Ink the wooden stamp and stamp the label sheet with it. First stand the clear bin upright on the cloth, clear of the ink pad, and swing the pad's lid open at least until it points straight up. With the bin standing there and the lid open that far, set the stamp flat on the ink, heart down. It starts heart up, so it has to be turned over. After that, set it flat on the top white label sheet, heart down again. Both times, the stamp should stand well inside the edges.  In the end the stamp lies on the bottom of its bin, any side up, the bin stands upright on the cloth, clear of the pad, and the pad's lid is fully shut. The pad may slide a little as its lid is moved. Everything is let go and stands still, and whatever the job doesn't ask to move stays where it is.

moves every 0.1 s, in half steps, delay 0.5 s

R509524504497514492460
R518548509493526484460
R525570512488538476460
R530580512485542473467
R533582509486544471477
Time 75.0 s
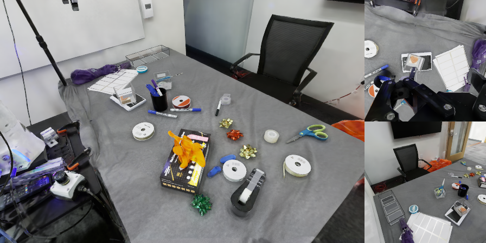C542 R387528453481598504432484572089e325464358

R538582508486546471487
R540580507486548469500
R540580507486548469500
R539580509486546469500
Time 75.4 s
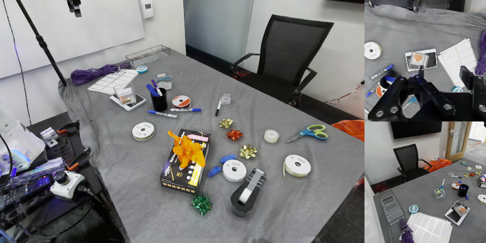C542 R389534455487599503440490580060e324464358

R539580509487546472500
R541578510487546472500
R541578512487546472500
R541578512487546472500
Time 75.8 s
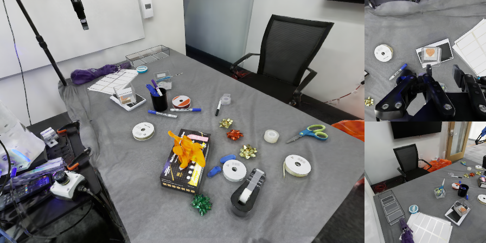C542 R393548457502600496462505592042e324464362

R539580515487546472500
R541580516489546472500
R540580520489546472500
R543578523489546472500
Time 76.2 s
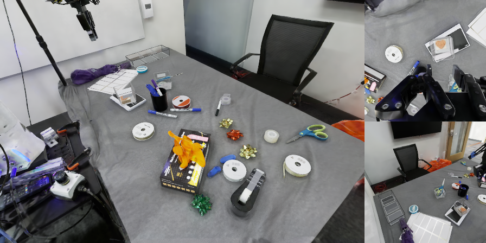C542 R398560459514598487484515598042e328464368

R543576527489546472500
R541576527489548474500
R540576524487548473500
R540576524486548475500
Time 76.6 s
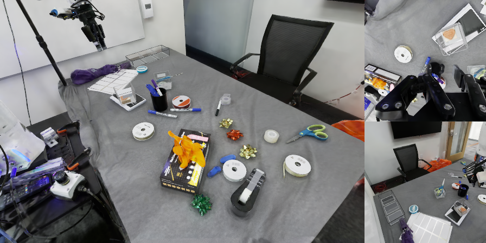C542 R402572459524594475509523597042e335465376

R537576525486548475500
R535576526485548473500
R537576527485548473500
R537578525483548472500
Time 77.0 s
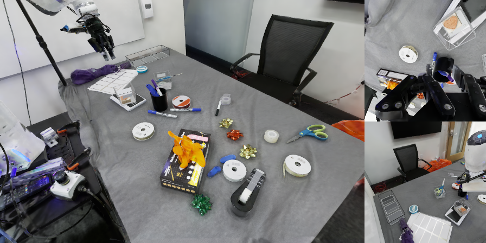C542 R407584461531588465534524591042e347468386

R537578525483548472500
R537574525485544473500
R536564525486538475500
R532552523487534478500
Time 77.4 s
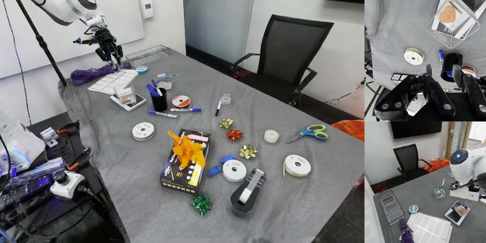C542 R411596463532582453557523579042e359476397

R525530518491524484500
R521522517492520486500
R518514514492516488500
R517512511492514488500
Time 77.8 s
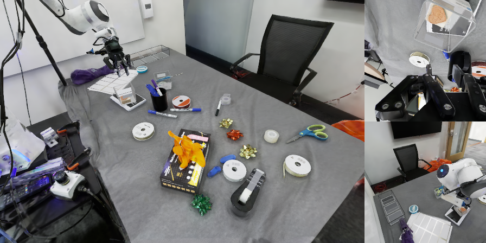C542 R415607465530575441575520563042e367487409

R515512510492514488500
R513514510493514491500
R512514509493512491500
R512512509493512491500
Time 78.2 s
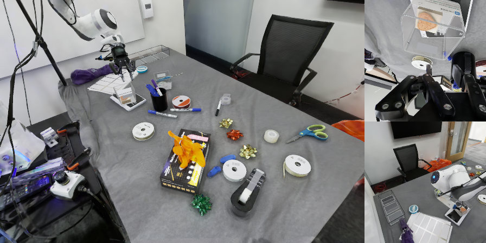C542 R417613467527571436583517554042e371495416

R510508506495512492500
R509504505494508493500
R507498505495506496500
R503494503495504496500
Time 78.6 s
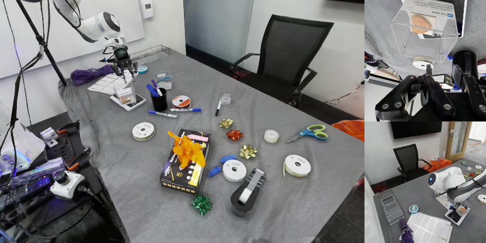C542 R418616467526569433586515549042e372499419

R503492503
R501492503
R503492503
R501494503
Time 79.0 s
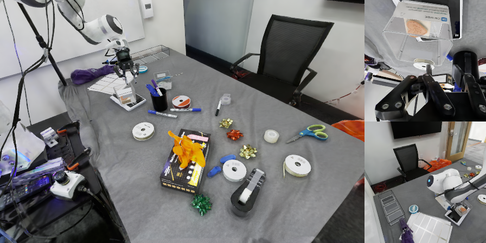C542 R419618468526568431588513546042e372502421

hold
hold
hold
hold
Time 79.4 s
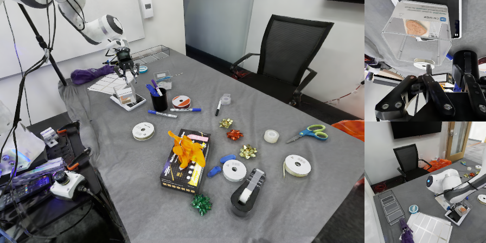C542 R420618468526567430589513545042e372503422

hold
hold
hold
R499516497
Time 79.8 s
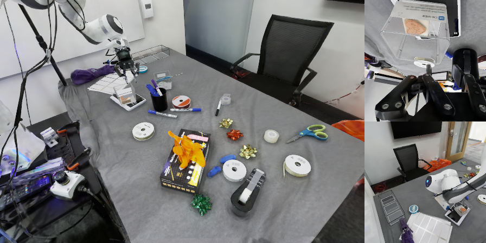C542 R420617468526566429589512544042e372504423

R499530497
R497540497
R498544499
R501540503
R503536508504500501500
R505530508
R505528508506500500500
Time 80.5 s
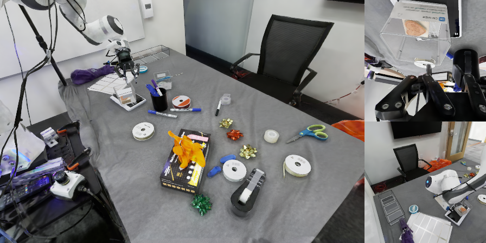C542 R419619467525565428589513543042e372505423

R505530508506500500500
R503528508506498500500
R503522510506498500500e493504506
R503516510e492500505
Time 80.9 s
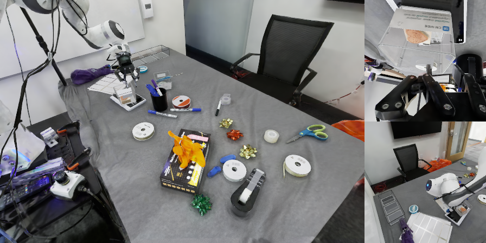C542 R419624466525564427589514543042e373507424

R501510509
R501508509
R501508509
R500506504
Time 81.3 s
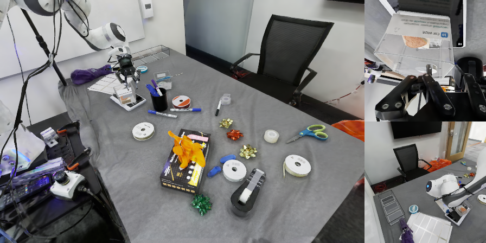C542 R419626466524564428590514542042e373509425

hold
hold
hold
hold
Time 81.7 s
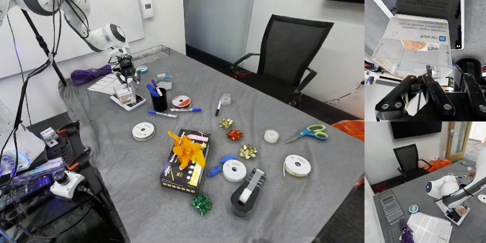C542 R419627467525565429589513543042e372509425

R499498497
R499498497
R499498497
R499498497
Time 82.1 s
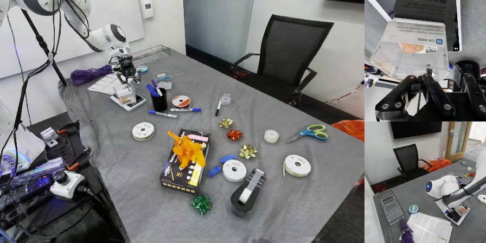C542 R420628468525566429590512543042e372509425

hold
R501496498
R501496498
R500496500
hold
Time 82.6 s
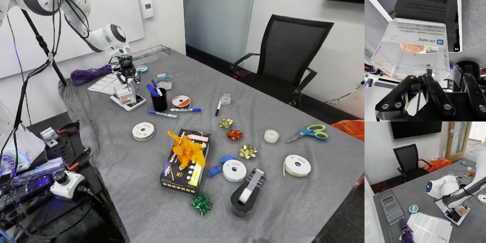C542 R419628467525566429589513543042e372509425

hold
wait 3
R500500500500500500460
R500500500500500500460
R500500500500500500461
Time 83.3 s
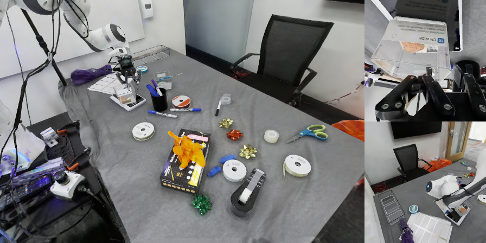C542 R419628467525566429589513543042e372509425

R500500500500500500471
R500500500500500500481
R500500500500500500491
hold
hold
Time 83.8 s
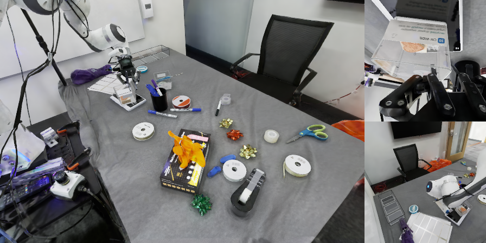C542 R419628467525566429589513543019e372508425

hold
hold
hold
hold
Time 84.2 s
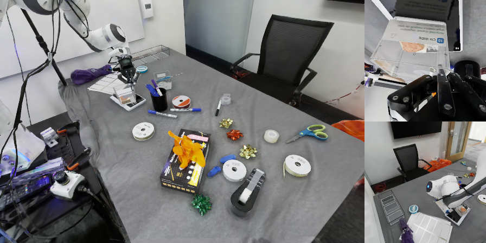C542 R419628467525566429589513543003e372507424

hold
R499472487509500505498
R495444474518498509498
R492444454530496516498
R487450435541494522498
R482462420546494526498
R477472410547494527498
R472480406546492524498
R471484409546492524498
R469488413546492524498
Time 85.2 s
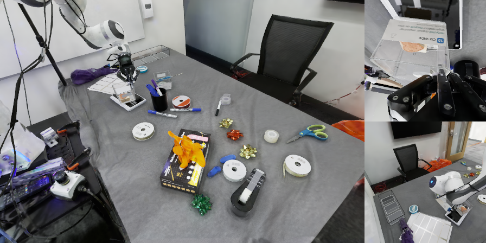C542 R420623466522576439588513547003e372498417

R471490416546492526498
R474492419546490526498
R479496421546490524498
R481500422546490524498
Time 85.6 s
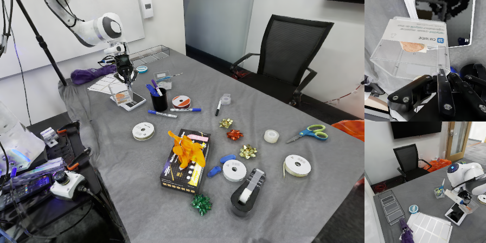C542 R418622454511591460585512552003e371483400

R484502425544492524498
R485508428544490526498
R489512435544490526498
R491520441544490526498
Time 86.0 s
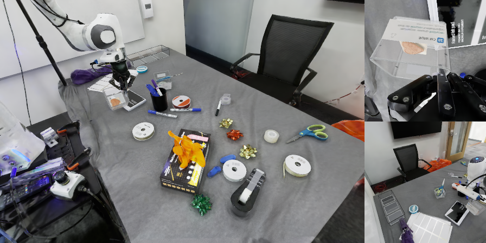C542 R416623442497599484581511558003e367475386

R494528448546492526498
R495536457547492529498
R494544466547492533498e591546437
R495532490537492527498e576542452
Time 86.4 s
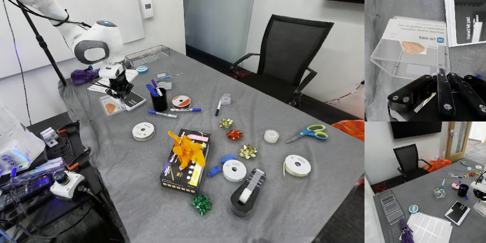C542 R414624430483598508578508562003e367472377

R503530503537494527498
R506524511537494527498
R506522511537496527498
R510516513528498522498
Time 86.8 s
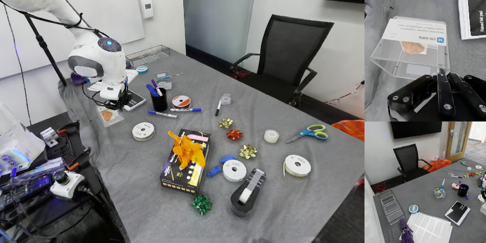C542 R413629417472592526575504566003e372474369

R512516513528500522498
R510512519526498521498
R512510520526498521498
R512506520521498517498
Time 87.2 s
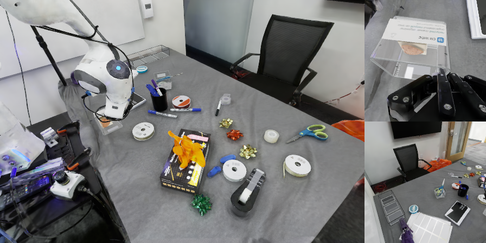C542 R412634413463585538573502568003e381479363

R513502516525500518498
R512502513530498522498
R513502511532498523498
R515502510532500523498
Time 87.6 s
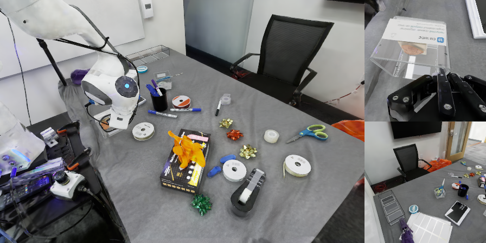C542 R412637412457578546573500568003e387484357

R513502510530500522498
R513504510530498522498
R511504511523496518498
R510506513516496513498
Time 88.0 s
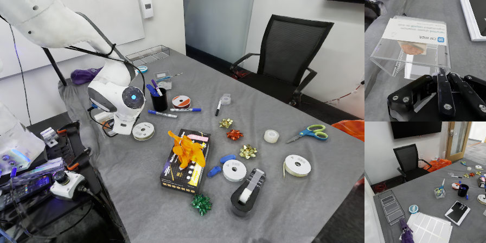C542 R413637412452570553573499568003e391488353

R508506514510496508498
R506506513506496507498
R506506513506494507498
R506506513504494506498
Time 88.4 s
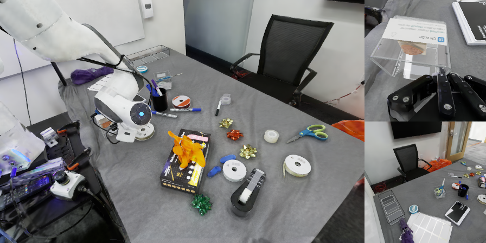C542 R414637411448559561574497567003e394493348

R504506512504496506498
R505506510
R503506510
R503506510
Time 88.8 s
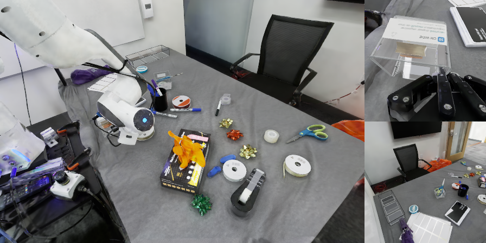C542 R414637411447557562574496567003e395495346

R503506510
R502506507
R502506507
R502506507
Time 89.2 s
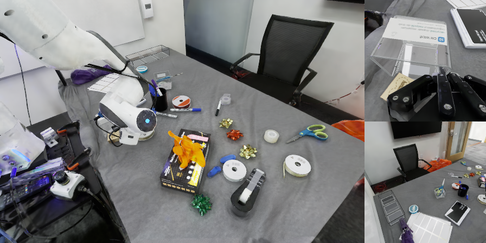C542 R415637412445556562573496568003e396496346

R493502519
R484498530
R478476541491500496498
R472452545479502488498
R477432532467504481498
R480416514456504474498
R493420480450504470498
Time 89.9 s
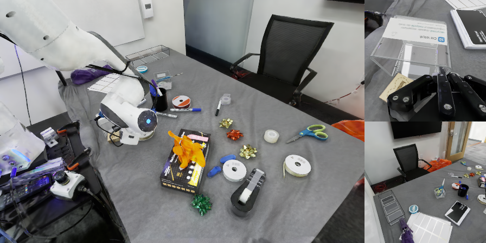C542 R414637413444555563573496568003e396496347

R505428455446506468498
R511440438447508466498
R516450431447510466498
R518458427446508468498
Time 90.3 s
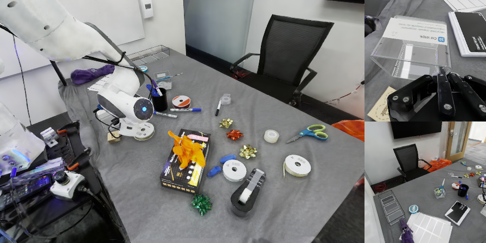C542 R413632420448563558572496569003e391490351

R518462427446508468498
R521466429448508469498
R524468428448510469498
R526472427450510470498
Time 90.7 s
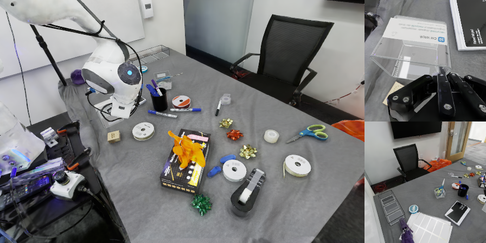C542 R416625415461582542573500568003e377477361

R527474425450510468498
R528478427452510469498
R530480428452510469498
R531482431452512469498
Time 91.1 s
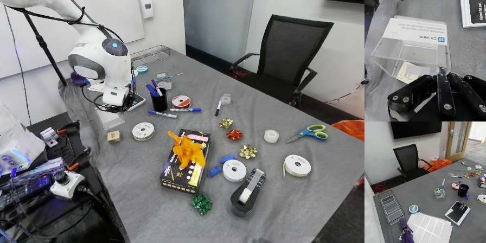C542 R420621407475594521575505566003e366470367

R532482433454512469498
R534486436455512467498
R533488438457510468498
R533496438453510471498
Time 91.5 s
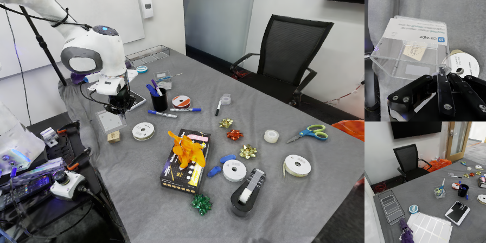C542 R425620398487599501577509563003e360468369

R535502438453510473498
R540510442453510473498
R544516446453510473498
R546522447453510473498
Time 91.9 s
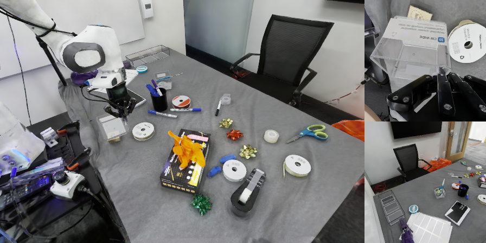C542 R431619388504597475581511557003e360468369

R547524450454508474498
R544532459460508476498
R538536468469506481498
R531536476476504484498e566546530
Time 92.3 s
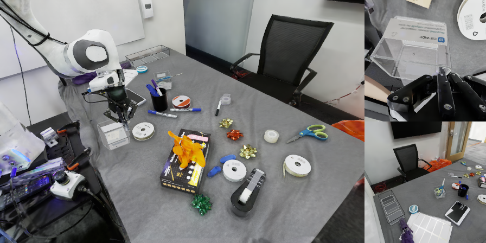C542 R434620378515587453585513551003e365470369

R526528482481504488498e549536528
R521522489487502490498
R519514496492502493498
R516512498494500493498
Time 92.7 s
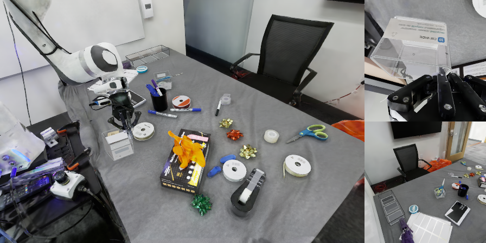C542 R438624371522573435588514546003e375476371

R512510496496500494498
R510512495496500494498
R510512497495500496498
R510506497
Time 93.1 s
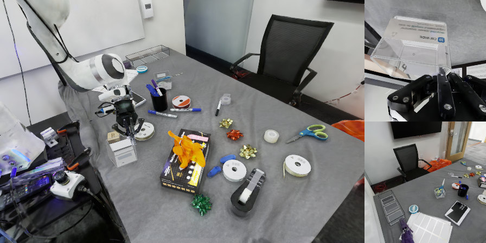C542 R440630369523568431589514544003e382481374

R509504499
R509504499
R509504499
R509504499
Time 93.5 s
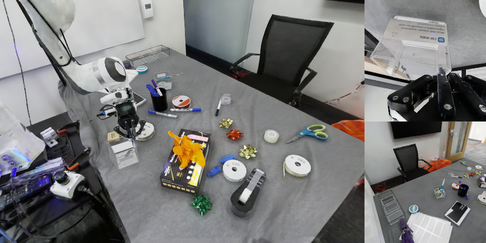C542 R441632369524568430589514544003e384482375

R509504499
R507504498
R504504500
R503504499
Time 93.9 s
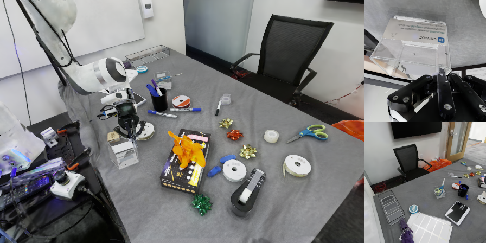C542 R441632369524567430589514544003e385483375

hold
hold
R500504500503500499540
R500504500503500499540
R500502500502500501540
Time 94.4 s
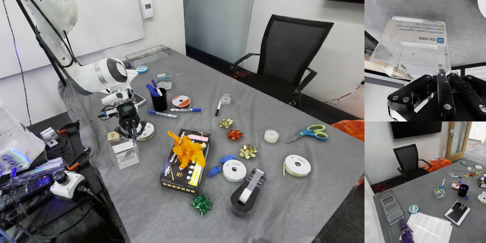C542 R442632369525566429589514543003e385484375

R499500502502500501540
R500496504502500501540
R499494504502500501540
R499494504502500501532
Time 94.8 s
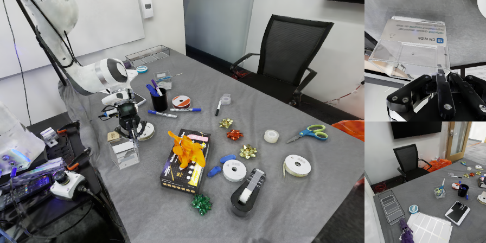C542 R442633369525566429589513543015e386484375

R497494503502500501522
R497494501502500501513
R497494501
R496492499
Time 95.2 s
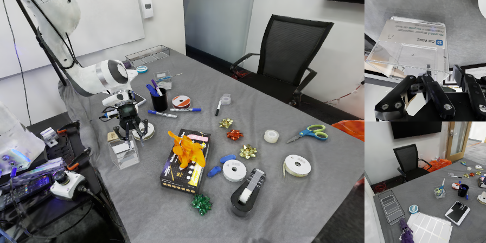C542 R442633369525566429589513543053e386484375

R496494499
R494494498
R493496497
R493498497
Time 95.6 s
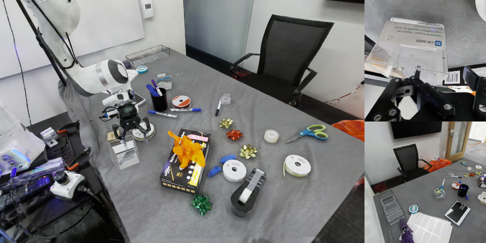C542 R442633369525566429589513543076e386484375

R494500498
R496500499
R497456501
R498414506
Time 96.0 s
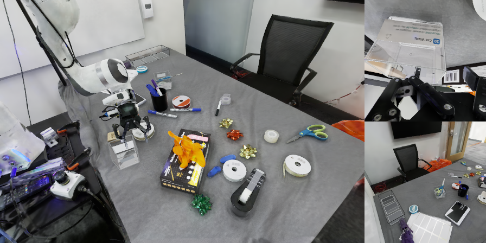C542 R443633369525566430589512543076e386484375

R491408533503498508500
R486418557504498512500
R479442569505496515500
R476470579506496517500
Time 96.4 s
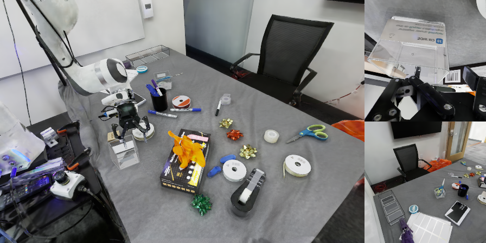C542 R442632369524566429589513543076e383482375

R473486582505498519500
R476496585503498520500
R482498592503500520500
R483498594502500522500
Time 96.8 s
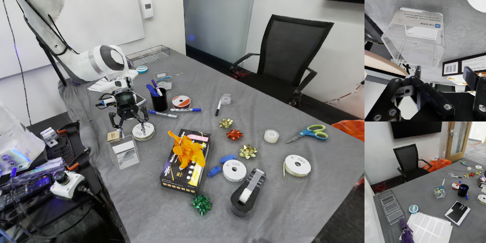C542 R440620376521570432588516544076e376477375

R485502595502500522500
R482506596501500524500
R482510596501500524500
R480510595501500526500
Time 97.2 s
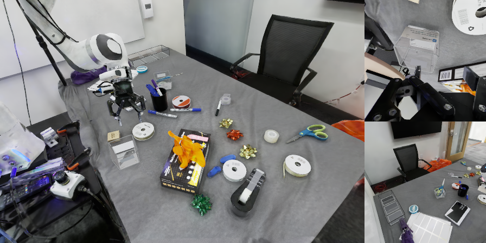C542 R435618389515576436586522546076e373475377

R479510597501500526500e542538540
R479510599501502526500e544542541
R479510597501502526500
R481510598501502526500
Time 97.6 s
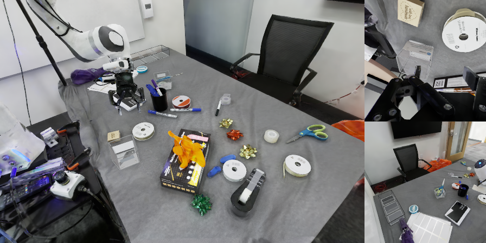C542 R432617403508580440583528549076e374476379

R479512597501502526500
R479512597501502526500
R477514598500500528500
R474516599500500528500
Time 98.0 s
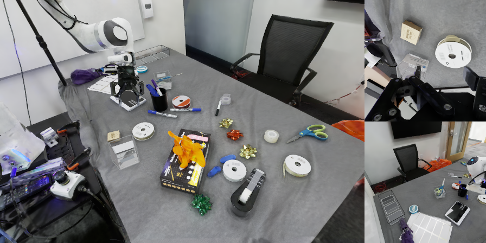C542 R428616417499583444579535551076e377479383

R475518598500502528500
R475524598500502528500
R475530598499502525500e548578559
R475536598499502525500e544582564
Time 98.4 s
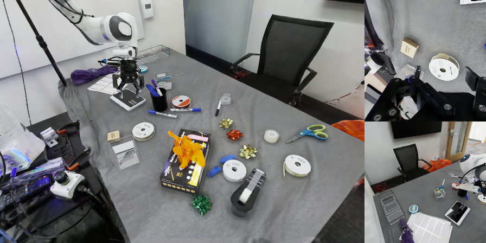C542 R425616431491585448574541554076e381483387

R474542595497502525500
R477548592497502525500
R479554588496502522500
R479558586496502522500
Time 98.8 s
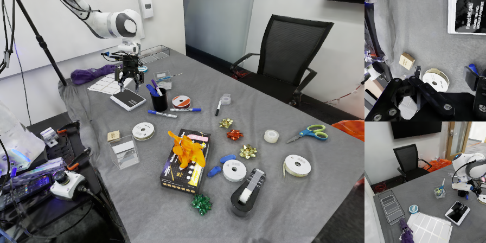C542 R422617445482586452569546556076e386489392

R478562584496502522500
R478560577495502519500
R485550556493502517500
R486546548492502514500
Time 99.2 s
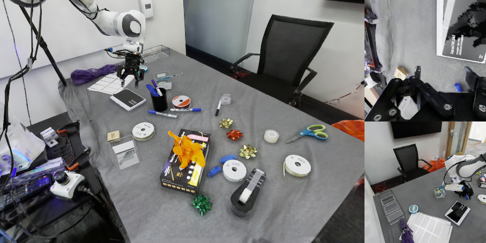C542 R418620458475586455564549559076e389497398

R488540541490502513500
R488536536491502512500
R488534532491502512500
R486534525490502509500
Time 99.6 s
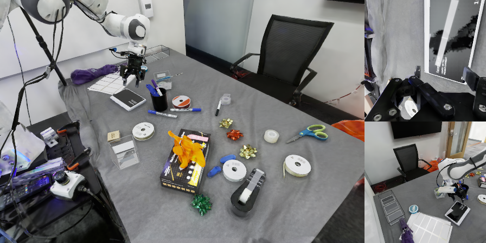C542 R415626471469585458560552561076e393507404

R486532518490502509500
R488530515491502507500
R489528511491502507500
R487526510489502506500
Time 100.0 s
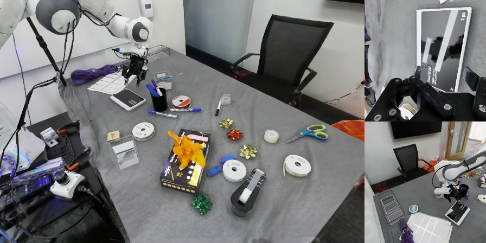C542 R414630478464584459557554562076e394515409

R488526508489502506500
R488524504489502506500
R488524498490502505500
R490522494488502504500
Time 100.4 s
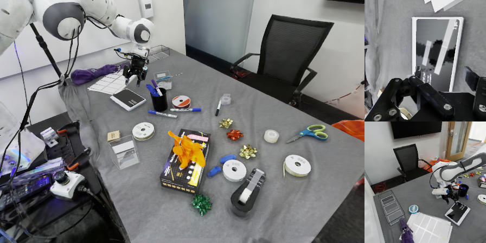C542 R413631482463584460556555562076e394519412

R490520492488500504500e491528524
R490518492488500504500
R491518490488500504500
R494518493491500501500
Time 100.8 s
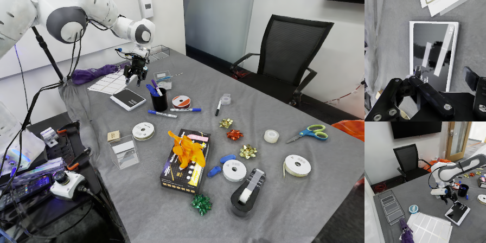C542 R413633484461583461555555563076e394522413

R497512497494502500500
R503504499
R504498500
R504494500
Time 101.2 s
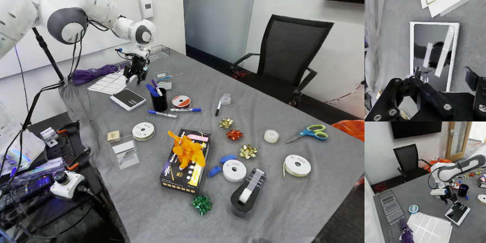C542 R412633483460582458554557561076e393523414

R501496498
hold
R497498497
R497498497
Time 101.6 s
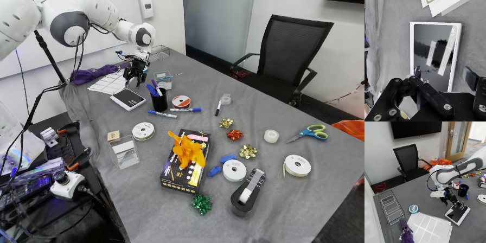C542 R412636483460581456554559560076e393526416

R497498497
R497498497
R497498497
R497498497
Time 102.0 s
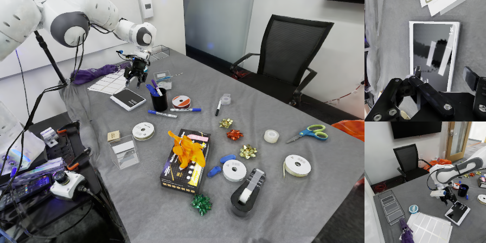C542 R412635483460581457554559560076e393526416

hold
hold
hold
hold
hold
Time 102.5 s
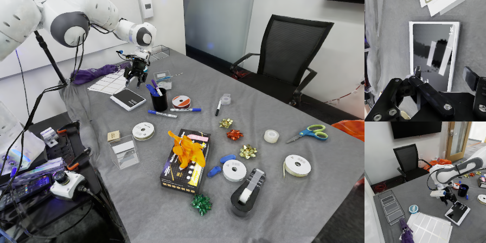C542 R412635483460581456555559559076e393526416

hold
hold
hold
R501504503
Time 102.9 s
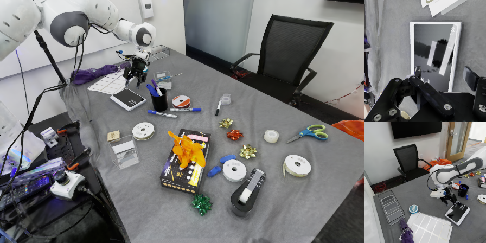C542 R412635483460580456555559559076e393525416

R500504504
R500504504
R499502504
hold
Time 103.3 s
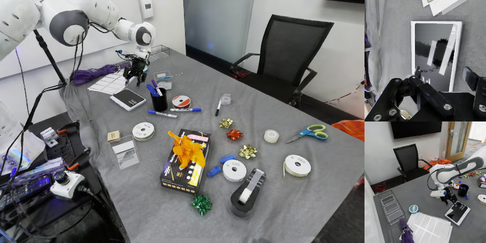C542 R412635483460580456555559559076e393525416

hold
R499510497
R496518494
R497524490
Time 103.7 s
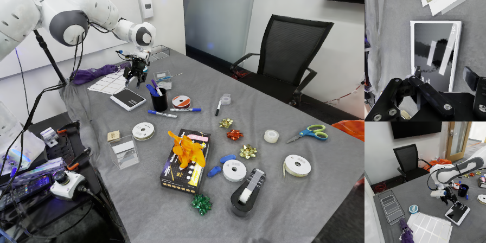C542 R412635483460581456555559559076e393525416

R497520490
R499520491
R501520492
R501522492
R501524492
R503522493
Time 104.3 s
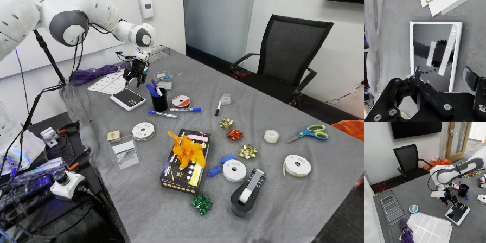C542 R411637482460581457555559560076e393525416

R505518493
R506516496
R508512497
R507512498
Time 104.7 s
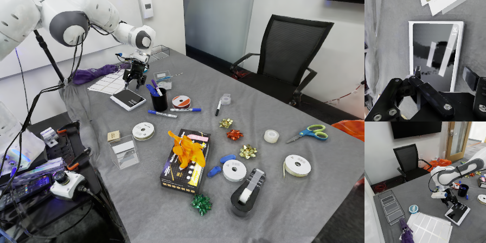C542 R410639481459581457554559560076e393525415

R507512498
R507512498
R507510498
R507508498
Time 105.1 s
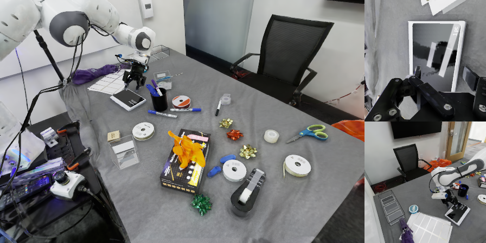C542 R410640481459581457554559559076e394525415

R506506500
R506502502
R505500504
R505500504
R502500505
hold
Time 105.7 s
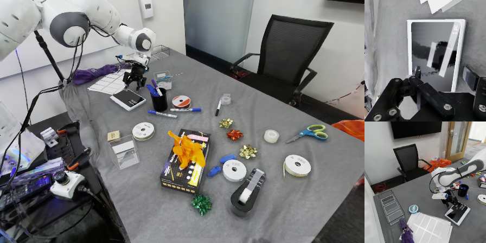C542 R410641480459581457555559559076e394525415

hold
hold
hold
R500498496
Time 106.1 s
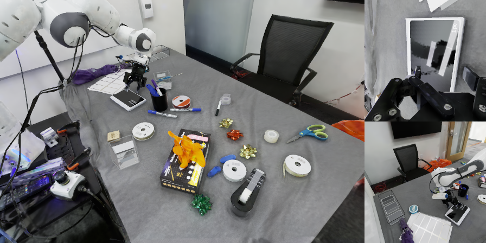C542 R411641480460581457555559559076e394526415

R500498496
R500496496
R500496496
R500496496
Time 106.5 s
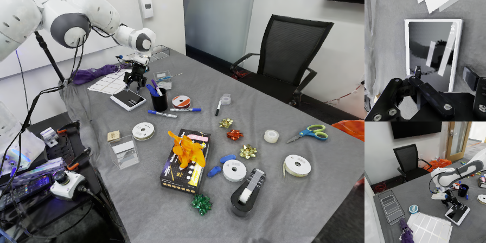C542 R411641481460581457555559560076e394526415

R499496497
R499496497
R499496497
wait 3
R494498493
R486498486
R480498479
R476496473
R478488474
R483482478
R485478483
R485476488
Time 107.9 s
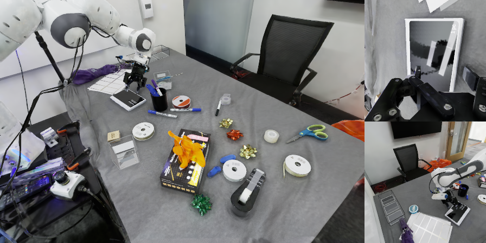C542 R410641480460580456555560559076e394526415

R484474487
R483474489
R481472488506502502500
R479472488506502502500
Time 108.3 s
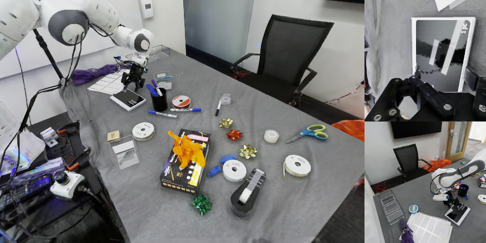C542 R408640477460580454554561558076e394523414

R477470487506502502500
R475468486506502502500
R489478500506504502500
R501490513506504502500
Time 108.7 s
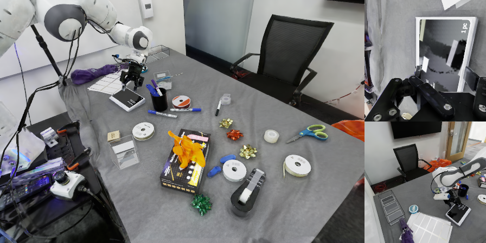C542 R408637476461580454554560559076e393519413

R508500523506504502500
R505512521505504504500
R500522517505504504500
R495530513502502505500
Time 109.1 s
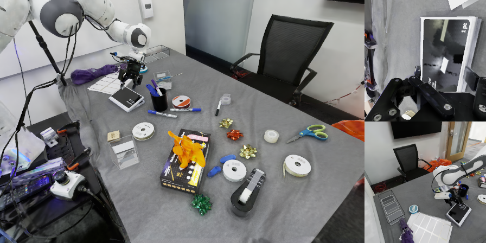C542 R407633475462580454554560559076e393517411

R494532510
R494532510
R496530511
R498528510
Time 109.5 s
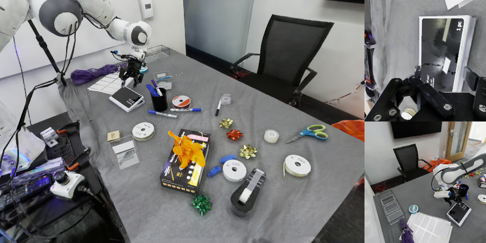C542 R409632476462581455555559559076e393517411

R500524511
R500518511
R502514511
R502512511
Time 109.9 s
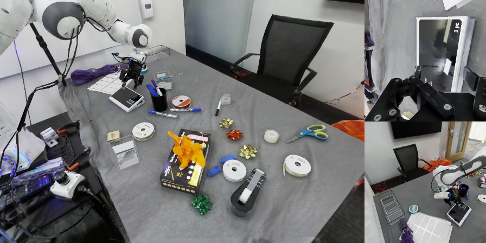C542 R408636476461580455554560559076e394519412

R502512511
R500512511
R501512509
R499510508
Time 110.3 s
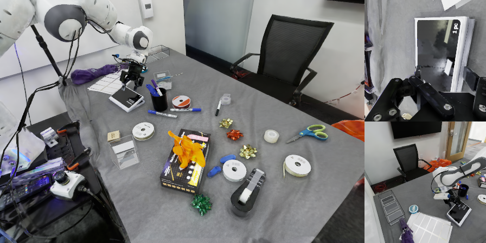C542 R408637476460580455554560558076e394520412

R500506504
R501502503
hold
hold
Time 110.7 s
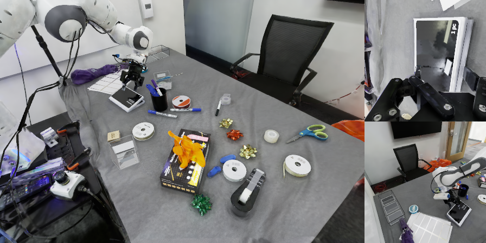C542 R408638477460580455555560559076e394521413

hold
hold
hold
R490496492
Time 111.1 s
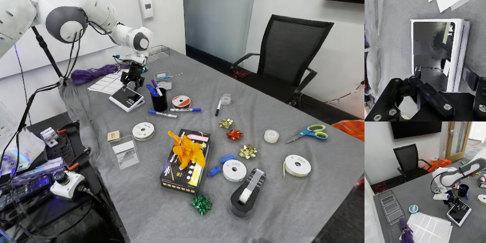C542 R408639477460581456554559559076e394522413

R485494483
R480492475
R474488466
R475474465
R476462463
R476450467
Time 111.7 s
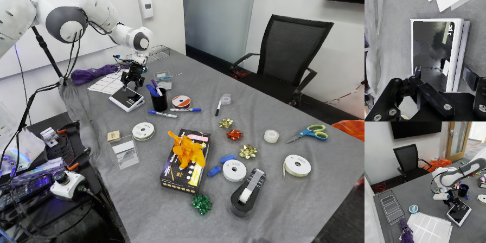C542 R408639478460581456554559560076e394521413

R477442470
R474436468
R471432465
R465430458
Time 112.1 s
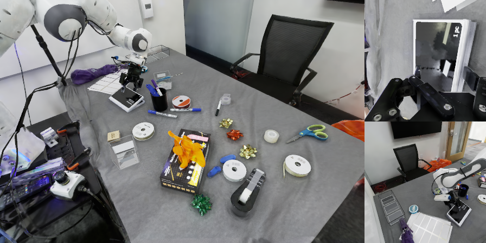C542 R406639475460580456553560560076e394519412

R461426452
R452426443
R444426433
R434436421502504494500e446384436
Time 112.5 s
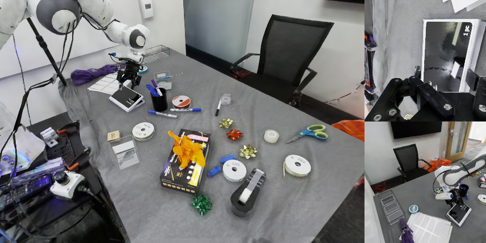C542 R405632473460581456553559561076e393512409

R428444410504504491500e431374430
R439458418504502491500
R439470414505500487500
R442482417508500486500
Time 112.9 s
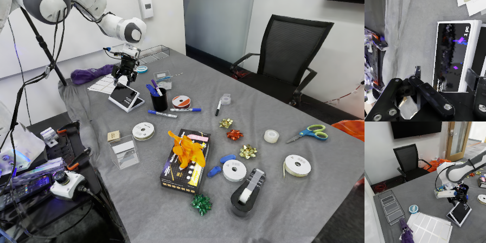C542 R400624469459580456552560561076e390503404

R442488417510500487500
R455490429506500490500
R461492435505500491500
R466496444505500491500
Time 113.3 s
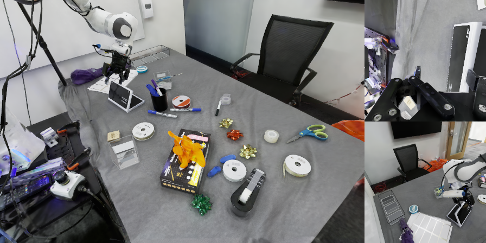C542 R394619463461582459555557561076e385493399

R466498448505500493500
R469498452505500493500
R472498455503500493500
R475496458502500494500
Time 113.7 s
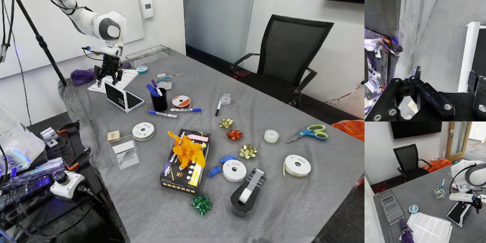C542 R387618456465586463558550564076e378484393

R475496458502500494500
R477496461502500494500
R480496462
R483494467
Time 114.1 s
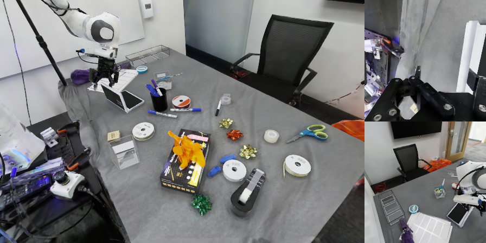C542 R384619452467588466559547565076e374480390

R487494472
R488494476
R490494477
R489494479
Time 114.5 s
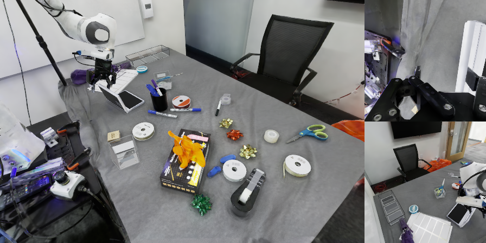C542 R382620450469589468560545566076e372478389

R491494479
R492494482
R495494485
R497496492
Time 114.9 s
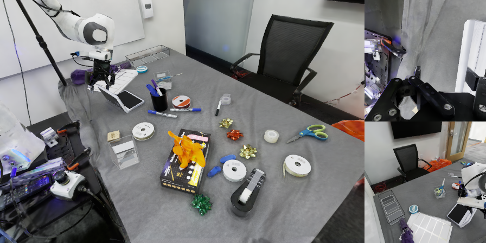C542 R381620449470590468561544566076e370477389

hold
hold
R500500504
R500502504
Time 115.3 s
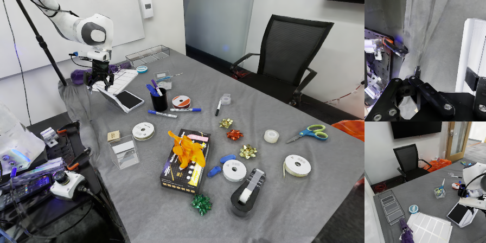C542 R380619447470590467561544566076e369476388

R502502505
R500502504
R501502503
R501502503
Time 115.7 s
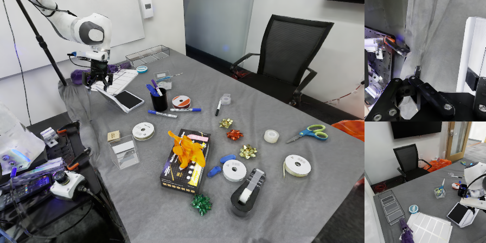C542 R380619446471590467561544566076e368475387

R501502503
R501502503
R501502503
R501502503
R501502503
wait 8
R521462508501502496500
R541424516504504495500
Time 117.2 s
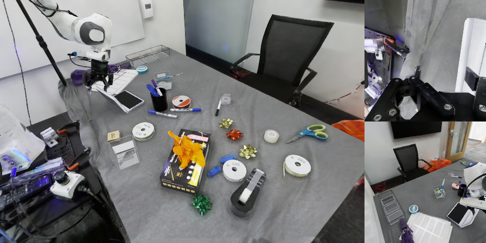C542 R380619446470590468561544566076e368475387

R551428485506512490500
R548442448506516485500
R540466413505520481500
R523484414502516484500
R520496409505516481500
R524500406506518479500
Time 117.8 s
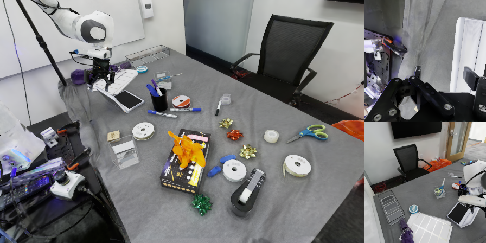C542 R383616449470591471562542566076e367475386

R529502398509522476500
R523498413506518479500
R525498409506518479500
R527498408507520477500
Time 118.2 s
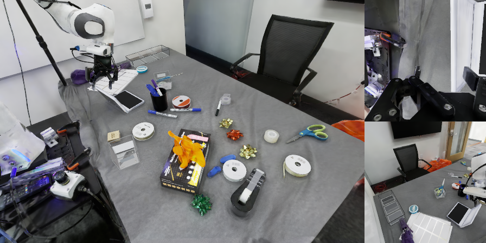C542 R390611441472593477570537561076e359470381

R533500399508522475500
R525498413506518479500
R526498411505518481500
R527500409506520479500
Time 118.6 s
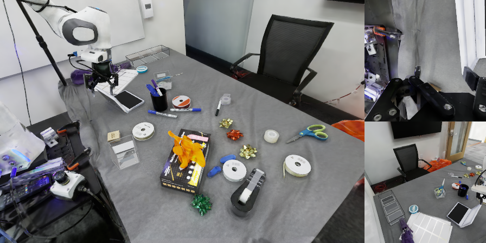C542 R395612429477596484579528554076e349467378

R532502401507522477500
R524500417505518481500
R521512418505516483500
R522526421505518483500
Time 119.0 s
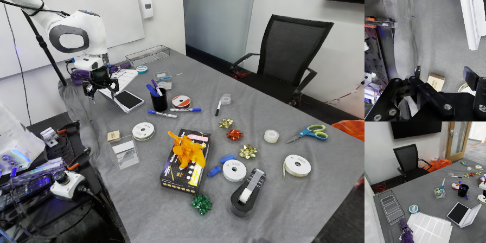C542 R400613418484598491587519546076e342465376

R523536419505518483500
R515534433505514487500
R506544457503510493500
R500548478501504496500
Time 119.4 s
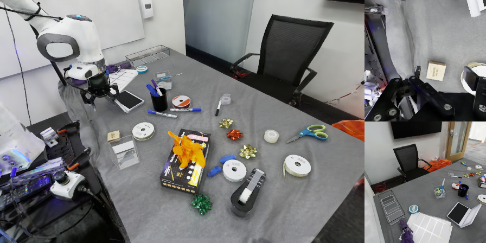C542 R405615407491600496592510538076e339465374

R497552490
R496550494
R496544499
R495536502
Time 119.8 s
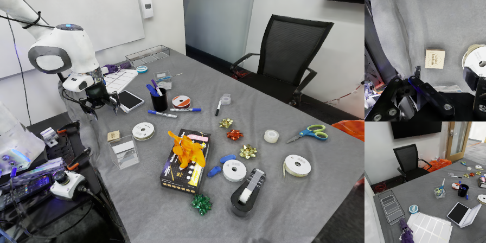C542 R408619397499600499595502530076e342465373

R499530504
R500526504
R501524503
R501524503
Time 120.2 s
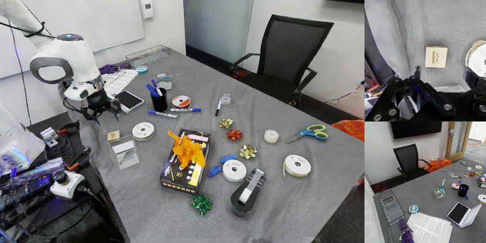C542 R409625395499600499595501531076e349466372

R500520504
R499514508
R498508512
R497504514
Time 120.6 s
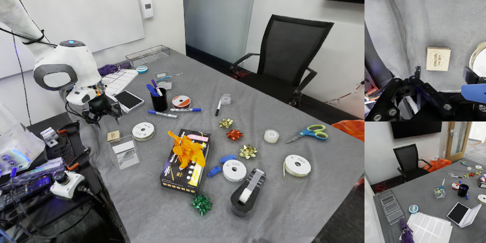C542 R408629395499600499595501531076e357468370

R498502512
R496500509
R499500504
hold
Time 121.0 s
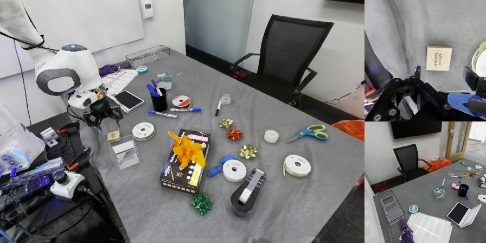C542 R409631394498600499595502531076e361469369

hold
hold
hold
hold
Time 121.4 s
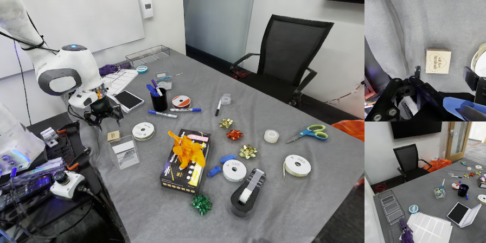C542 R408631395499600500595501530076e362469369

R498520499
R499536497
R499548497
R500550500
R503544503
R507538505
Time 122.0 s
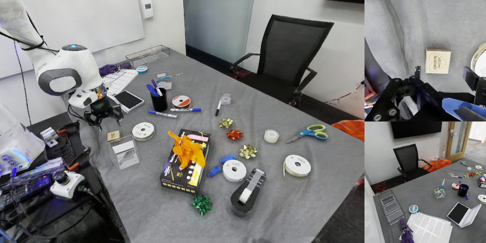C542 R408632395500600499595501530076e363470369

R507530505
R507526505
R507524505
R507522505
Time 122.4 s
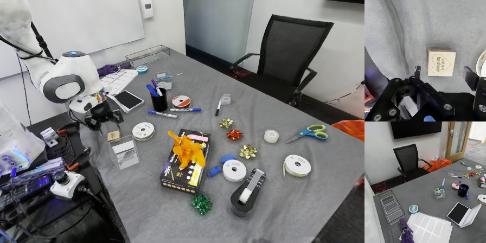C542 R407638394499600500595501530076e370473370

R507520505
R505514504
R505508504
R505502504
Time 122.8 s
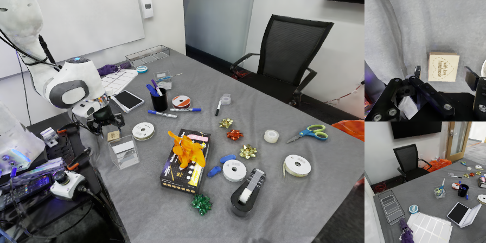C542 R407642394499600500595501530076e375476373

R507500503
R507498503
R506498502
R504500501
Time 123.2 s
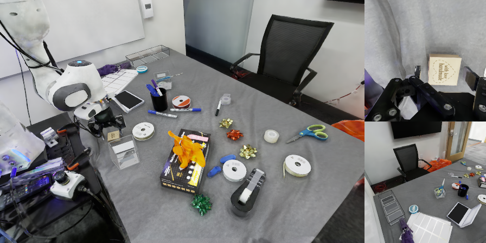C542 R407644394499600499595501530076e377477375

hold
hold
hold
R500500500501502498460
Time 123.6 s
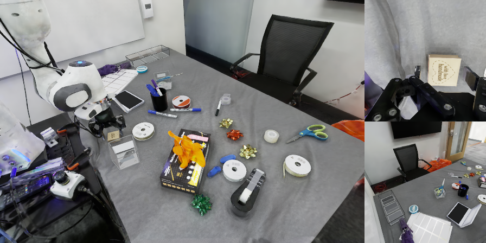C542 R408644394499600499595501530076e378478375

R500500500501502498460
R497500501500500500460
R496500500500500500460
R497500501500500500460
R497500501500500500460
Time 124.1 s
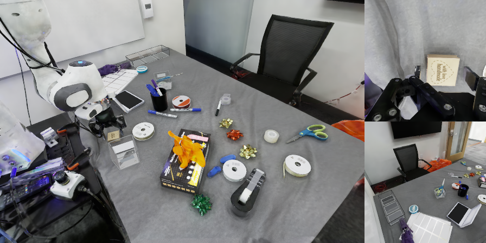C542 R408644395499600500595501530074e378478376

R497500501500500500460
R497500501500500500460
hold
hold
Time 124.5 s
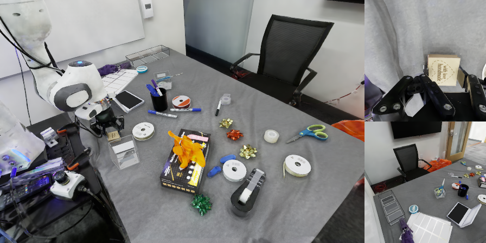C542 R409644395500600500596500529051e378478376

hold
hold
R497456503
R498410506
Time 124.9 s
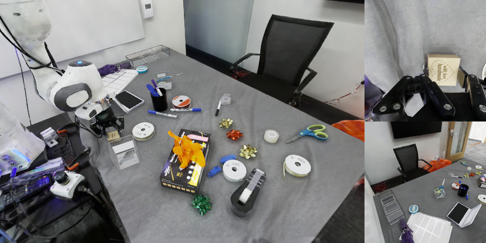C542 R409644395500600499596500529051e378478376

R499372519500494500490
R503344520496486499490e269410498
R497332531492476499490e235418530
R486362520490478498490e268438540
R477358538492472499490e263456541
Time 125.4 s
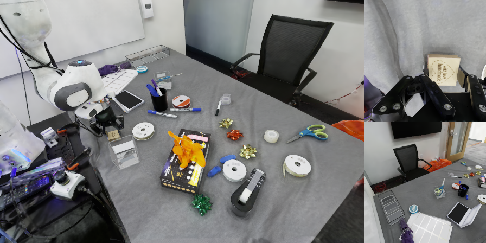C542 R408643398499600502596500529051e374476375

R476368557492470499490
R483380571493470497490
R489414584496474500490
R489442590499478502490
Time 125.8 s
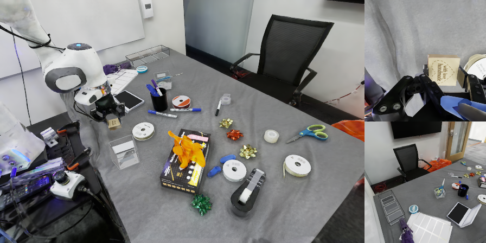C542 R411628405499600503595500532051e358469372

R488468592500482504490
R489484594500486506490
R490492597499488508490
R491496600499488508490
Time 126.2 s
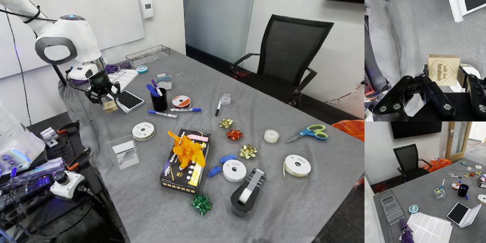C542 R408611416502600500589498545051e337465376

R493500600498488510490
R495500601498488510490
R498500600498488510490
R499504601498488510490
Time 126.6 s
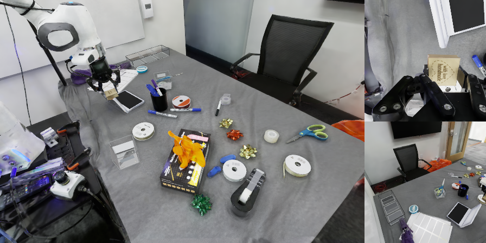C542 R407607428504600500585497552051e334465378

R502506600498488510490
R502508600498488510490
R500530592498486510490
R500550582496484509490
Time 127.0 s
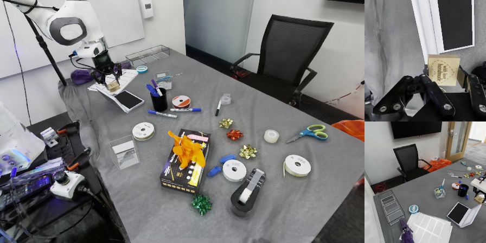C542 R406607443504600500581497558051e342466379

R500566571496484509490
R503584553496486509490
R506592539497486507490
R509592531498488506490
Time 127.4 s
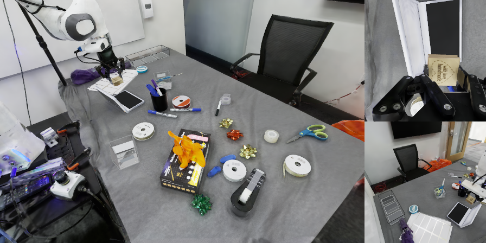C542 R406608459504600501576497565051e357469381

R511570526499490504490
R509558521499494502490
R511546515
R510538513
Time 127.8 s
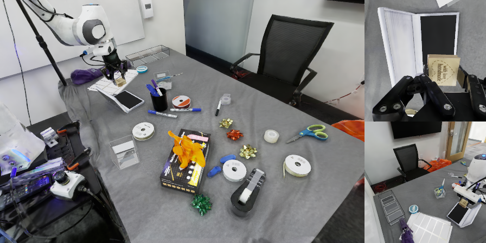C542 R404619467502600500570499571051e371476385

R512532509500498500490
R512526509
R512522509
R512518509
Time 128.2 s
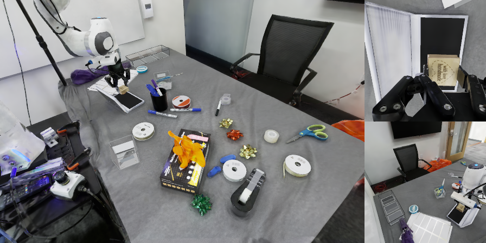C542 R404630469500600499567501574051e380483389

R512516509
R512516509
R512514507
R512508507e499506513
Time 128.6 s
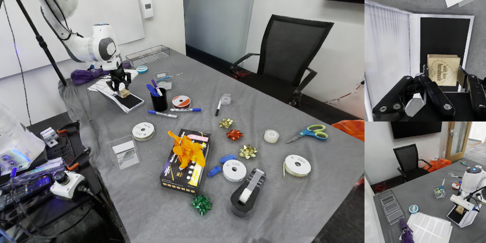C542 R404635469499600499566501575051e382486392

R512502507e496502509
R512498507
R510494508
R510494508
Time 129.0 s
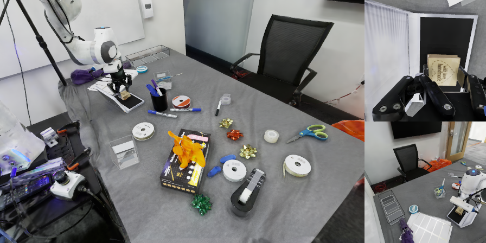C542 R404638469499600499566501575051e384488393

R509494505
R506496502
hold
hold
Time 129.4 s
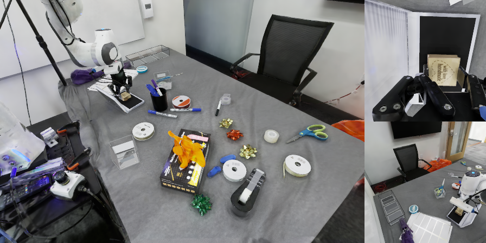C542 R404639469500600499566501575051e384489394

hold
hold
hold
R501506498
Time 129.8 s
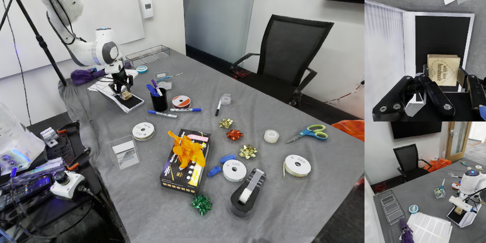C542 R405639470500600500567500574051e384489395

R503512499
R503516499
R501520503
R502524505
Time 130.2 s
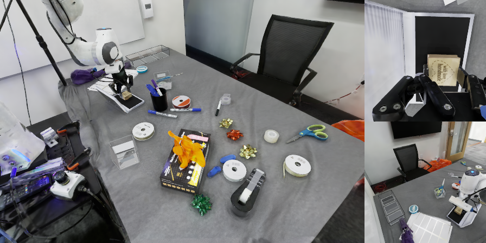C542 R405639470500600500566500575051e384489395

R503526508
R503522508
R503516508
R502514507
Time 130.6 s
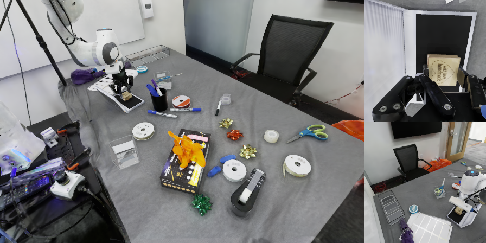C542 R405640470500600499566501575051e384489395

R502514505
R502514505
R502514505
R502514505
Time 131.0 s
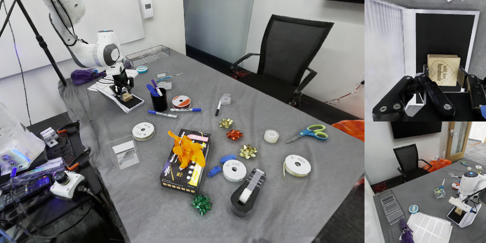C542 R406641470500600498566502575051e384490396

R502514505
R500514504
R498472512503498499490
R493432519503496499490
R475430542502494501490
R462436554500490500490
R454452557498490499490
R448470561496488500490
R446482567496490500490
R446488571496490500490
R444494577495492502490e483520549
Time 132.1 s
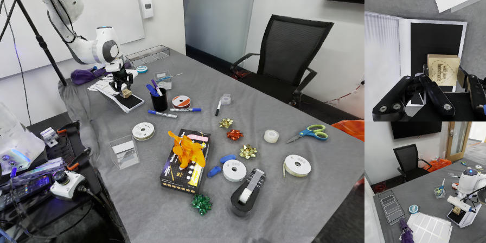C542 R403636476500600501564499577051e383489396

R446496578495494502490e485524550
R448496578495494502490
R452498578496492500490
R454498579496494500490
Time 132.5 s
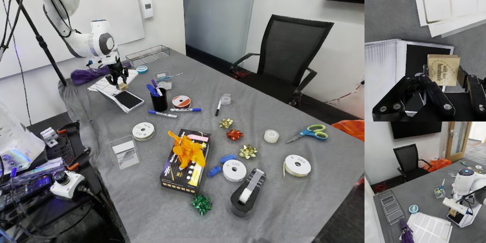C542 R396632487501600502558498582051e380490400

R455498577496494500490
R454498579496494500490
R454498581496494500490
R453498583496494500490
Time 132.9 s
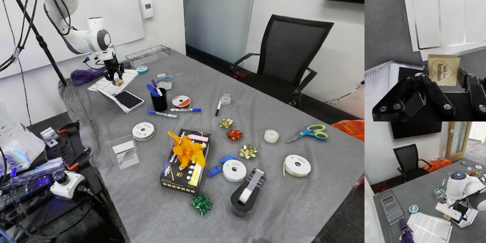C542 R388632498500600502553498585051e378492407

R453498583496492500490
R455498581496492500490
R459496577496492500490e472542549
R470496561496494500490e476534540
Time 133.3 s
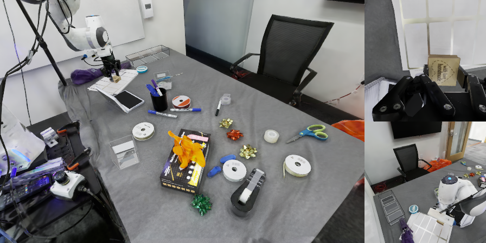C542 R380632509500600502548498588051e377497413

R481508544
R488518530
R495522519
R496522516497498503490
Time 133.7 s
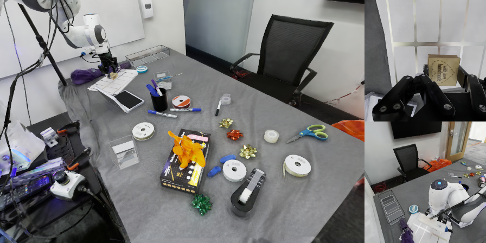C542 R373633521500600501544499590051e374503420

R497516514
R497510514
R498506512
R498506512
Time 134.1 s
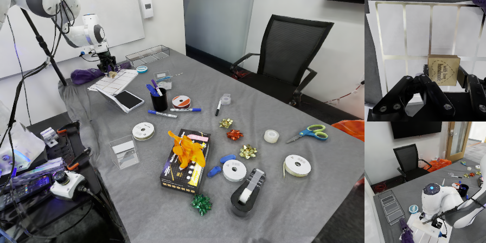C542 R369635528501600501542499591051e371508426

R498506512
R498502510
R501496509
R502492507
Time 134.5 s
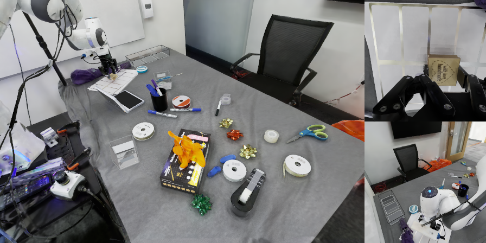C542 R368640530500600501541500591051e371512428

R503490503
R503488503
R504488501
R502490501
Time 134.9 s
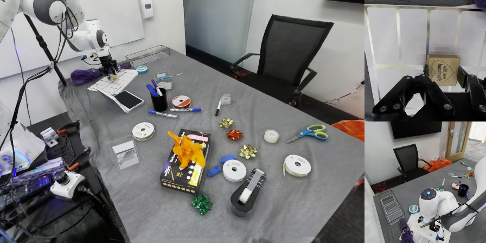C542 R367642531499600500541500591051e371514429

R501492498
R499494497
R499494497
R499496497
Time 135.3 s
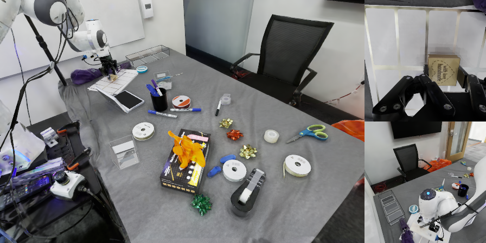C542 R367642531500600501541500591051e371514429

R499496497
R497496497
R497496497
R497496497
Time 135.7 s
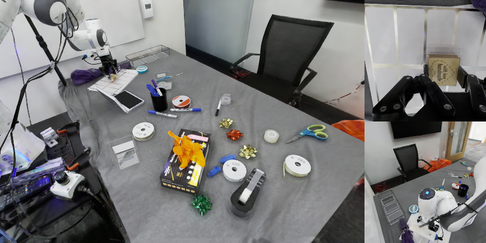C542 R368641531500600500541500591051e370514429

R499496497
R499498497
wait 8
R501506498
R500512500
R502518501
R503522503
R504528506
R503532508
R505530510
R504526512
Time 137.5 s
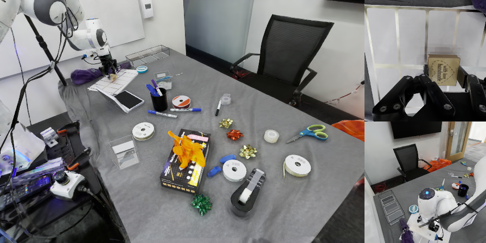C542 R367641531500600499541501591051e370514429

R504522517
R504518517
R504518517
R504518517
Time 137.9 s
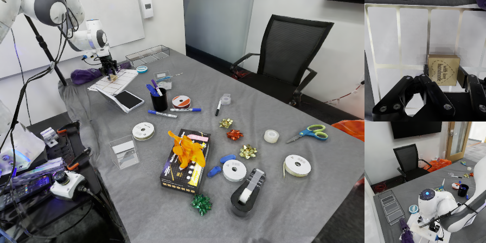C542 R367643530499600498541502591051e371515430

R504518517
R504518517
R503518514
R502518511
R501518509
R501518509
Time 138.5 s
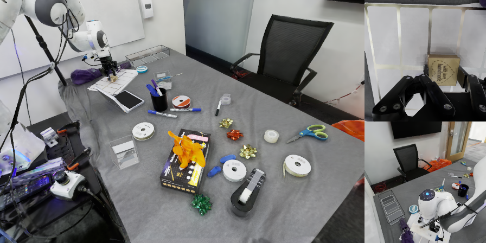C542 R367643530499600498541502591051e371515430

R501518509
R504474501501496498490
R506430496
R519406458501490498490
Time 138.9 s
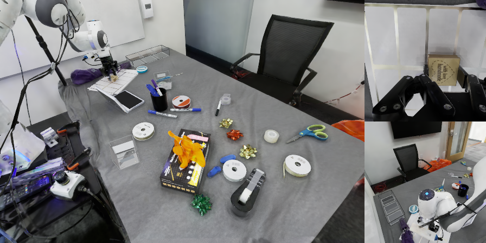C542 R368643531499600499541501591051e371515430

R529390419501486498490
R533398386498484499490
R533414371496484499490
R527428371496484499490
R511450401498488499490
R508452407500488500490
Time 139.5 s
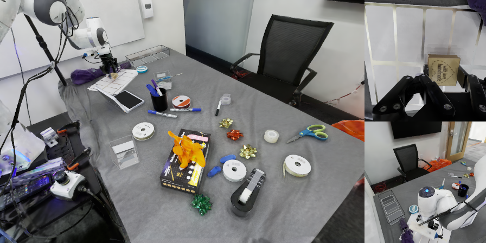C542 R370636531500600501537499593051e372511426

R508450409500488500490e477420433
R515446401500486500490e471416424
R512452419501490498490
R514448413501490498490
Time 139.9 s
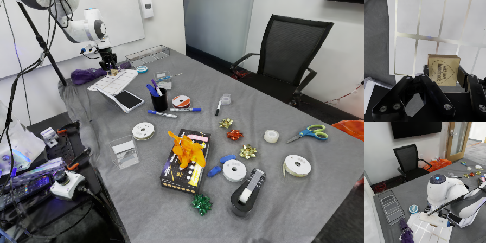C542 R376626517500600499530501595051e374499417

R514448409501490498490
R518444400501488498490
R515454418501490498490
R517456412501490496490
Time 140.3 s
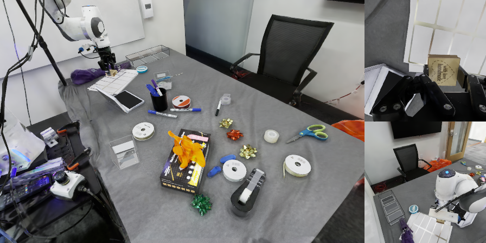C542 R379621507499600499524501597051e374491409

R517456408501488496490
R518454398501488496490
R516462416501490496490
R520468409500492494490
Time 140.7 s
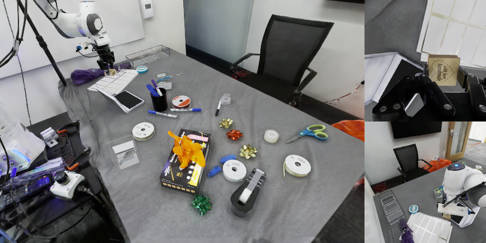C542 R383616498499600499519501598051e371484401

R521476403500492496490
R522478393500490496490
R520482411500492494490
R523486408498494493490
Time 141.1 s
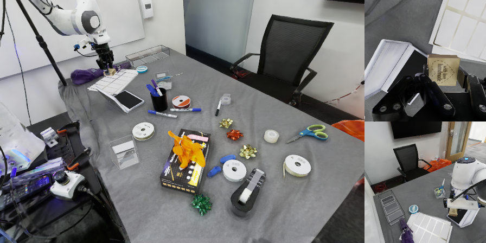C542 R386611488498600500513501599051e368478394

R522490404498492493490
R527492392498492493490
R521492412498494493490
R524492406499494491490
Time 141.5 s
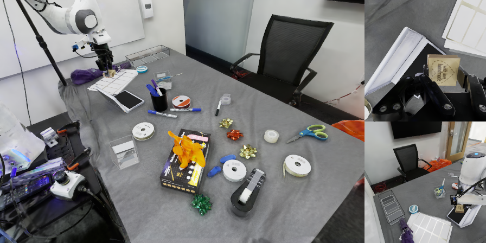C542 R389609479497600500509500600051e363473388

R525492402499494491490
R529494391498492493490
R525494409497494490490
R528494406497494490490
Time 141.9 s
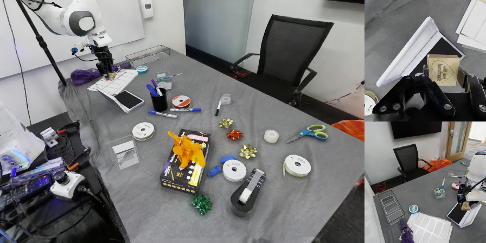C542 R394608467496600500505500600051e356470383

R530494402497494490490
R534494391497494492490
R529494408497496492490
R530494406497496492490
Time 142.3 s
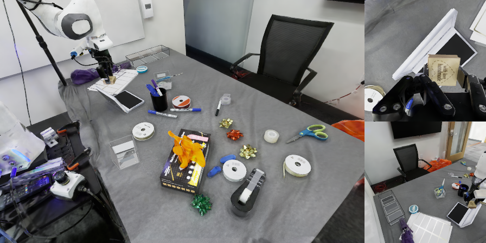C542 R397608456496600501501499600051e350467381

R529496404497494492490
R533496393498494493490
R526496411498496493490
R527496409498496493490
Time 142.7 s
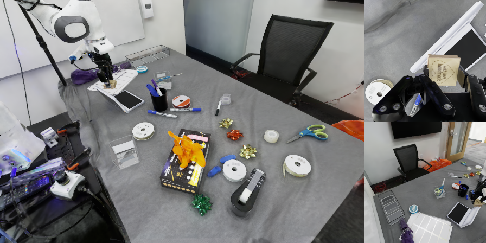C542 R401607446497600501497499600051e344466379

R526496405497494492490
R531498394496492494490
R523498413498496495490
R524500411498494495490
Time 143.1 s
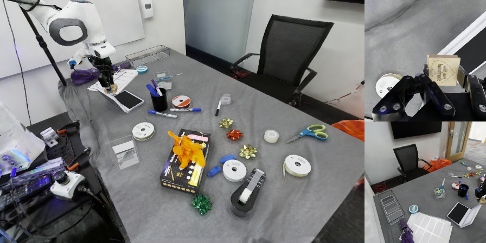C542 R405607436497600501494499600051e340465378

R523504408498492495490
R527506397498488495490
R520504416498492495490
R521508414498490495490
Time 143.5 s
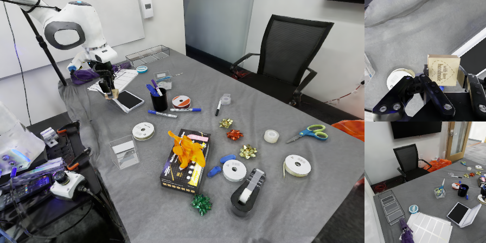C542 R410608424498600501489499599051e338465376

R522510410498488495490
R527514399496484494490
R520512416495488496490
R520516416495488496490
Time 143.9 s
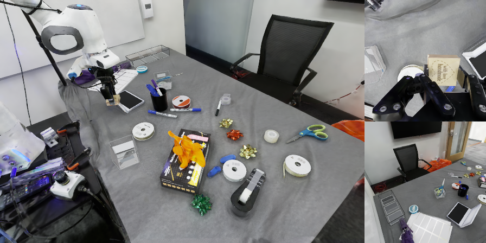C542 R413609415498600501485499599051e338465374

R521520414496486499490
R525524402496482499490
R519522419496486499490
R521524418496486499490
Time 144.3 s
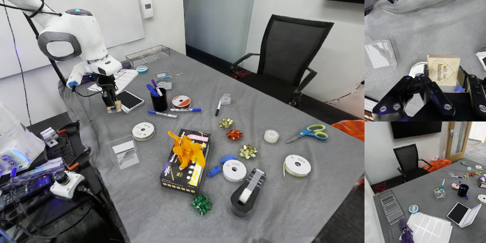C542 R418610402499600502478498598051e340464372

R523524419496484499490
R525524413496484499490
R522520427498488499490
R523518436498488499490
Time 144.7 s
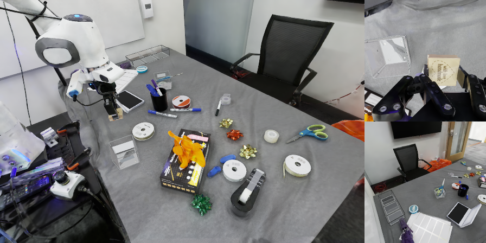C542 R422612391499600501471499596051e343465371

R522516444499490497490
R520514450497490497490
R516512453496492499490
R512510458496492499490
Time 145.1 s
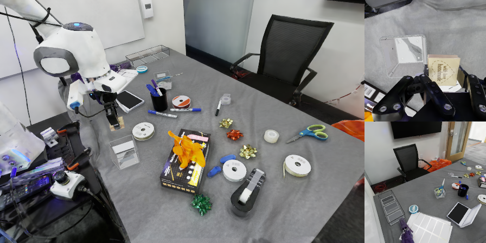C542 R424615381499600501465499594051e347465368

R512508464498494499490
R510508468498494499490
R510506469
R510506469498494499490
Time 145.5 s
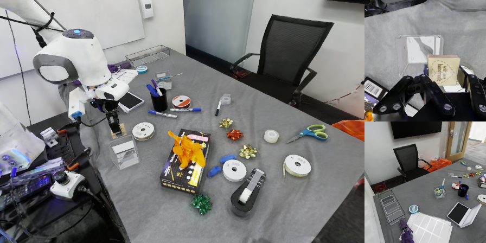C542 R427616374500600501460499592051e351466366

R508506469
R506506474
R504506480
R501504486
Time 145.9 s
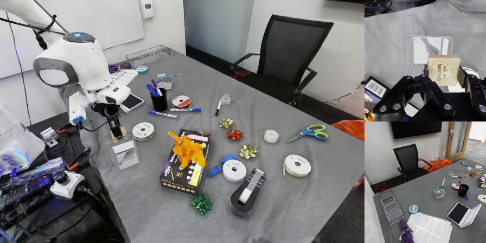C542 R429617371499600501458499591051e353466365

R501502487
R501502487
R501502487
R500502489
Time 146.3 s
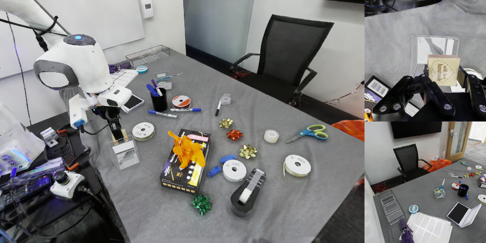C542 R429618369499600501456499590051e354466365

R498502493
hold
hold
R497500503
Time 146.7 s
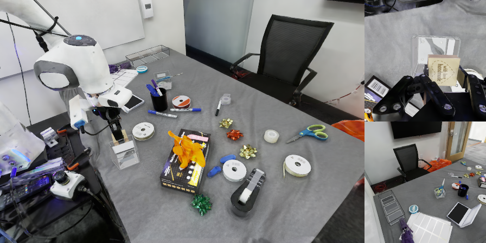C542 R430618368499600501456499590051e355466364

R497500503
R497500503
hold
hold
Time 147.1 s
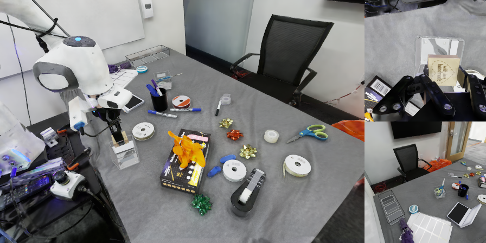C542 R430618367500600500455500590051e355467364

hold
hold
hold
hold
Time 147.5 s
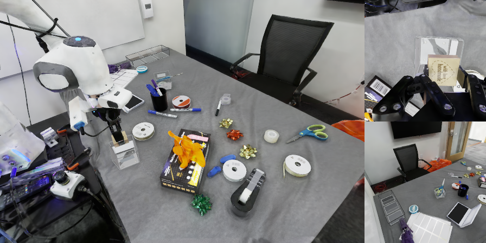C542 R430618367500600500455500590051e355467364

R499528497
R499554497
R499560497
R498570499
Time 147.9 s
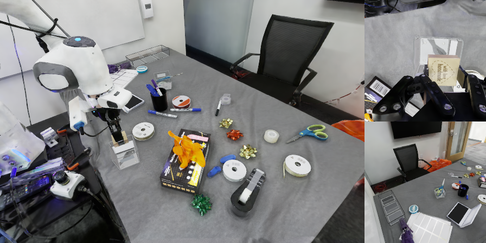C542 R430618367500600500456500590051e356467364

R503566497
R506556496
R508548497
R511542498
R511536498
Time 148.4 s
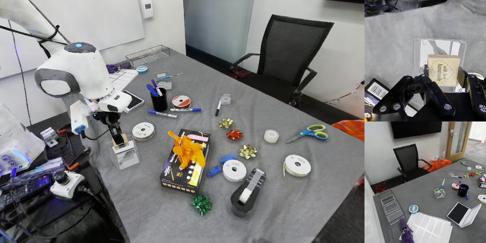C542 R429624367501600500456501590051e360468363

R511528498
R511526500
R513526501
R511526500
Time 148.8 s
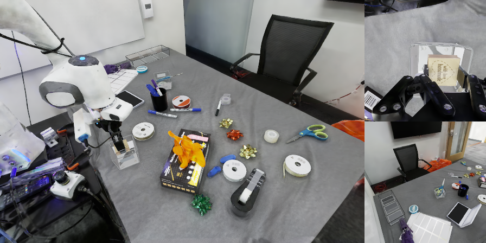C542 R428631367500600500456500590051e368471361

R511528500
R509526499
R510520497
R510514497
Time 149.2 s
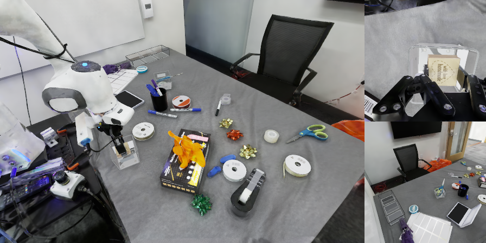C542 R428634367500600501456500590051e372473360

R511510498
R511508498
R510506497
R507506498
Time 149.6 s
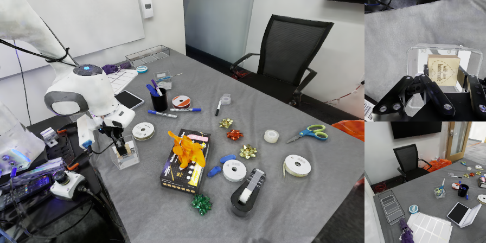C542 R428637367500600501456499590051e374475360

R504506500
hold
hold
hold
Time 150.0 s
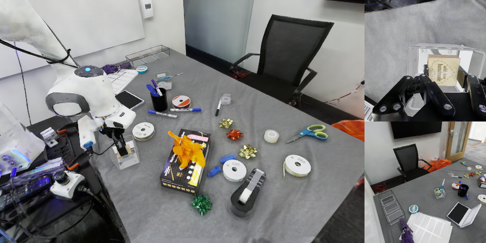C542 R429637367500600500456500590051e375475360

hold
hold
hold
hold
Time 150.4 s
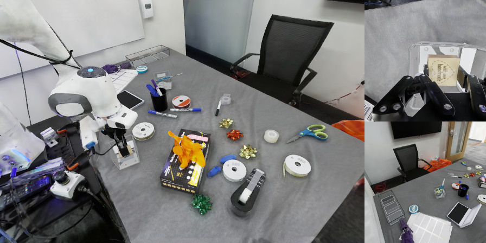C542 R430638367500600500456500590051e376476361

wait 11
R498498499500500500514
R498498499500500500507
R498498499500500500507
hold
hold
hold
hold
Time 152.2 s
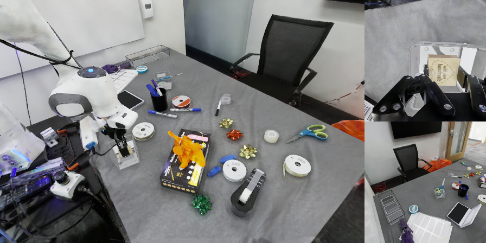C542 R430638367500600500456500590054e376476361

hold
hold
hold
R497486501
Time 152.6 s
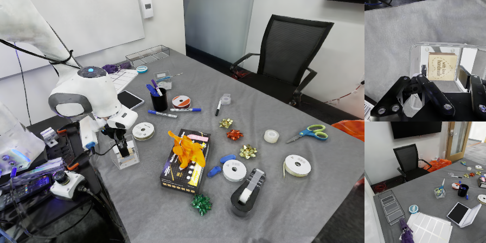C542 R430638367500600500456500590058e375475360

R497472501
R498448499
R501424496
R493396508499500497500
R482378523499496497500
R463402546499490497500
R451434560500486496500
R443466568500486496500
R456484552501488498500
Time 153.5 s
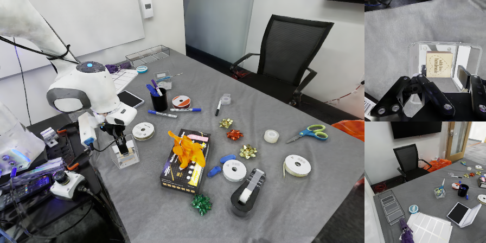C542 R429632368499600500456499590058e369472362

R461492556501490498500
R465492562503492497500
R460494575503490497500
R472492562502494494500
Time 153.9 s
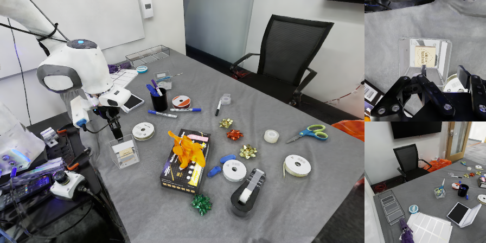C542 R423622377499600499452500588058e356467366

R473490565503494493500
R471490568503492493500
R466492577503492493500
R476492562503494493500
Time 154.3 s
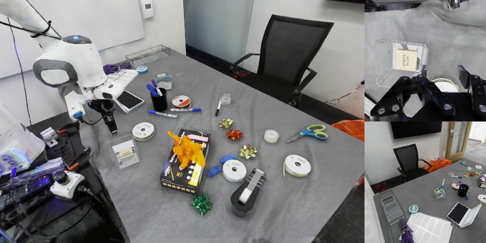C542 R416622385497600499446499584058e351466369

R475492565503494493500
R473494569505494493500
R467494579505492493500
R476494566505494493500
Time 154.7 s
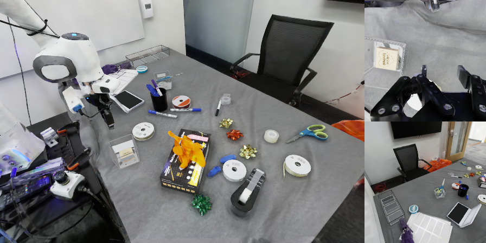C542 R410623393497600498442499581058e349466371

R473494569505494493500
R472494573505494493500
R465496583505492493500
R475496570505494493500
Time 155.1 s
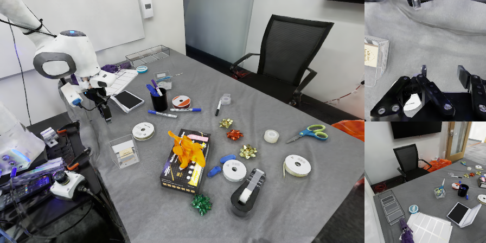C542 R404623402497600498438500578058e347465374

R472498573506492496500
R472500577506492496500
R466502588506490496500
R477502577506492496500
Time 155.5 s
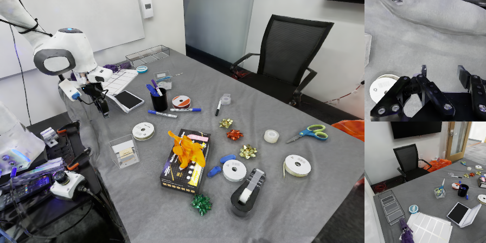C542 R396623413498600498434500575058e345466376

R476502585507492498500
R477502592507492498500
R474502606506490500500
R492500615506492500500
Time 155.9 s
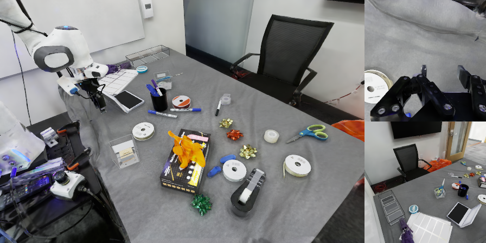C542 R390624421499600497430502571058e344466378

R512496618506496502500
R527496607505498504500
R544496601504500506500
R557498597502502505500
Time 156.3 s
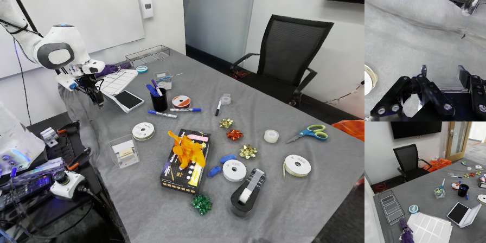C542 R385624431501600497426503567058e346466380

R556500588
R560508590
R561516590
R557520585
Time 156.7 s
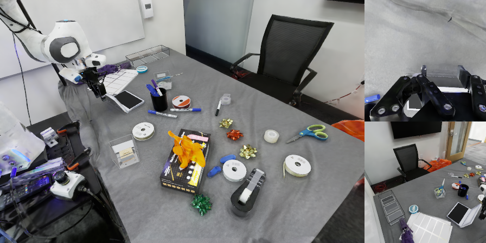C542 R386623444502600499424502565058e353468382

R560534583
R562544584
R555546573e567556554
R550562569e565564560
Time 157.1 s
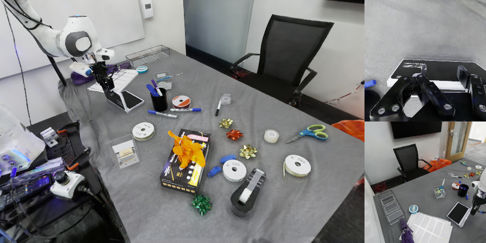C542 R394622455502600499424502565058e361472385

R545570560
R538564551
R533562543
R529558537
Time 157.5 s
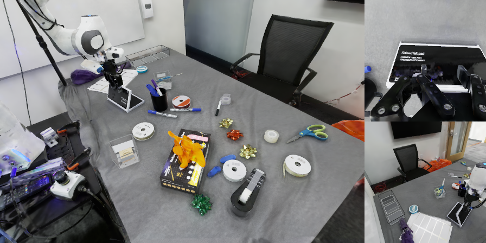C542 R401625464501600500425501566058e370477390

R526552534
R521542530
R520538527
R517532524
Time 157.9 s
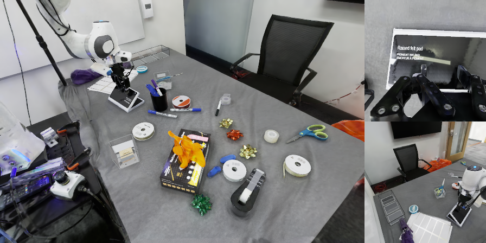C542 R405633470500600500424500566058e377484395

R517530522
R517530522
R517530524
R517532524
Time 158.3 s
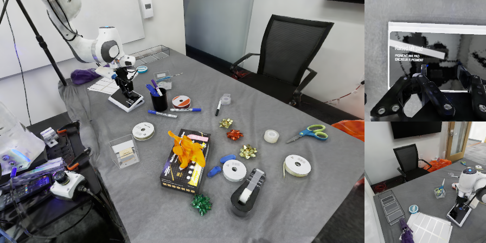C542 R407638471499600499425500566058e380488399

R515526523
R513522522
R514516520
R512514520
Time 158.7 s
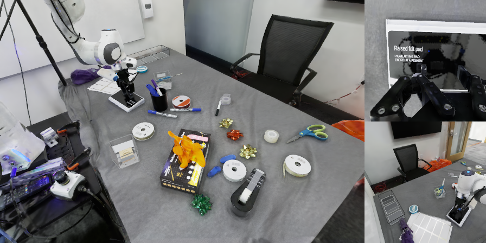C542 R408642472499600498425501566058e382491400

R512514518
R512514518
R509514514
R506514511
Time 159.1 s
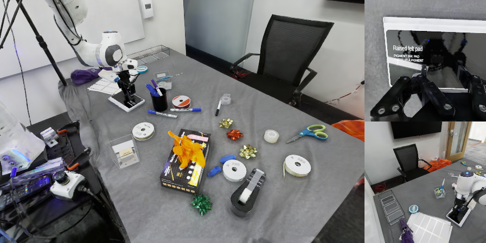C542 R408643472499600498425501566058e383492401

R502512505
R501512503
R499512502
R499512502
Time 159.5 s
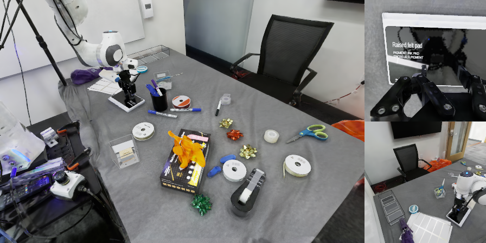C542 R409643474500600499425501566058e383493402

R500472496501502503531
R500432489501502503531
R502400462501508503528
R504372435499510502518
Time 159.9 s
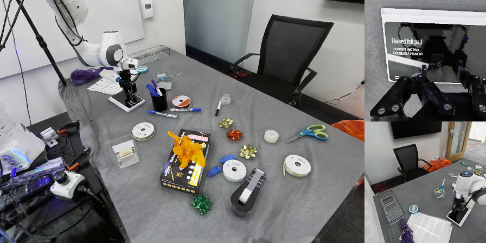C542 R410643475501600499424501565058e382493403

R502358400496512500509
R492386405494506500500
R486388394493506502500
R479388389493508502500
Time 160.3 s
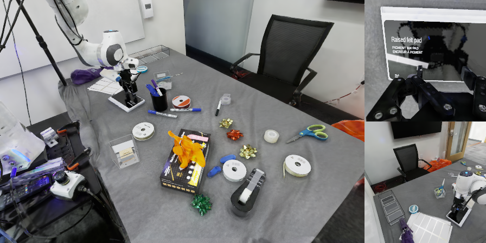C542 R410642476501600501425500567075e382492401

R483378379493510502500
R482402397491506501500
R483400390492506499500
R480398387491508501500
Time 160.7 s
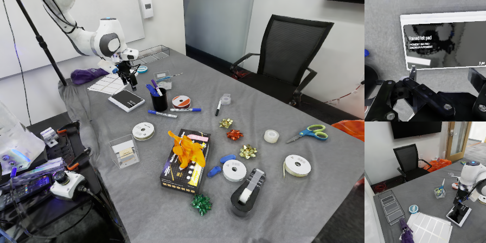C542 R414626469501600503431499572089e375481391

R481388379493510502500
R484378371492512499500
R481406394492506499500
R475438420492502499500
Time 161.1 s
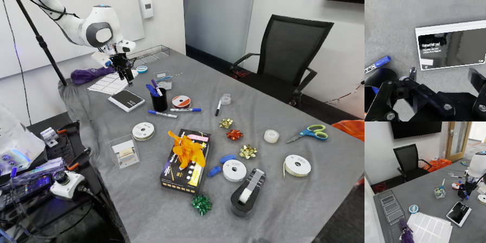C542 R415613459501600503436498577089e364473384

R471470442494498500500
R470490456495498502500
R472496461496498505500
R476496467496498505500
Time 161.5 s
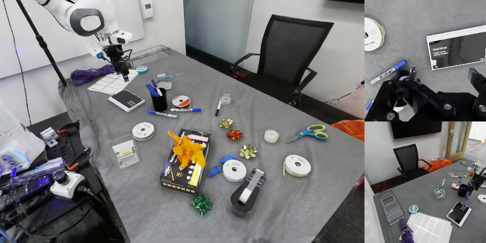C542 R417599448500600503441498581089e350467379

R483492472
R488490480
R493492491
R497494497
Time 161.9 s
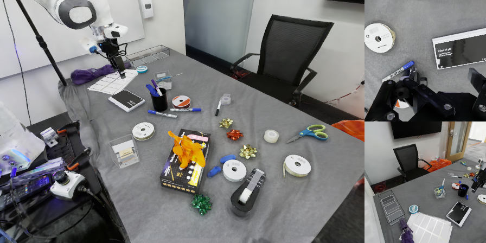C542 R416596444501600502442500581089e342465377

hold
hold
R503504503
R503504503
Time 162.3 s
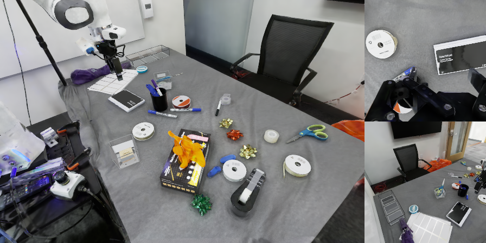C542 R414595441500600500441500581089e340465376

R500504504
R500504504
R500504504
R500504504
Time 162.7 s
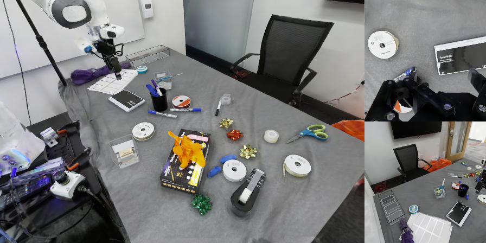C542 R413595440500600500441501581089e338465376

R500504504
R502502505
R502500505
R504498506
R504498506
R503498503
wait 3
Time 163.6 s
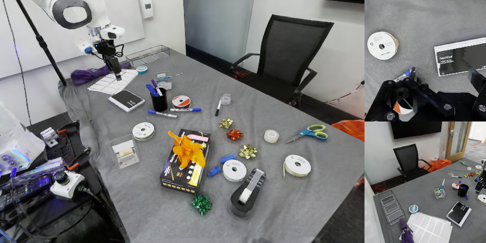C542 R413595440500600500441500581089e339465376

hold
hold
hold
hold
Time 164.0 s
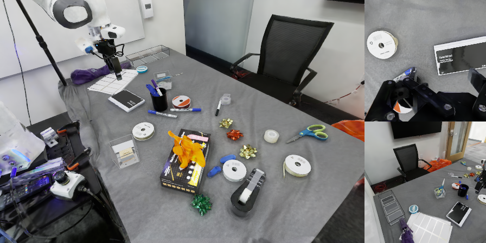C542 R413595441500600500441500581089e339465376

hold
hold
hold
hold
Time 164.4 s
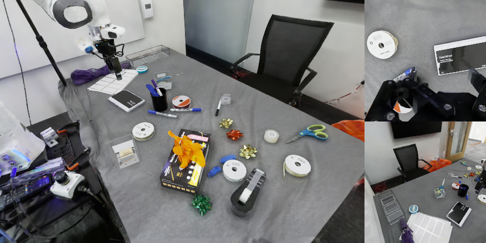C542 R413595441500600500441500581089e339465376

hold
hold
hold
hold
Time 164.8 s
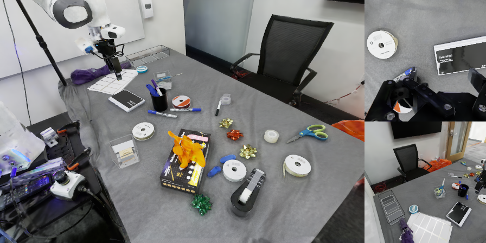C542 R413595441500600500441500581089e339465376

done
